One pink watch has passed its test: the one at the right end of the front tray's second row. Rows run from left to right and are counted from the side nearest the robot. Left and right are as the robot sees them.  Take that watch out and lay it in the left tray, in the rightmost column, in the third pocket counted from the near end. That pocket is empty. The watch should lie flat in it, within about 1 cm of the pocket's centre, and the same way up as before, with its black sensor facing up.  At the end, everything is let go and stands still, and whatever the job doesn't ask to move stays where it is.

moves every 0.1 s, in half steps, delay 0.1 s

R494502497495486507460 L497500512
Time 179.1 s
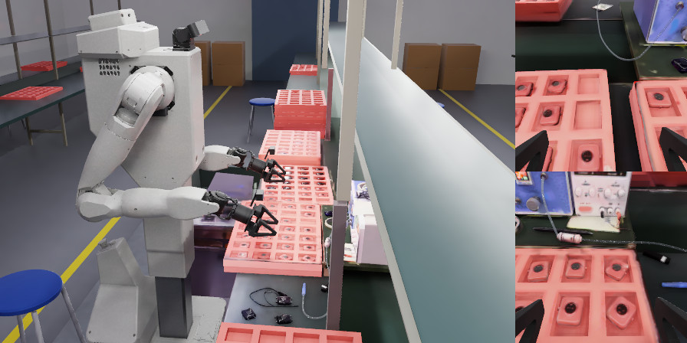C520 R516688628592538490489500401089e358673651 L529687749592538490489500401087e371674761

R488506499490472515460 L492498521
R483504490484466518472 L490500533
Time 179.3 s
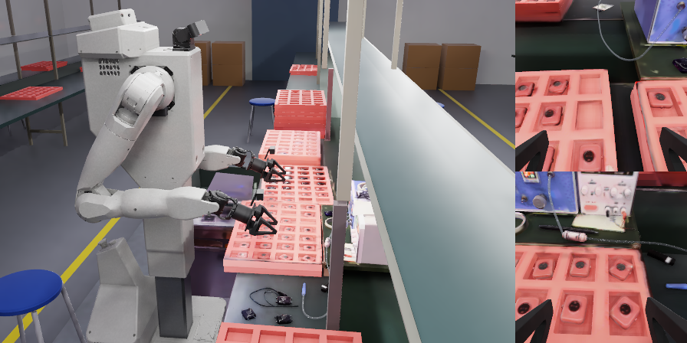C520 R515688629591541498499497400054e358673644 L530687751592538491489501401087e371674762

R482506486484466516493 L486502534
R483510496486464518500 L482502538
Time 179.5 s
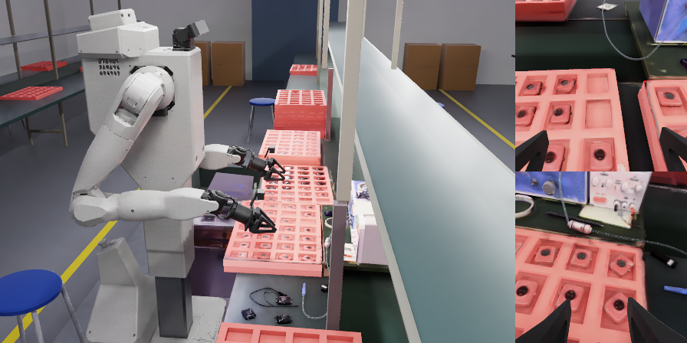C520 R514687627589546506511491401046e358672633 L529687755592538491490501401087e370673763

R483514494484464520500 L482500542
R485512492484464518500 L481500546
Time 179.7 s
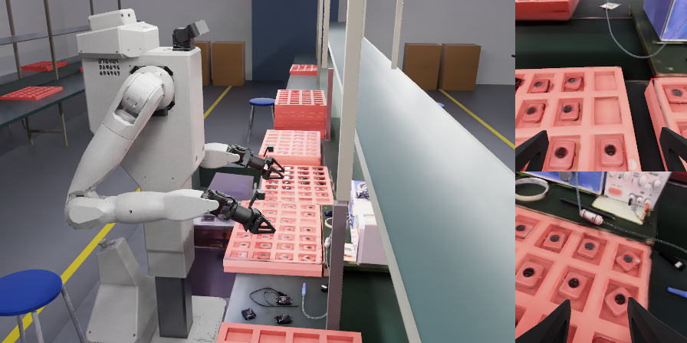C520 R512689627584552514523488403046e358670622 L528687760592538491490501401087e369672766

R483512490484464518500 L481500548
R485514490484464520500e525460377 L481500550
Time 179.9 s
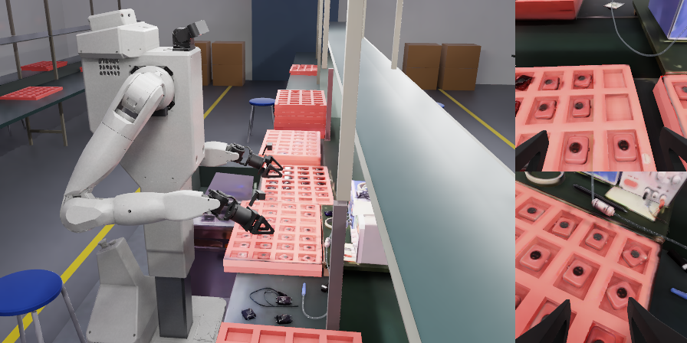C520 R510689627579557521535485408046e359667611 L526687766592538491490501401087e368671768

R487516487482462520500e533456376 L481500550
R487518489482462520500e539450377 L481502550
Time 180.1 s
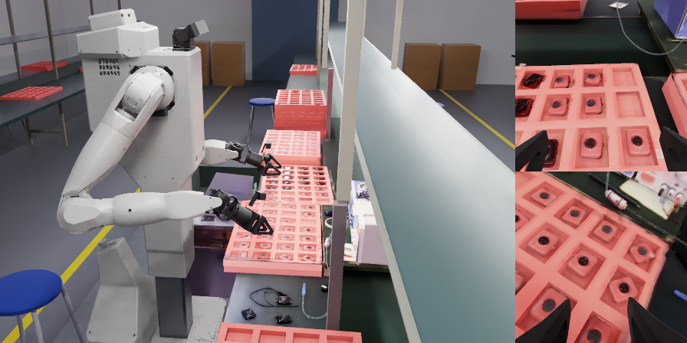C520 R509690626573562527546483413046e361663601 L525687771592538491490501401087e366670771

R489518487482460520500e545446380 L482502552
R487520489482458520500e554442384 L481504550
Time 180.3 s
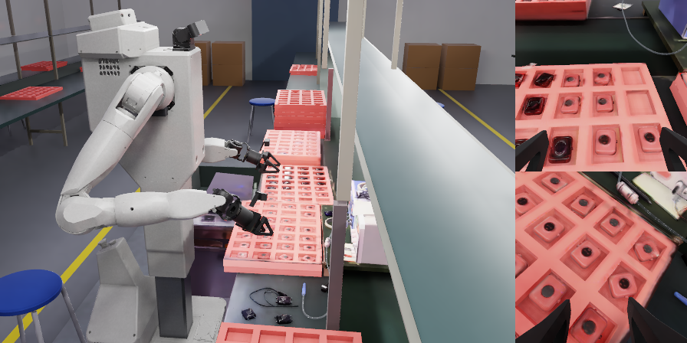C520 R508691625566568532557482420046e365659591 L524686777592537490489501401087e365669773

R489520487482460520500e558440389 L481504548
R489522487480460520500e565438394 L481504546
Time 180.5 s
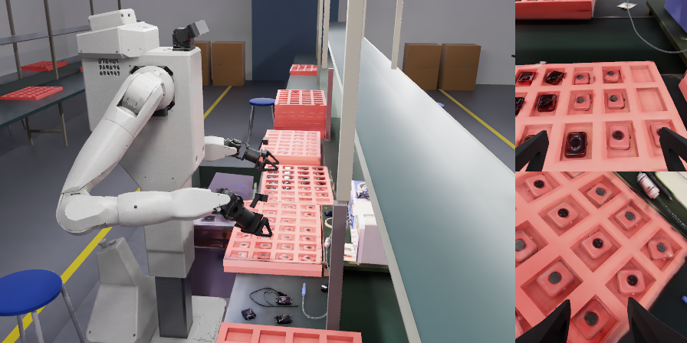C520 R506693625558573537567483428046e369654582 L523686783592538491490501401087e364668775

R491522487480458520500e572438404 L483504544
R495520487480458520500e577440413 L484504540
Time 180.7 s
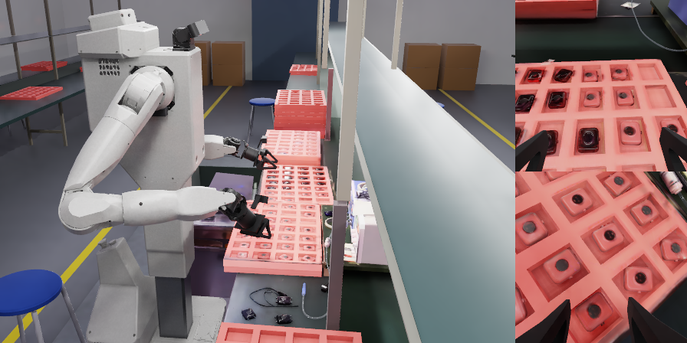C520 R505695626548578540577484438046e375649574 L521686788592538491490501401087e364667778

R500516484482464516500e575448430 L485504532
R506506483487478509500 L488502519
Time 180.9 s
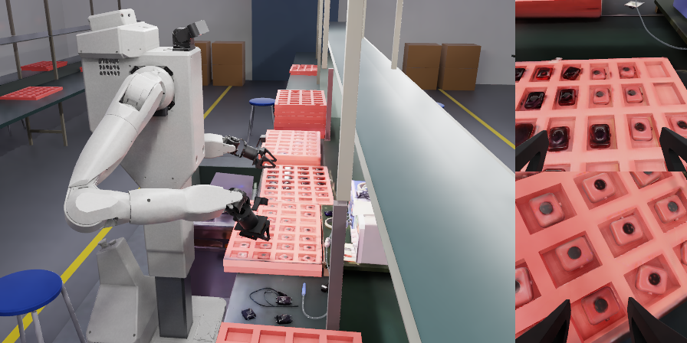C520 R504697625537583541586487451046e381644567 L520686792592538491490501401087e363666779

R505506487489480509500 L490502515
R498516496491478511500 L491502513e495500492
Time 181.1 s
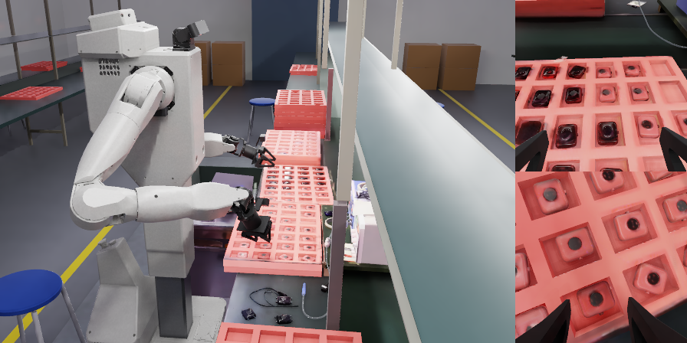C520 R504697624532586540589487457046e386641563 L520686794592538490489501401087e363666780

R498514498491480511500 L491502513e497500490
R507510489489480509500 L495502507
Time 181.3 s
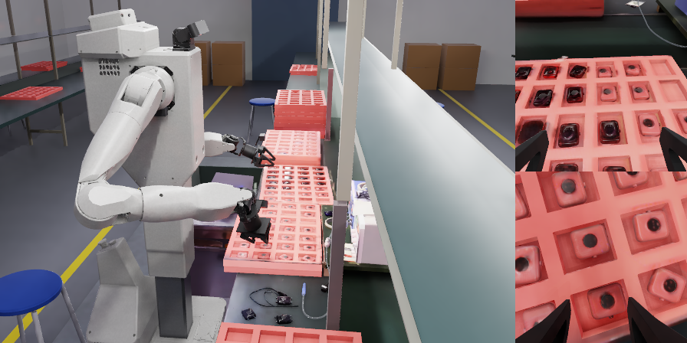C520 R502700625523588541593491465046e390639561 L519686797592538491489501401087e362666780

R507510491487474511500 L496504496
R509506491491480507500 L495502492
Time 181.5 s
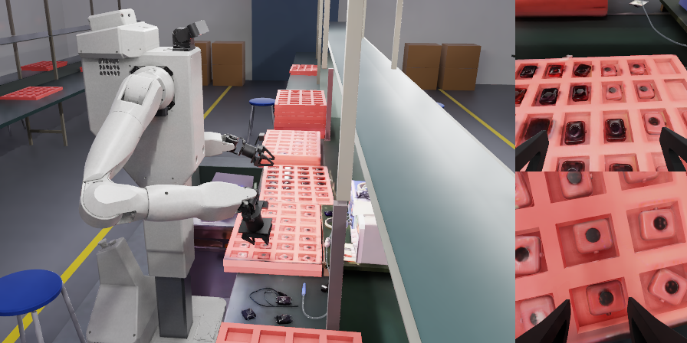C520 R502701624516591539596494474046e394638560 L519686797592538491490501401087e362666780

R510506495491480507500 L495502492
R504512496489476511500 L497500494
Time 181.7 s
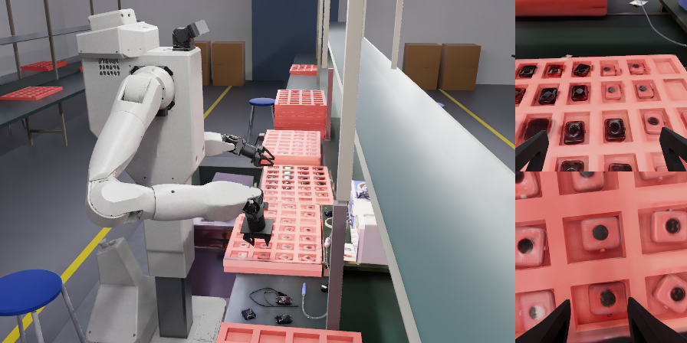C520 R502702624511592537598495481046e399638559 L519686796592538490489501401087e362666779

R506510497491480509500 Le502506484
R516498496496492502500 Le502506484
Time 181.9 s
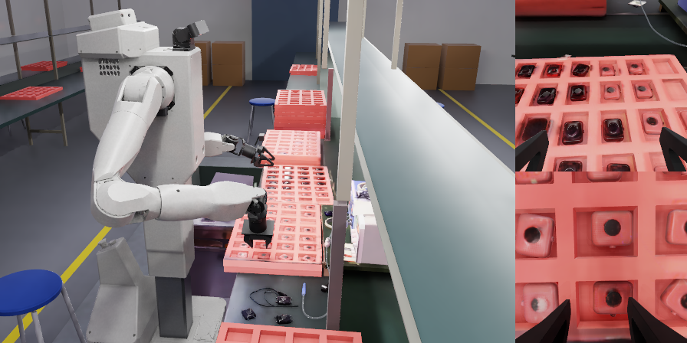C520 R501704624503594535600500490046e402638559 L518687796592538489488501401087e362666778

R510498499
L502498502
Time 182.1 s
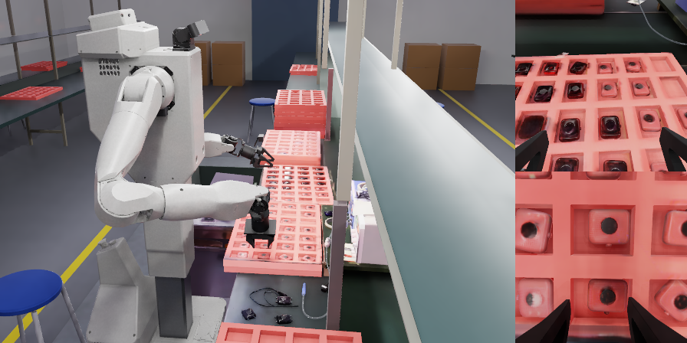C520 R503702623504594534600499491046e404637559 L518687795592538490489500401087e362666777

R500504502
R498506502
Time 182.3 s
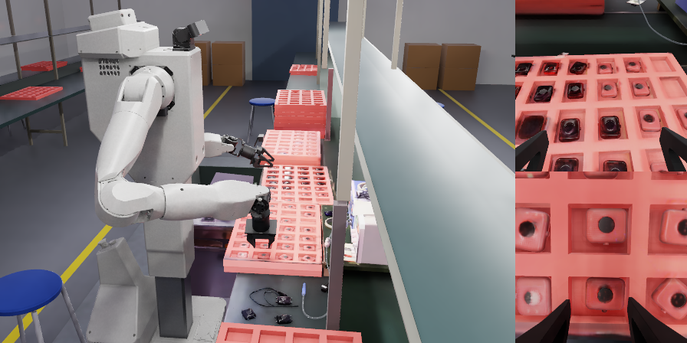C520 R503702623504594534600499491046e404637559 L518687795592538490489500401087e362666777

R500504500
hold
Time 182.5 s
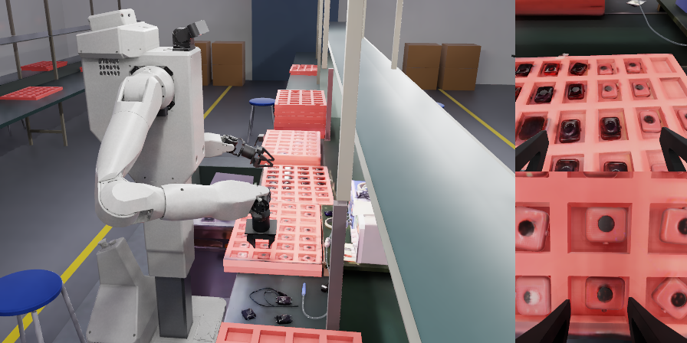C520 R503703623504594534600499490046e404638559 L518687796592538490489500401087e362666777

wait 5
R502508498500506500500
R502514496500510500500
R502514498500510500500
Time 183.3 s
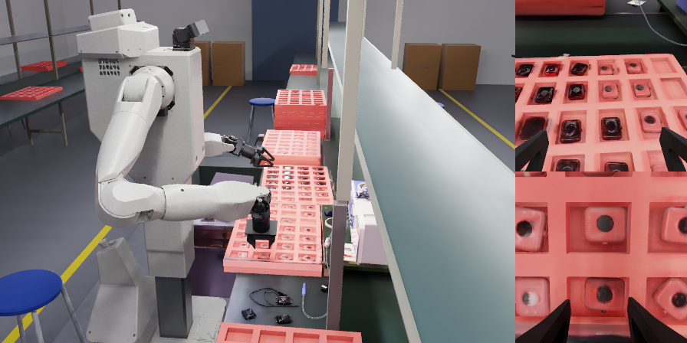C520 R503704623505594533599499488046e403638559 L518687796592538490489500401087e362666777

R496518500
R500516500
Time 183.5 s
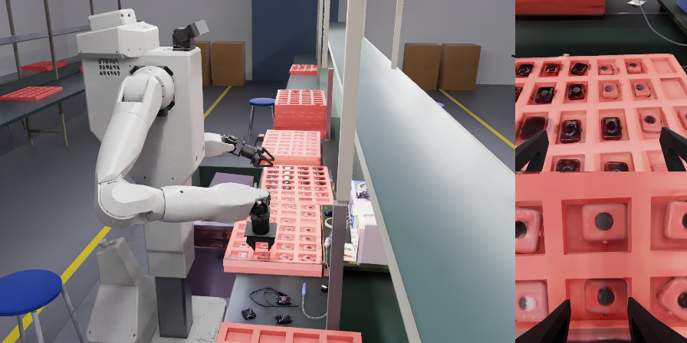C520 R503706623505594534599500486046e403639560 L518687796592538490489500401087e362666777

R500516498
R498516498
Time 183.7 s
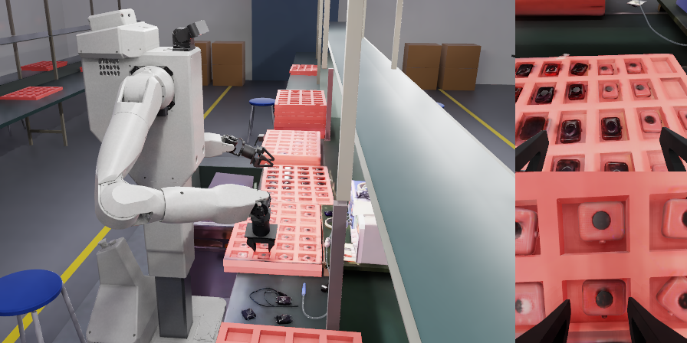C520 R504707622505594533599500485046e403640560 L518687796592538490489500401087e362666777

R498512500
R498506500
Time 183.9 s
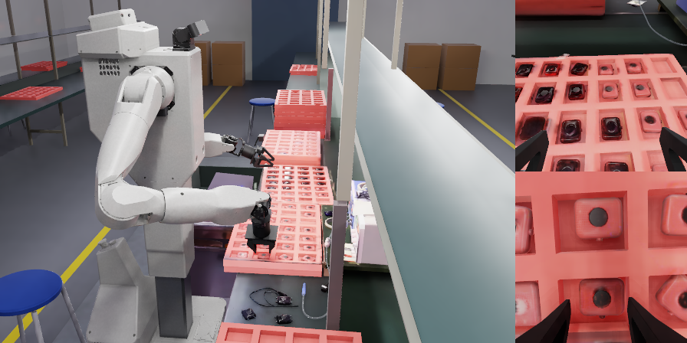C520 R504708622505594533599500485046e403640560 L518687796592538490489500401087e362666777

hold
hold
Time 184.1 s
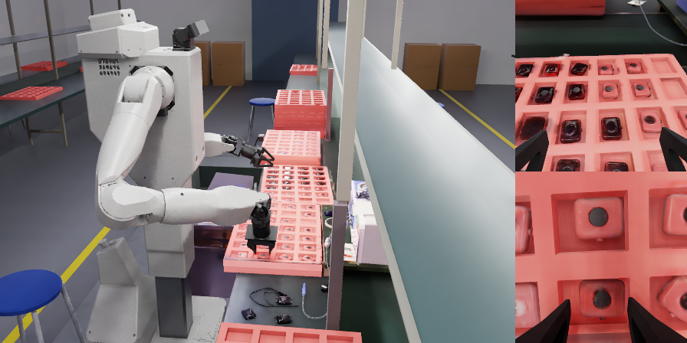C520 R504708622505594533599500485046e403640561 L518687796592538490489500401087e362666777

hold
R498510500
R498518500
R498520502
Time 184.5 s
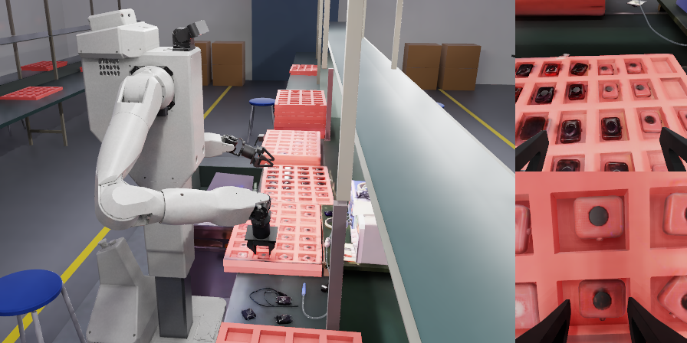C520 R504709622506594533599499485046e403641561 L518687796592538490489500401087e362666777

R498518504
R492508503
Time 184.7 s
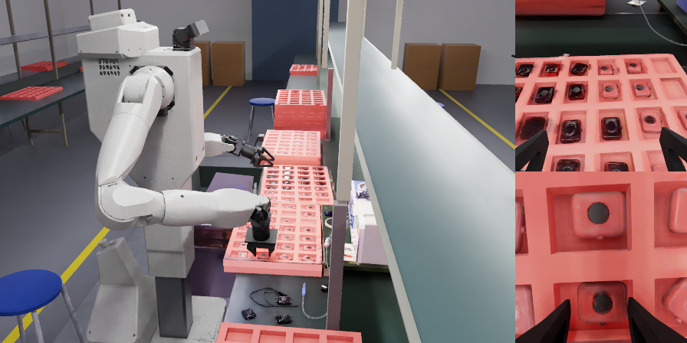C520 R504710622506594533599499485046e403641561 L518687796592538490489500401087e362666777

R484506504
R478504504
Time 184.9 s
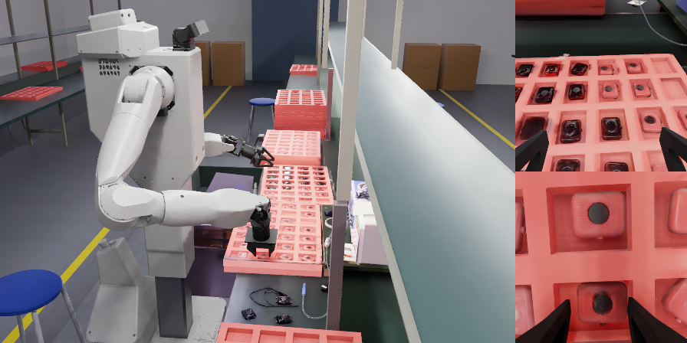C520 R504710622507594533599498485046e402641561 L518687796592538490489500401087e362666777

R474504503
R480504502
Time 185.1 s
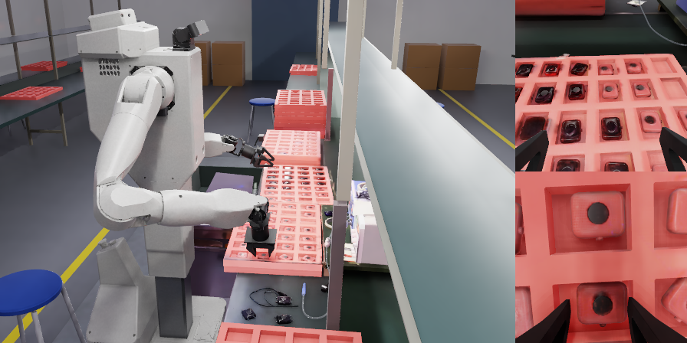C520 R503710622509594533599496485046e401641561 L518687796592538490489500401087e362666777

R488504501
R498504500
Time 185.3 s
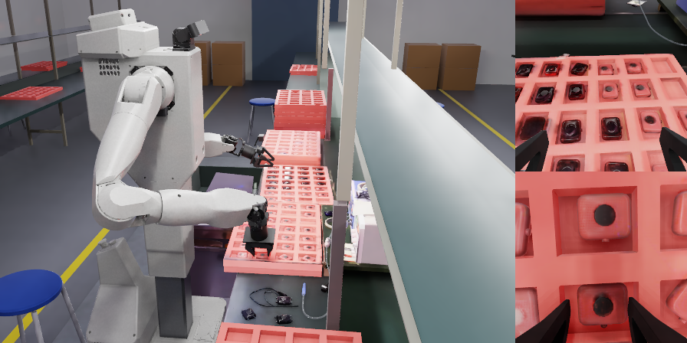C520 R503710623508594533599497485047e401640561 L518687796592538490489500401087e362666777

R504504500
R508504497
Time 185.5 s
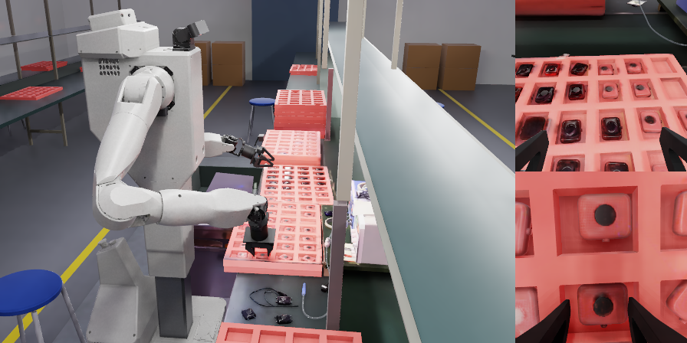C520 R503710622507594534599498485047e401641561 L518687796592538490489500401087e362666777

R504506500
R502506500
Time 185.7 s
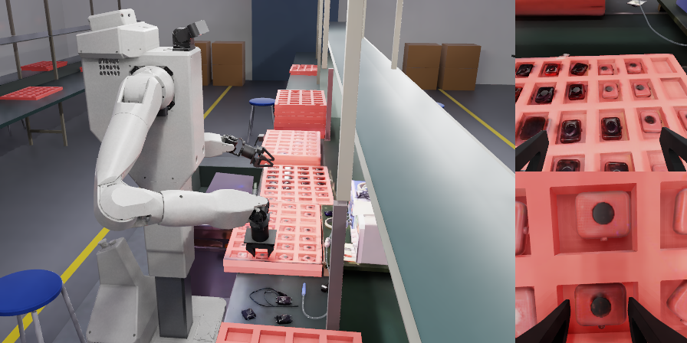C520 R503711622506594534599499485047e402641561 L518687796592538490489500401087e362666777

R500506500
R500508500
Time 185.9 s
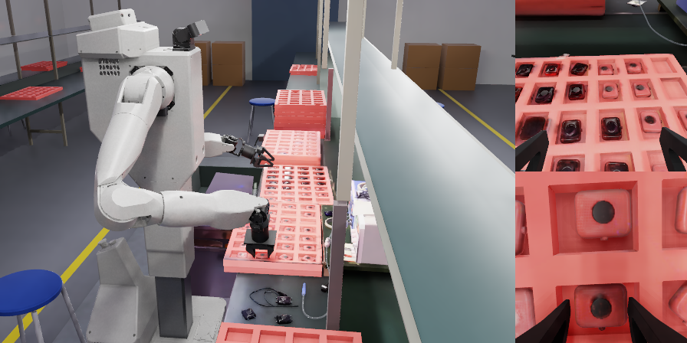C520 R503712622506594534599499485047e402641561 L518687796592538490489500401087e362666777

R500508500
R500506500
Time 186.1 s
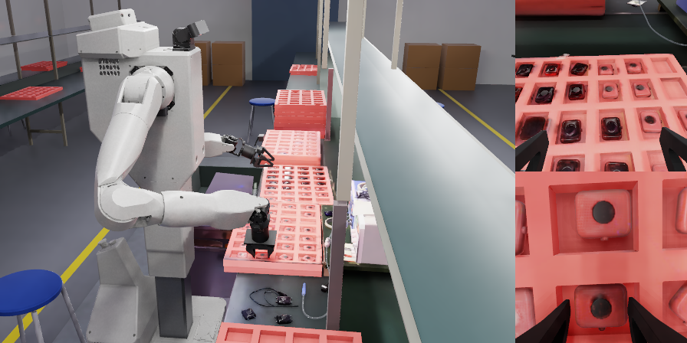C520 R503712622505594534599500485047e402641562 L518687796592538490489500401087e362666777

R500506500
R502506500
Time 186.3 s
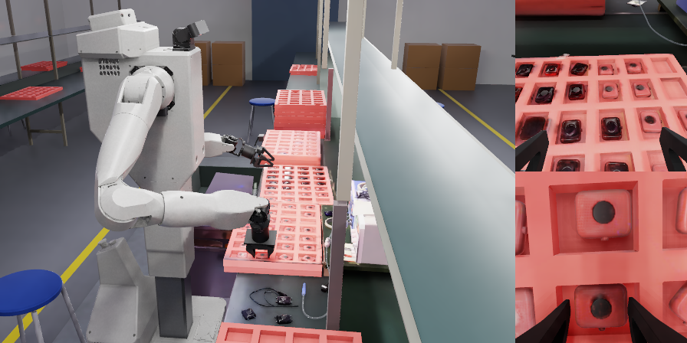C520 R503712622505594534599500485047e402642562 L518687796592538490489500401087e362666777

R500506500
R502506500
R500504500
R500506500
R500504500
R500504500
R500504500
R500506500
R500506500
R500504500500500498495
R502504500500500498495
R500506500500500498490
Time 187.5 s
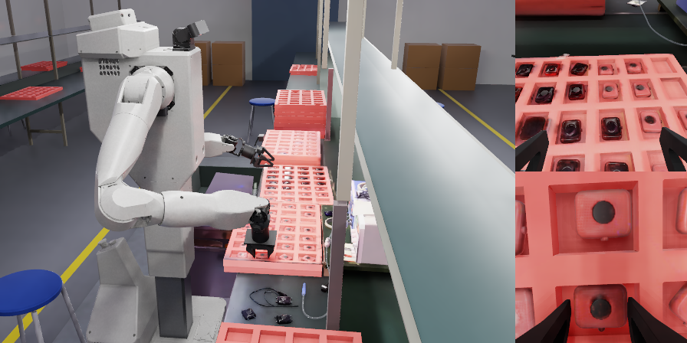C520 R503712622506594534599499485042e402642562 L518687796592538490489500401087e362666777

R500504500500500500490
R500504500500502500490
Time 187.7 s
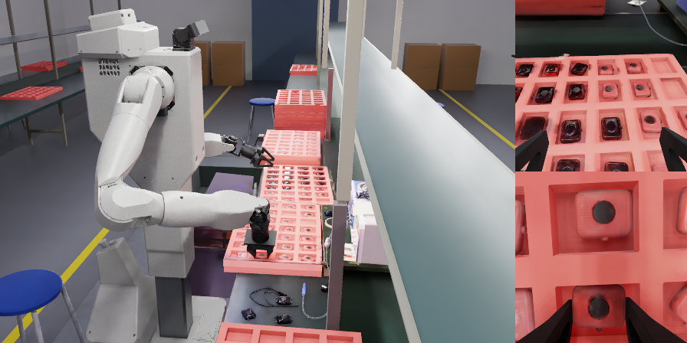C520 R503712622505594534599500485041e402642562 L518687796592538490489500401087e362666777

R502502500500502500495
R500504500500500500495
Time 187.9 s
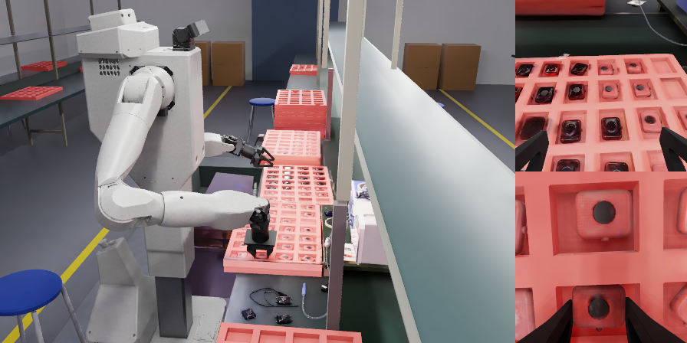C520 R503712622505594534599500485041e402642562 L518687796592538490489500401087e362666777

R500492500500500500495
R502482500500502500505
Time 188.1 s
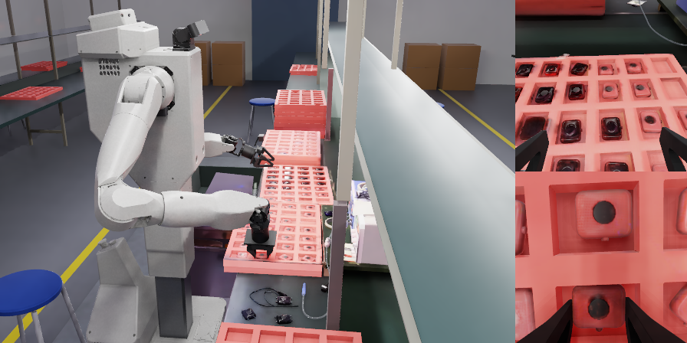C520 R503712622505594534599500485041e402642562 L518687796592538490489500401087e362666777

R500462500
R500446498
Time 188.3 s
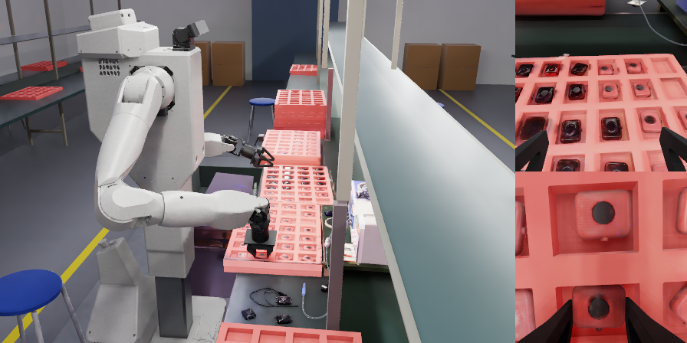C520 R503711623506594533599500484041e402641561 L518687796592538490489500401087e362666777

R509444523
R519450546500498500500
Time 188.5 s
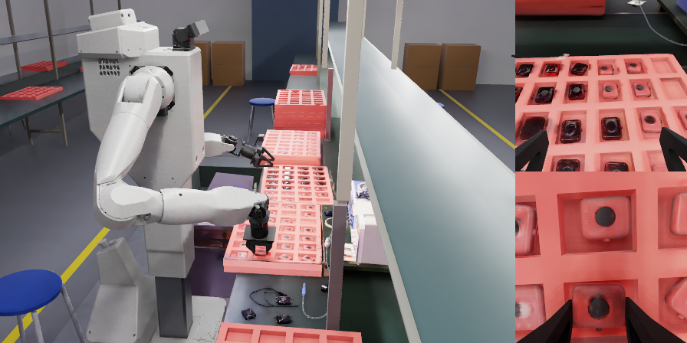C520 R503706623505594533599500484041e403640561 L518687796592538490489500401087e362666777

R531452565
R522466550502496498500
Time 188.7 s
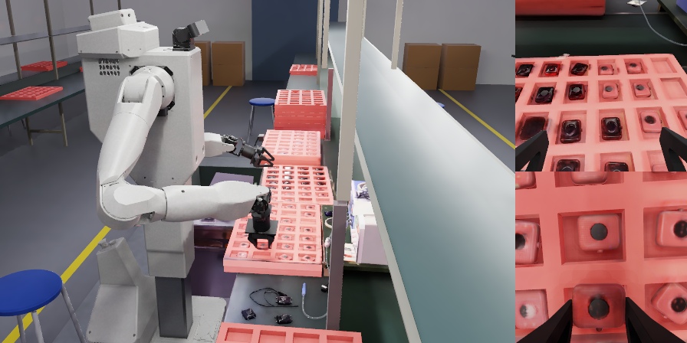C520 R505702629505594533599500484041e406642562 L518687796592538490489500401087e362666777

R523474548
R526478554
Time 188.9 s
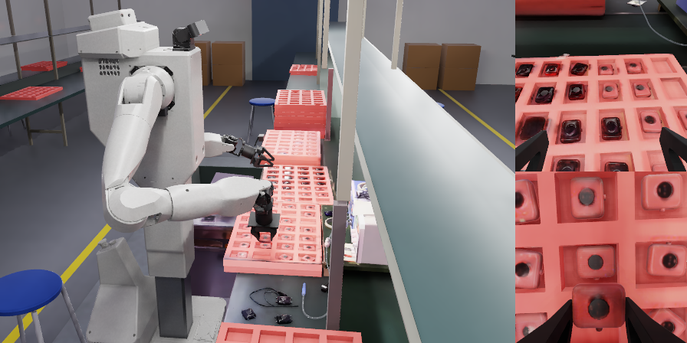C520 R506701633505594533599499486041e409644564 L518687796592538490489500401087e362666777

R532474571
R526476556
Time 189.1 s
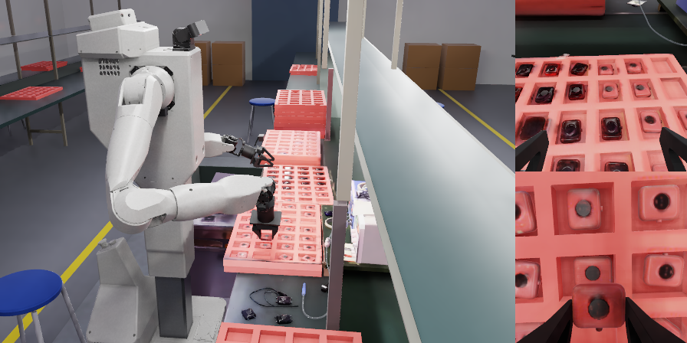C520 R509700639505595532599500485041e413647566 L518687796592538490489500401087e362666777

R526478552
R524482556
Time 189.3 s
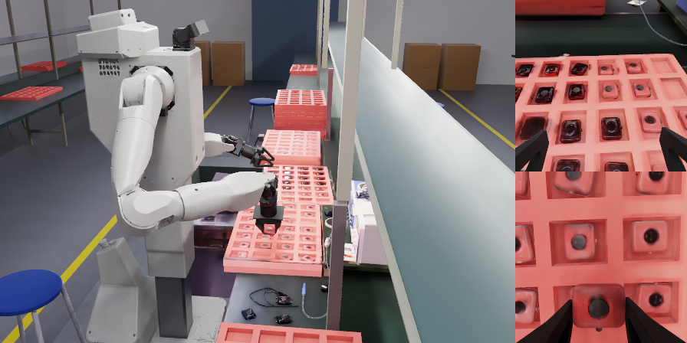C520 R510699644505594533599499486041e416650569 L518687796592538490489500401087e362666777

R532478569502498500500
R526478554e534532539
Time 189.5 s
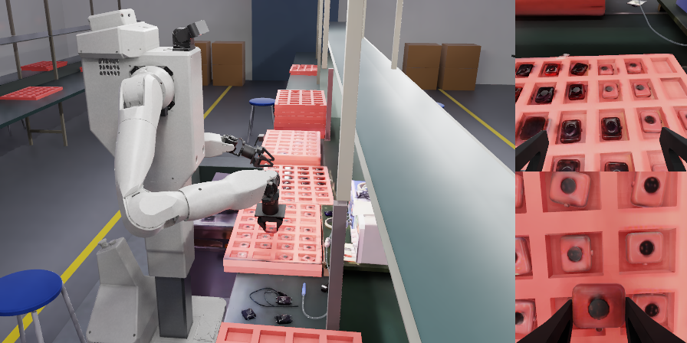C520 R513698650505594533599500486041e420652572 L518687796592538490489500401087e362666777

R526480552e533530541
R525490560
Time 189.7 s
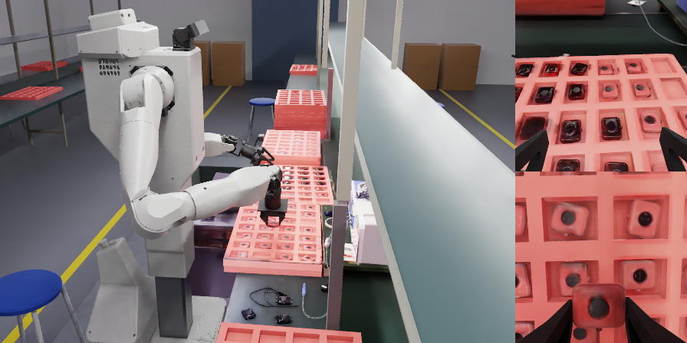C520 R515696655506594533599499486041e424655576 L518687796592538490489500401087e362666777

R526488572502498500500
R524482554
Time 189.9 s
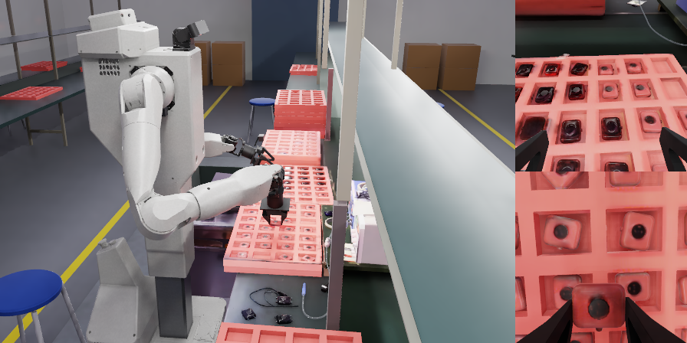C520 R517697661505594533599500487041e427658580 L518687796592538490489500401087e362666777

R525480550
R524488556
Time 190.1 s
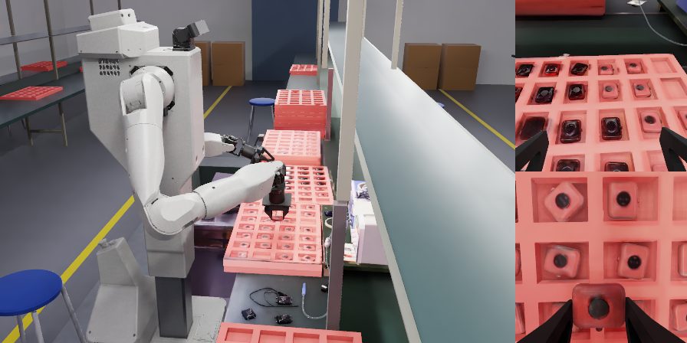C520 R518696666505594534599500487041e431659583 L518687796592538490489500401087e362666777

R535484567500498500500
R522484556
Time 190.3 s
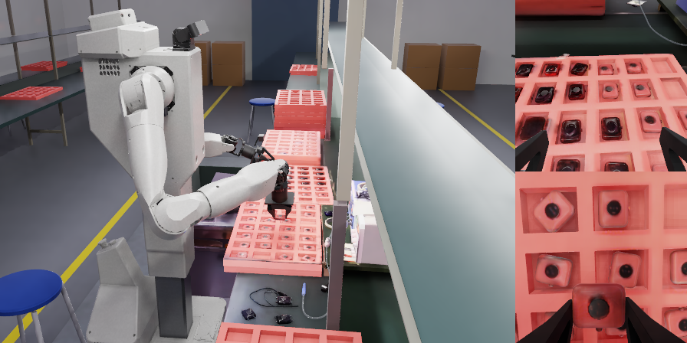C520 R521697672504594533599500487041e435660587 L518687796592538490489500401087e362666777

R524482552e531518545
R526488554e532520551
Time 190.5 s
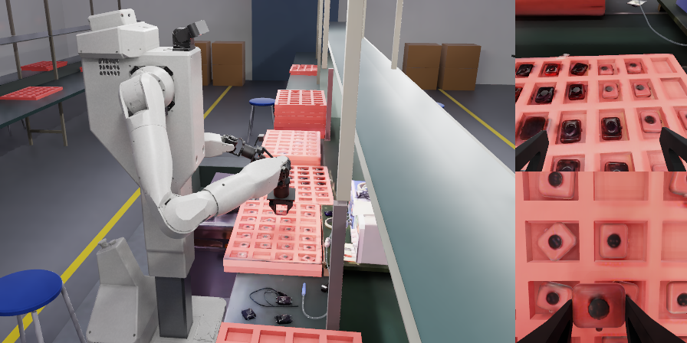C520 R523695677504594533599499489041e439662592 L518687796592538490489500401087e362666777

R528490569
R518486558
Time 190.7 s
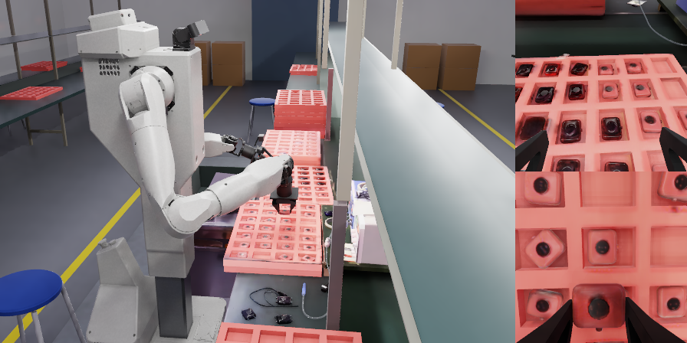C520 R526696683505595532599499487041e442664596 L518687796592538490489500401087e362666777

R522484554
R524490558502498500500
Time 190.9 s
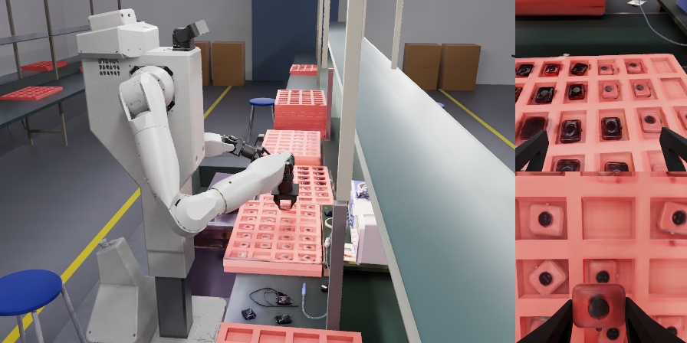C520 R526695689504594534599500489041e445665601 L518687796592538490489500401087e362666777

R533490565
R520486554
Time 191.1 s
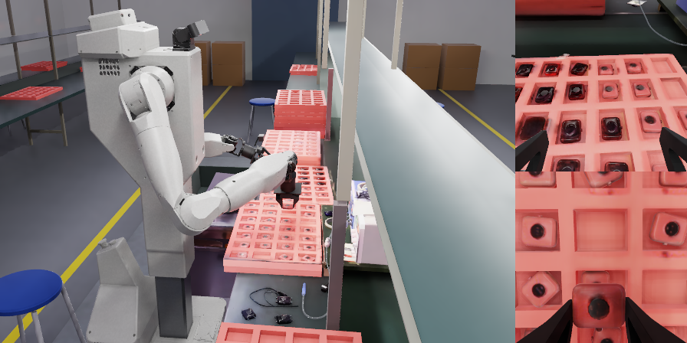C520 R530696694504594533599500489041e449665605 L518687796592538490489500401087e362666777

R518488554
R524494556
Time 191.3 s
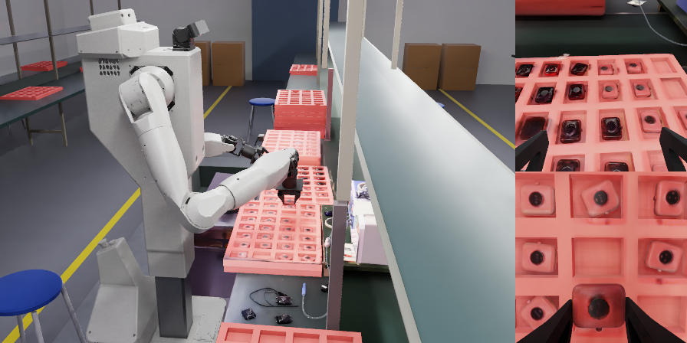C520 R531695700504594534599500490041e452666609 L518687796592538490489500401087e362666777

R533494565e536506569
R520486556e524506558
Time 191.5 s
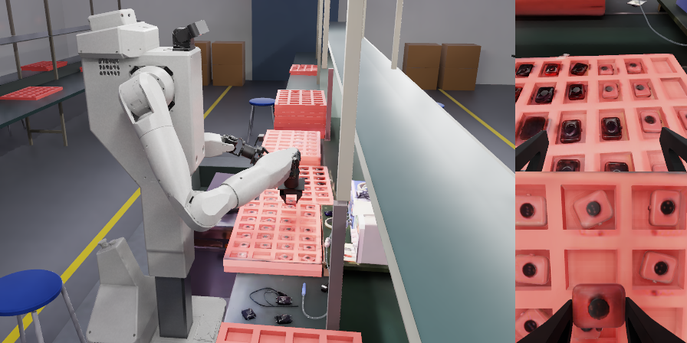C520 R535696704505594532599499488041e454666614 L518687796592538490489500401087e362666777

R515486561504496502500
R521494560
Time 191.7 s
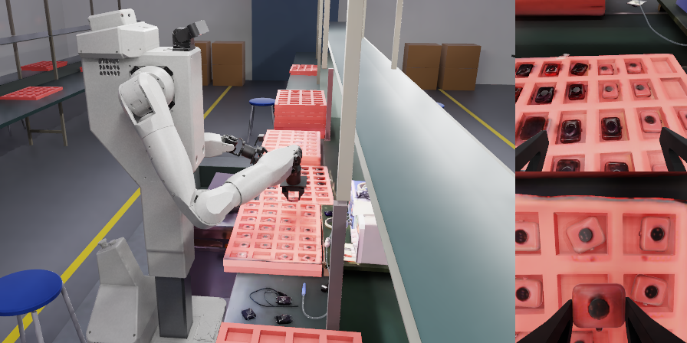C520 R535695711504594534599499490041e457667620 L518687796592538490489500401087e362666777

R533494565
R520488554
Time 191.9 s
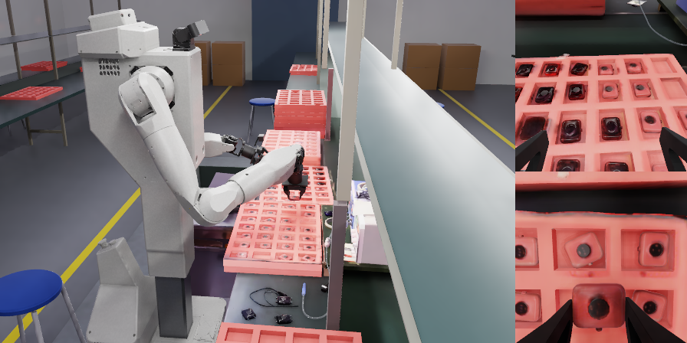C520 R539697716504594533599500489041e459667625 L518687796592538490489500401087e362666777

R516488557e516500559
R525494560e517500569
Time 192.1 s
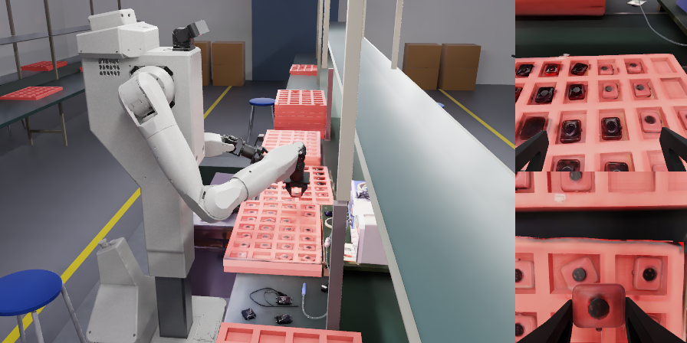C520 R540695721504594534600499490041e461667631 L518687796592538490489500401087e362666777

R526502570500498502500
R514494557
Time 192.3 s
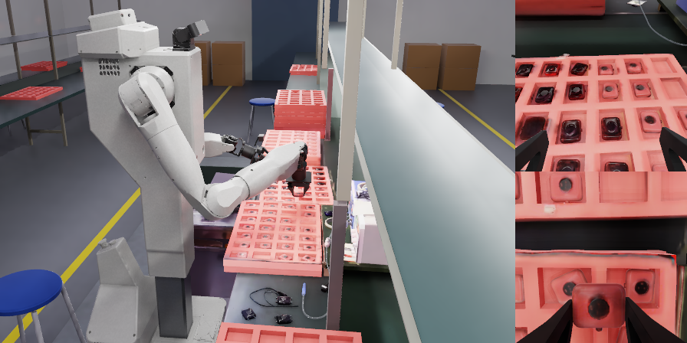C520 R543698727503594533599500490041e463666637 L518687796592538490489500401087e362666777

R520490554
R525496560e513492569
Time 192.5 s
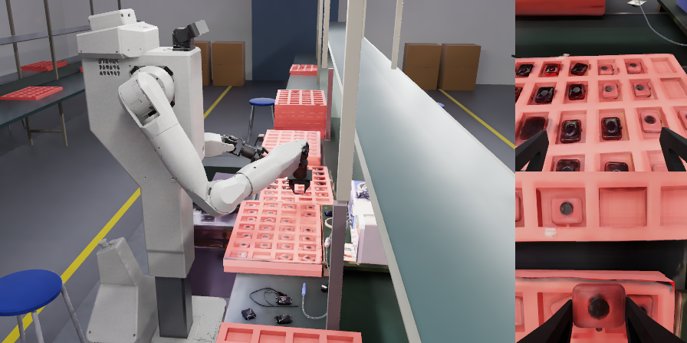C520 R544696733503594534600500491041e465666642 L518687796592538490489500401087e362666777

R531504565e515490579
R512496559
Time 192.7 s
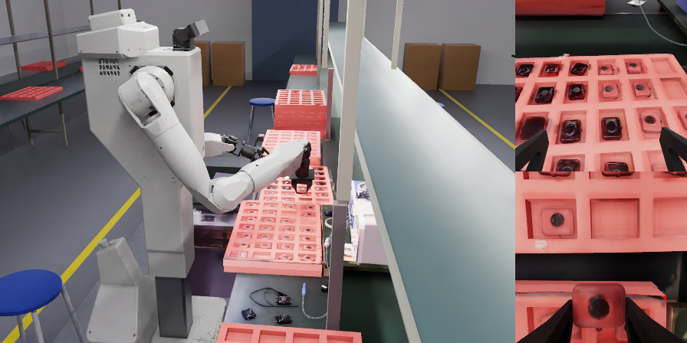C520 R548699737504595532599499490041e466665648 L518687796592538490489500401087e362666777

R512500555
R521508546502498500500
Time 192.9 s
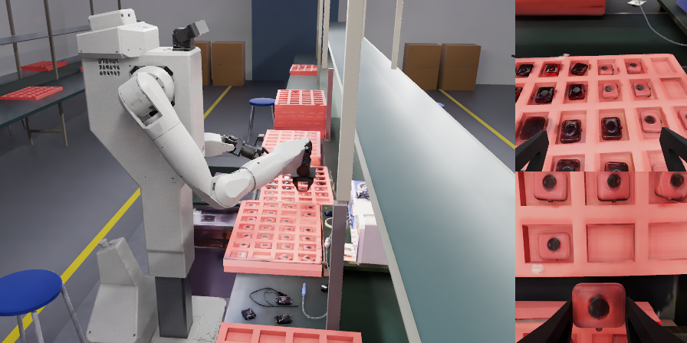C520 R548698744503594534600499492041e466664654 L518687796592538490489500401087e362666777

R521514544
R513504543
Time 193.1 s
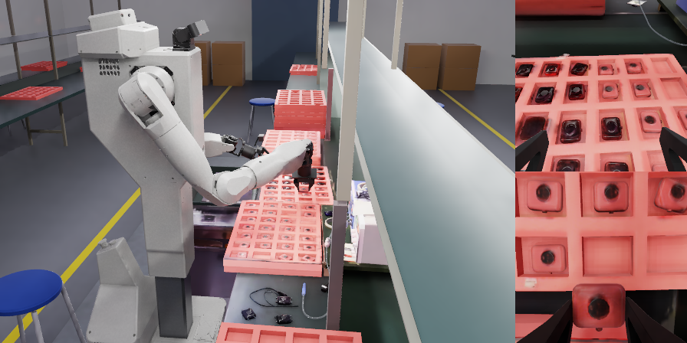C520 R550702747503595532600499491041e467663659 L518687796592538490489500401087e362666777

R512498535
R510502517
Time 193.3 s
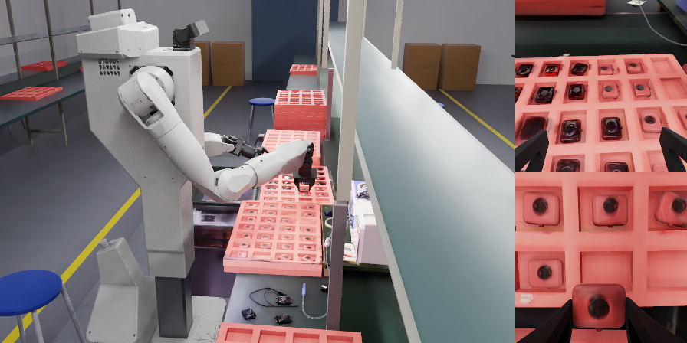C520 R551703751504594533600499492041e468662662 L518687796592538490489500401087e362666777

R506510503
R504514498
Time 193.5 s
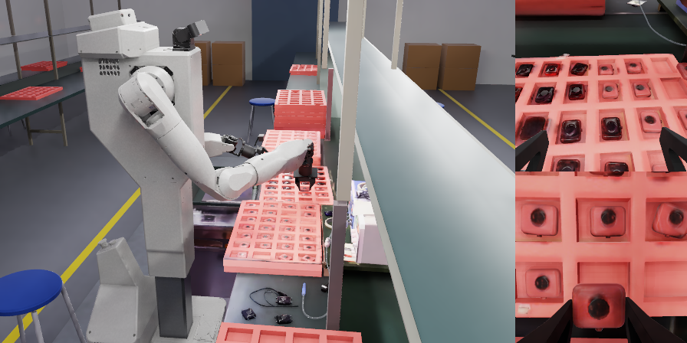C520 R551703752504594533600498493041e468662664 L518687796592538490489500401087e362666777

R502512496
R500514496
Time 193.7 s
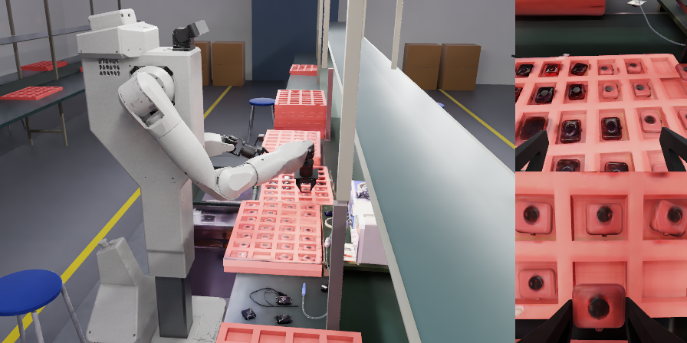C520 R552705752504594533600498492041e468662664 L518687796592538490489500401087e362666777

R498512500
R500512500
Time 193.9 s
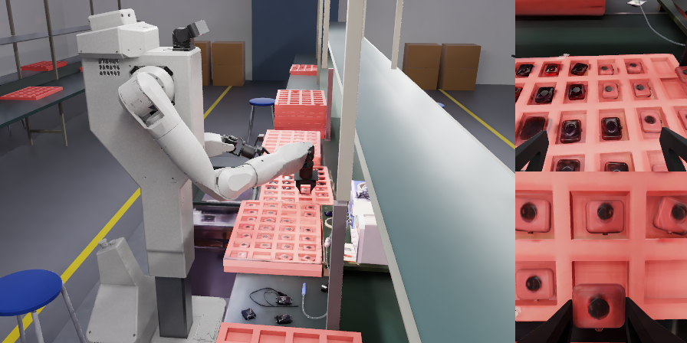C520 R552707751504594532600498492041e467662664 L518687796592538490489500401087e362666777

R498506500
hold
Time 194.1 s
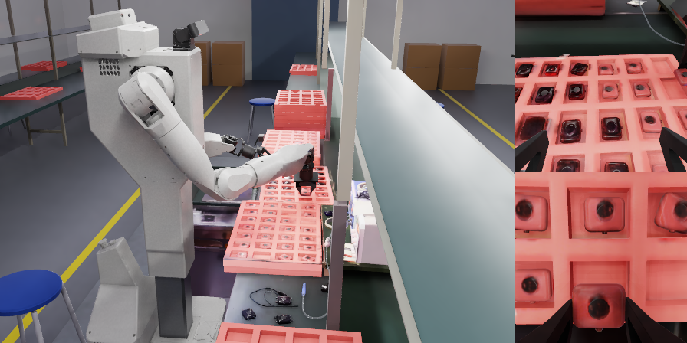C520 R552708751504594532600498492041e467662664 L518687796592538490489500401087e362666777

R500496500
R500494500
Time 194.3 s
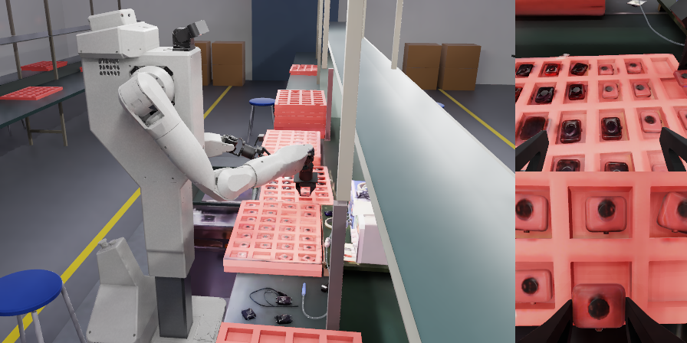C520 R552708751504594533600499492041e467662664 L518687796592538490489500401087e362666777

R500494500
hold
hold
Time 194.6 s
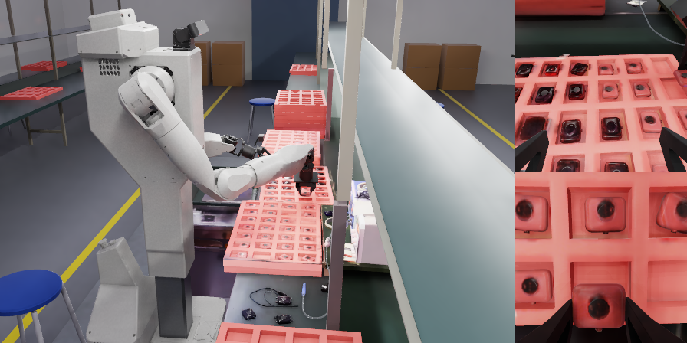C520 R552708751504594533600499492041e467662664 L518687796592538490489500401087e362666777

hold
R502508504
R505516508500498500500
R503518510
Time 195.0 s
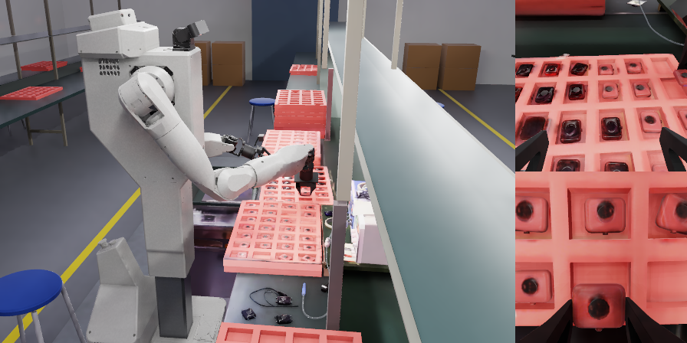C520 R552709752504594533600499492041e467662665 L518687796592538490489500401087e362666777

R501510510
R501508506
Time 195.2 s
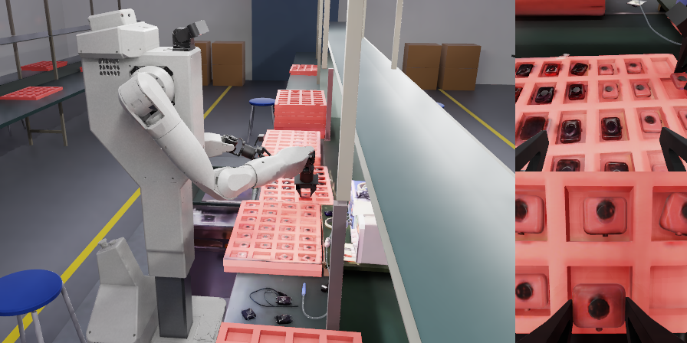C520 R552711752503594533600499493041e467662666 L518687796592538490489500401087e362666777

R500510504
R500516502
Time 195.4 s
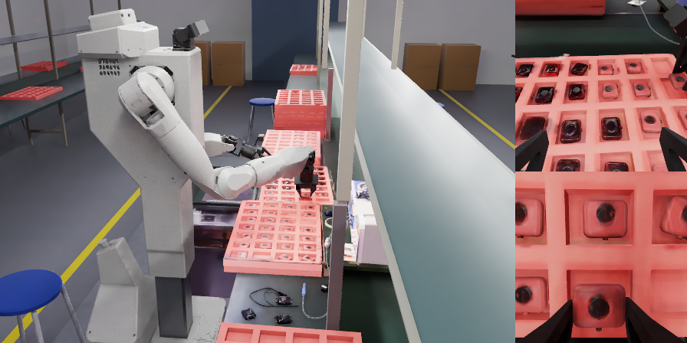C520 R553711753503594533600499493041e467662667 L518687796592538490489500401087e362666777

R500518500
R496512500e504498496
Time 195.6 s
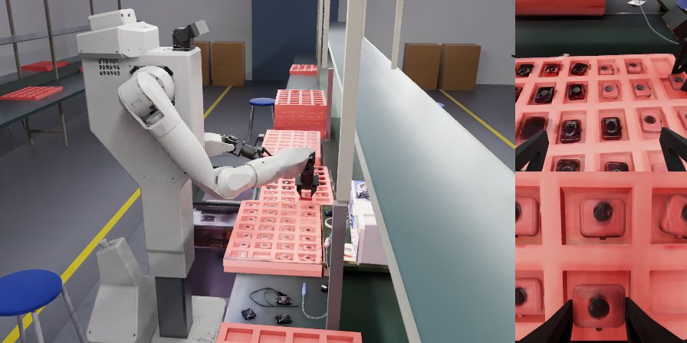C520 R553713753504594533600499493041e467662667 L518687796592538490489500401087e362666777

R496504502e506498495
hold
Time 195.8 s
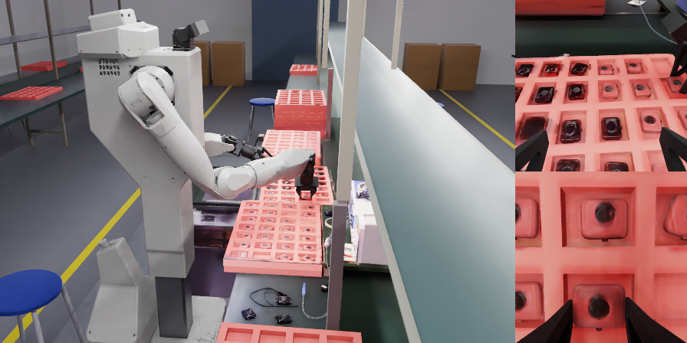C520 R552713754502594534600500493041e466662667 L518687796592538490489500401087e362666777

R506500495
R506500495
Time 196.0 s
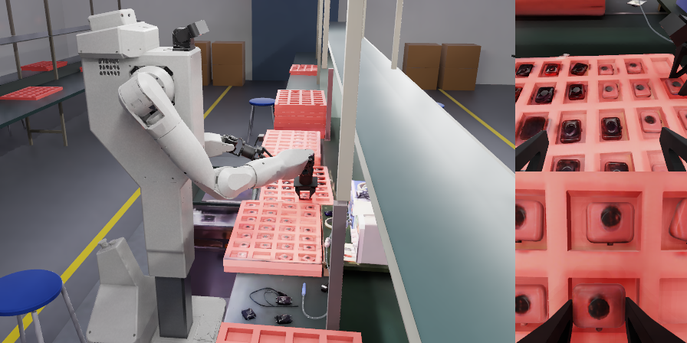C520 R552713754503594534600500493041e467662667 L518687796592538490489500401087e362666777

R504500496
R504500496
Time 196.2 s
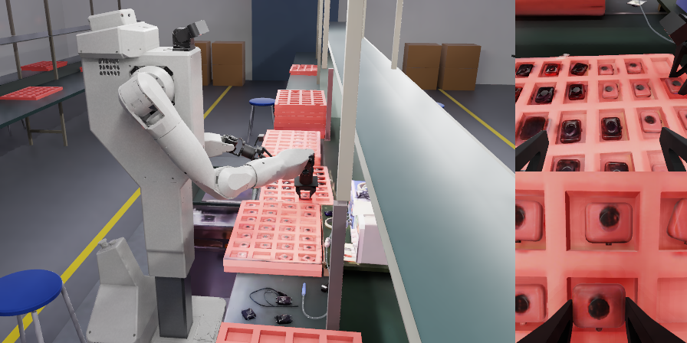C520 R552713754503594534600499493041e467662667 L518687796592538490489500401087e362666777

R502502496
hold
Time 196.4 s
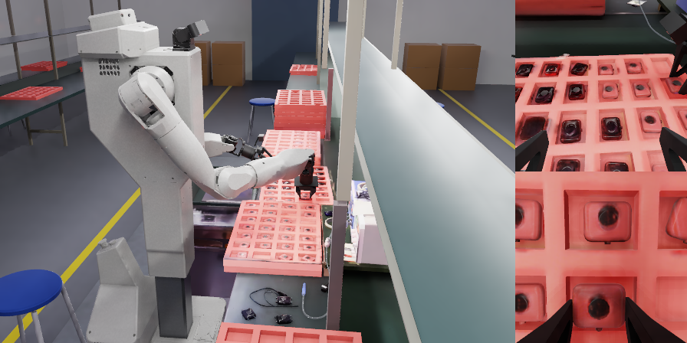C520 R552713754503594534600499493041e467662667 L518687796592538490489500401087e362666777

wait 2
R502502500
R504506498
R502510500
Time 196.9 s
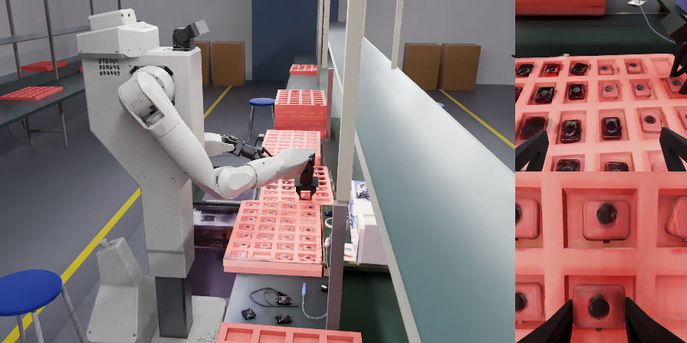C520 R553714753503594534600499493041e467662667 L518687796592538490489500401087e362666777

R500512500
R498512502
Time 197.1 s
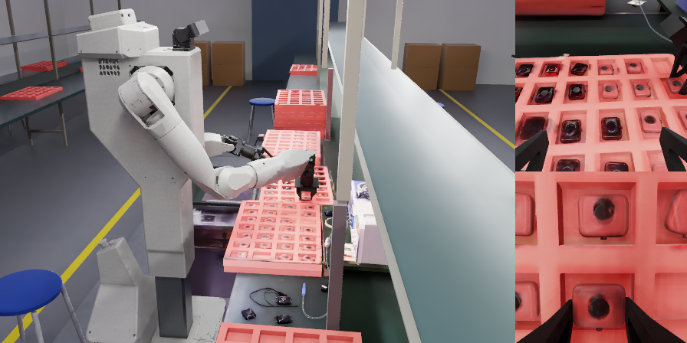C520 R553715753503594533600499493041e467662667 L518687796592538490489500401087e362666777

R496512504
R496512504
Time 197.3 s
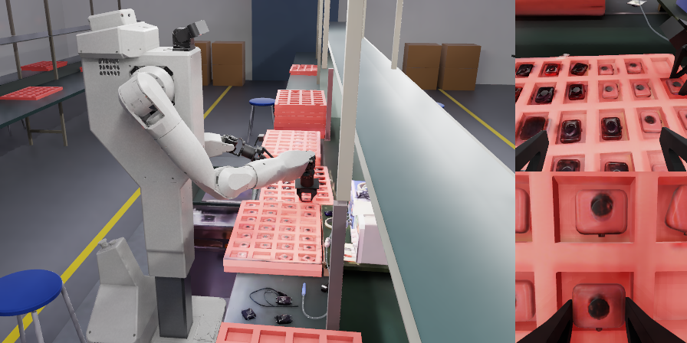C520 R553716752504594533600499493041e467662667 L518687796592538490489500401087e362666777

R495510507e506496495
R495506507e506496495
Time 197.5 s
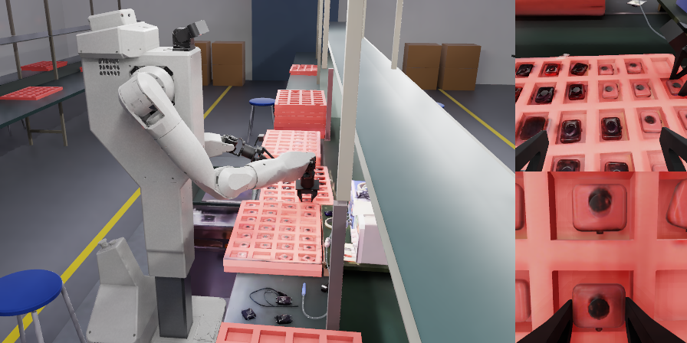C520 R553717753504594534600499492041e467662667 L518687796592538490489500401087e362666777

R498502502
hold
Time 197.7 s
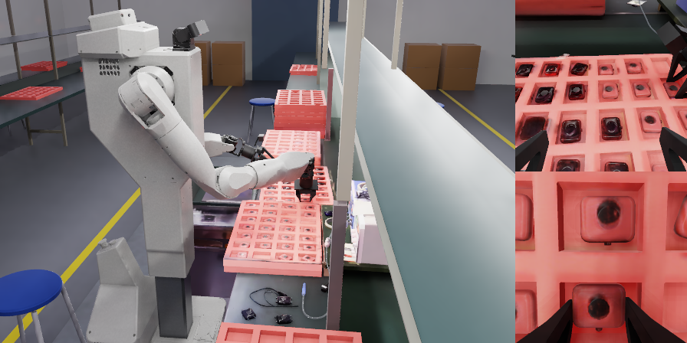C520 R552717754503594534600499493041e467662666 L518687796592538490489500401087e362666777

hold
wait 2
R500500500500500502514
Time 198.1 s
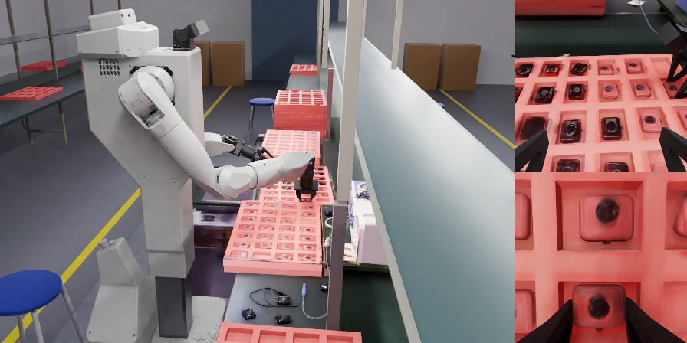C520 R553717754503594534600499493041e467662666 L518687796592538490489500401087e362666777

R498500500500500500506
hold
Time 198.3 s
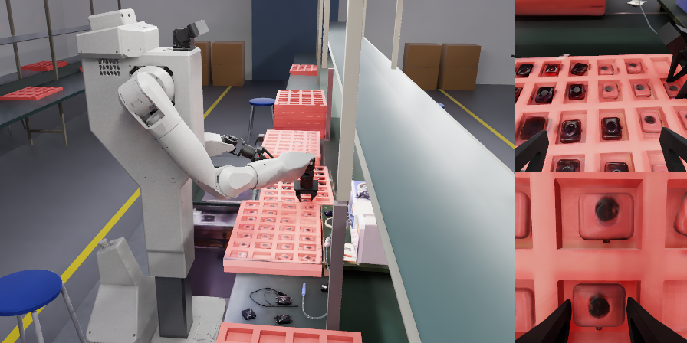C520 R552717754502594534600500493049e467661666 L518687796592538490489500401087e362666777

hold
hold
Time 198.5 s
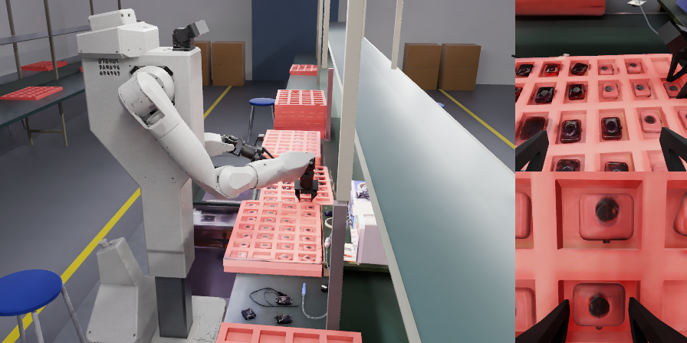C520 R552717754503594534600500493047e467661666 L518687796592538490489500401087e362666777

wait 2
R500492500
R500480500
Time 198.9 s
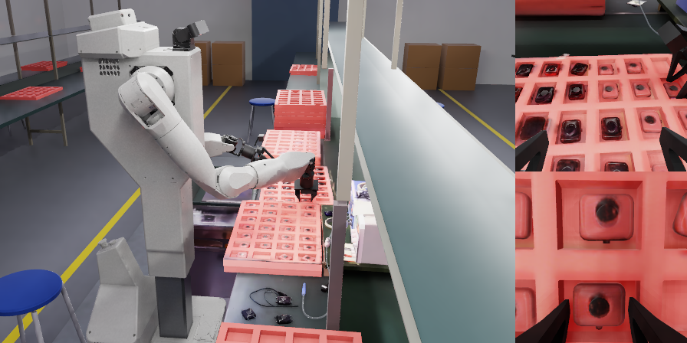C520 R553717754503594534600499493047e467662666 L518687796592538490489500401087e362666777

R502464496
R503450492
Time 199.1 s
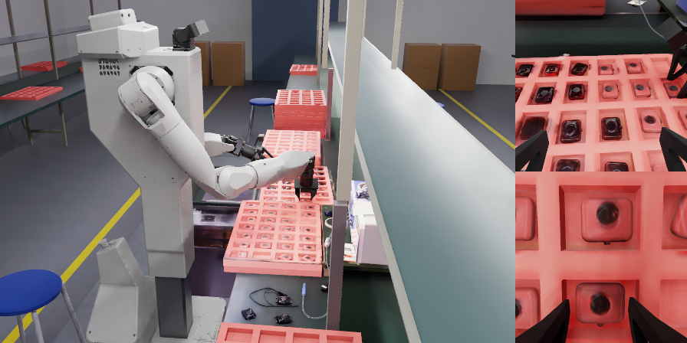C520 R552714754502594535600500493047e468661665 L518687796592538490489500401087e362666777

R507434487500500500540
R504426483500500498540
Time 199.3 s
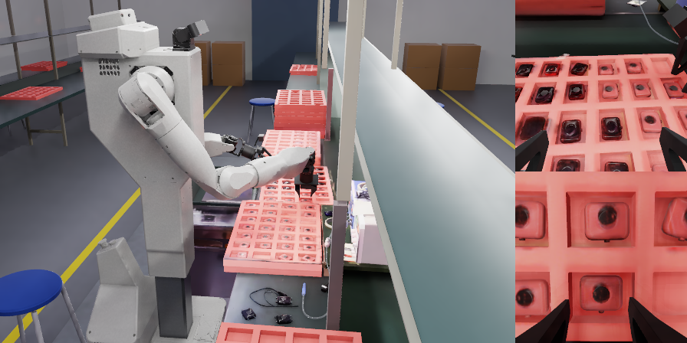C520 R552708753502594535600501493061e469661663 L518687796592538490489500401087e362666777

R506430479500500498529
R505438475500500498509
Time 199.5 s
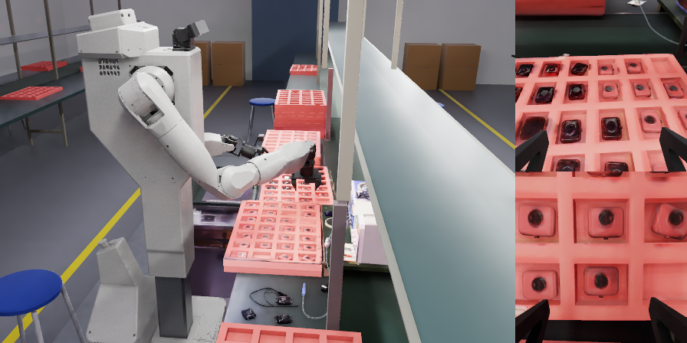C520 R552700752502594535600500493087e471660660 L518687796592538490489500401087e362666777

R504466483
R503490490
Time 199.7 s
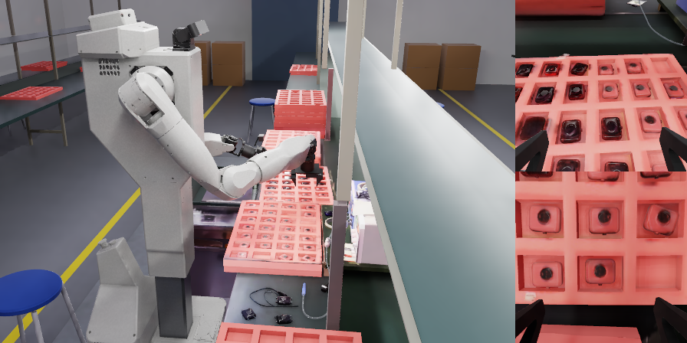C520 R553695750503594535600499493088e472659658 L518687796592538490489500401087e362666777

hold
R498504500
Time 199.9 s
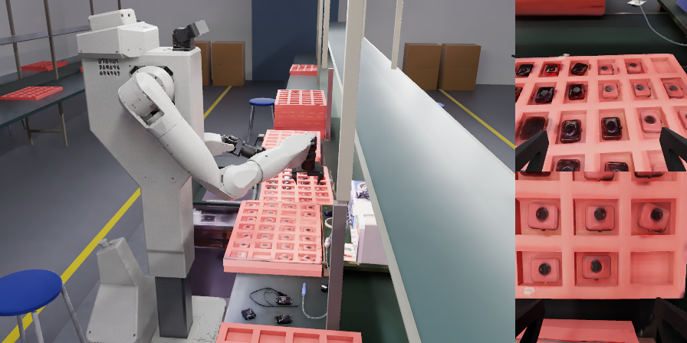C520 R553695749503594535600499493088e473659657 L518687796592538490489500401087e362666777

R498504500
hold
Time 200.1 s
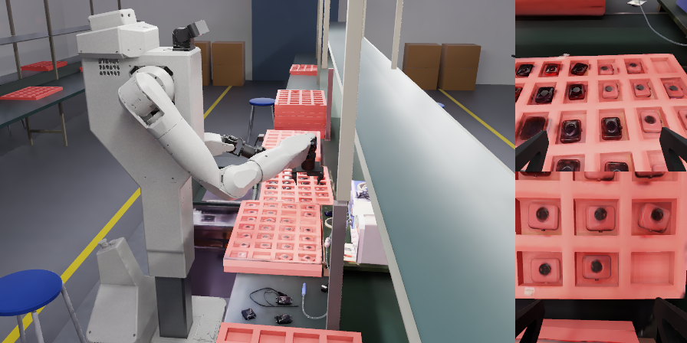C520 R553695749503594535600499493088e473659657 L518687796592538490489500401087e362666777

hold
hold
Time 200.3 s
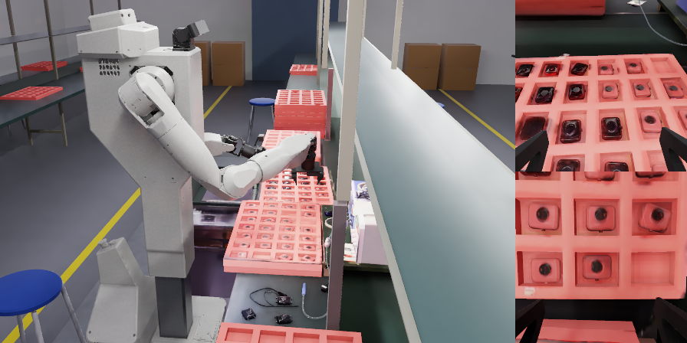C520 R553695749503594535600499493088e473659657 L518687796592538490489500401087e362666777

hold
hold
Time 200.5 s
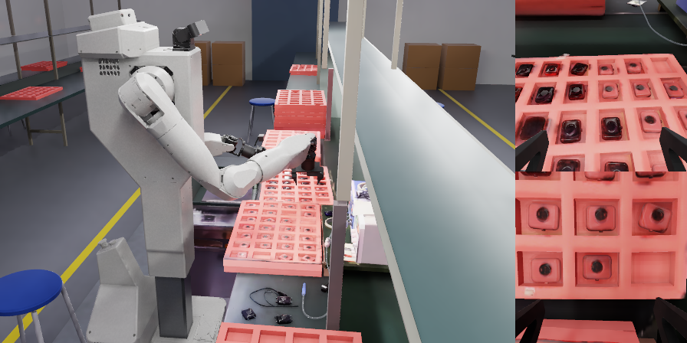C520 R553695749503594535600499493088e473659657 L518687796592538490489500401087e362666777

hold
hold
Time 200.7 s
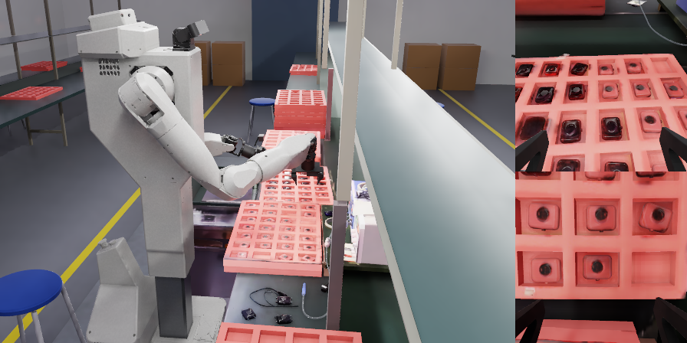C520 R553695749503594535600499493088e473659657 L518687796592538490489500401087e362666777

hold
hold
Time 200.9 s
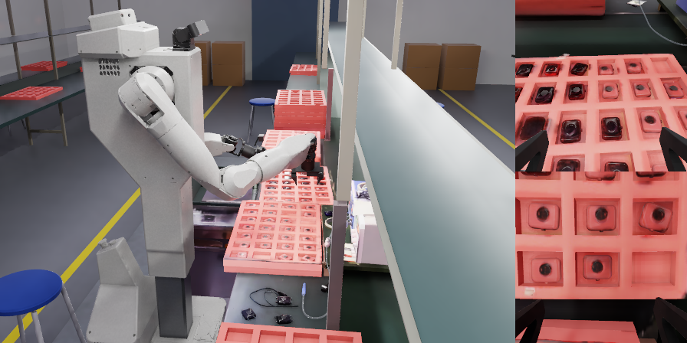C520 R553695749503594535600499493088e473659657 L518687796592538490489500401087e362666777

hold
hold
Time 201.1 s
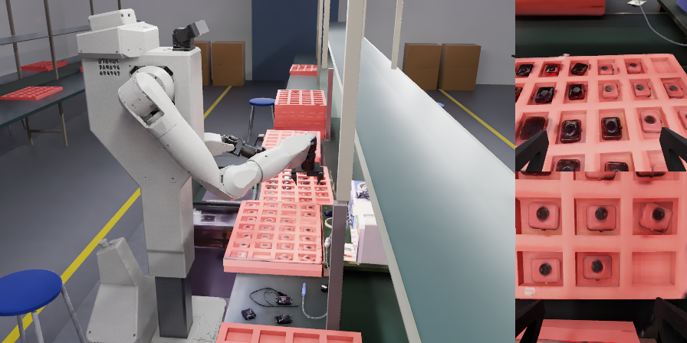C520 R553695749503594535600499493088e473659657 L518687796592538490489500401087e362666777

done
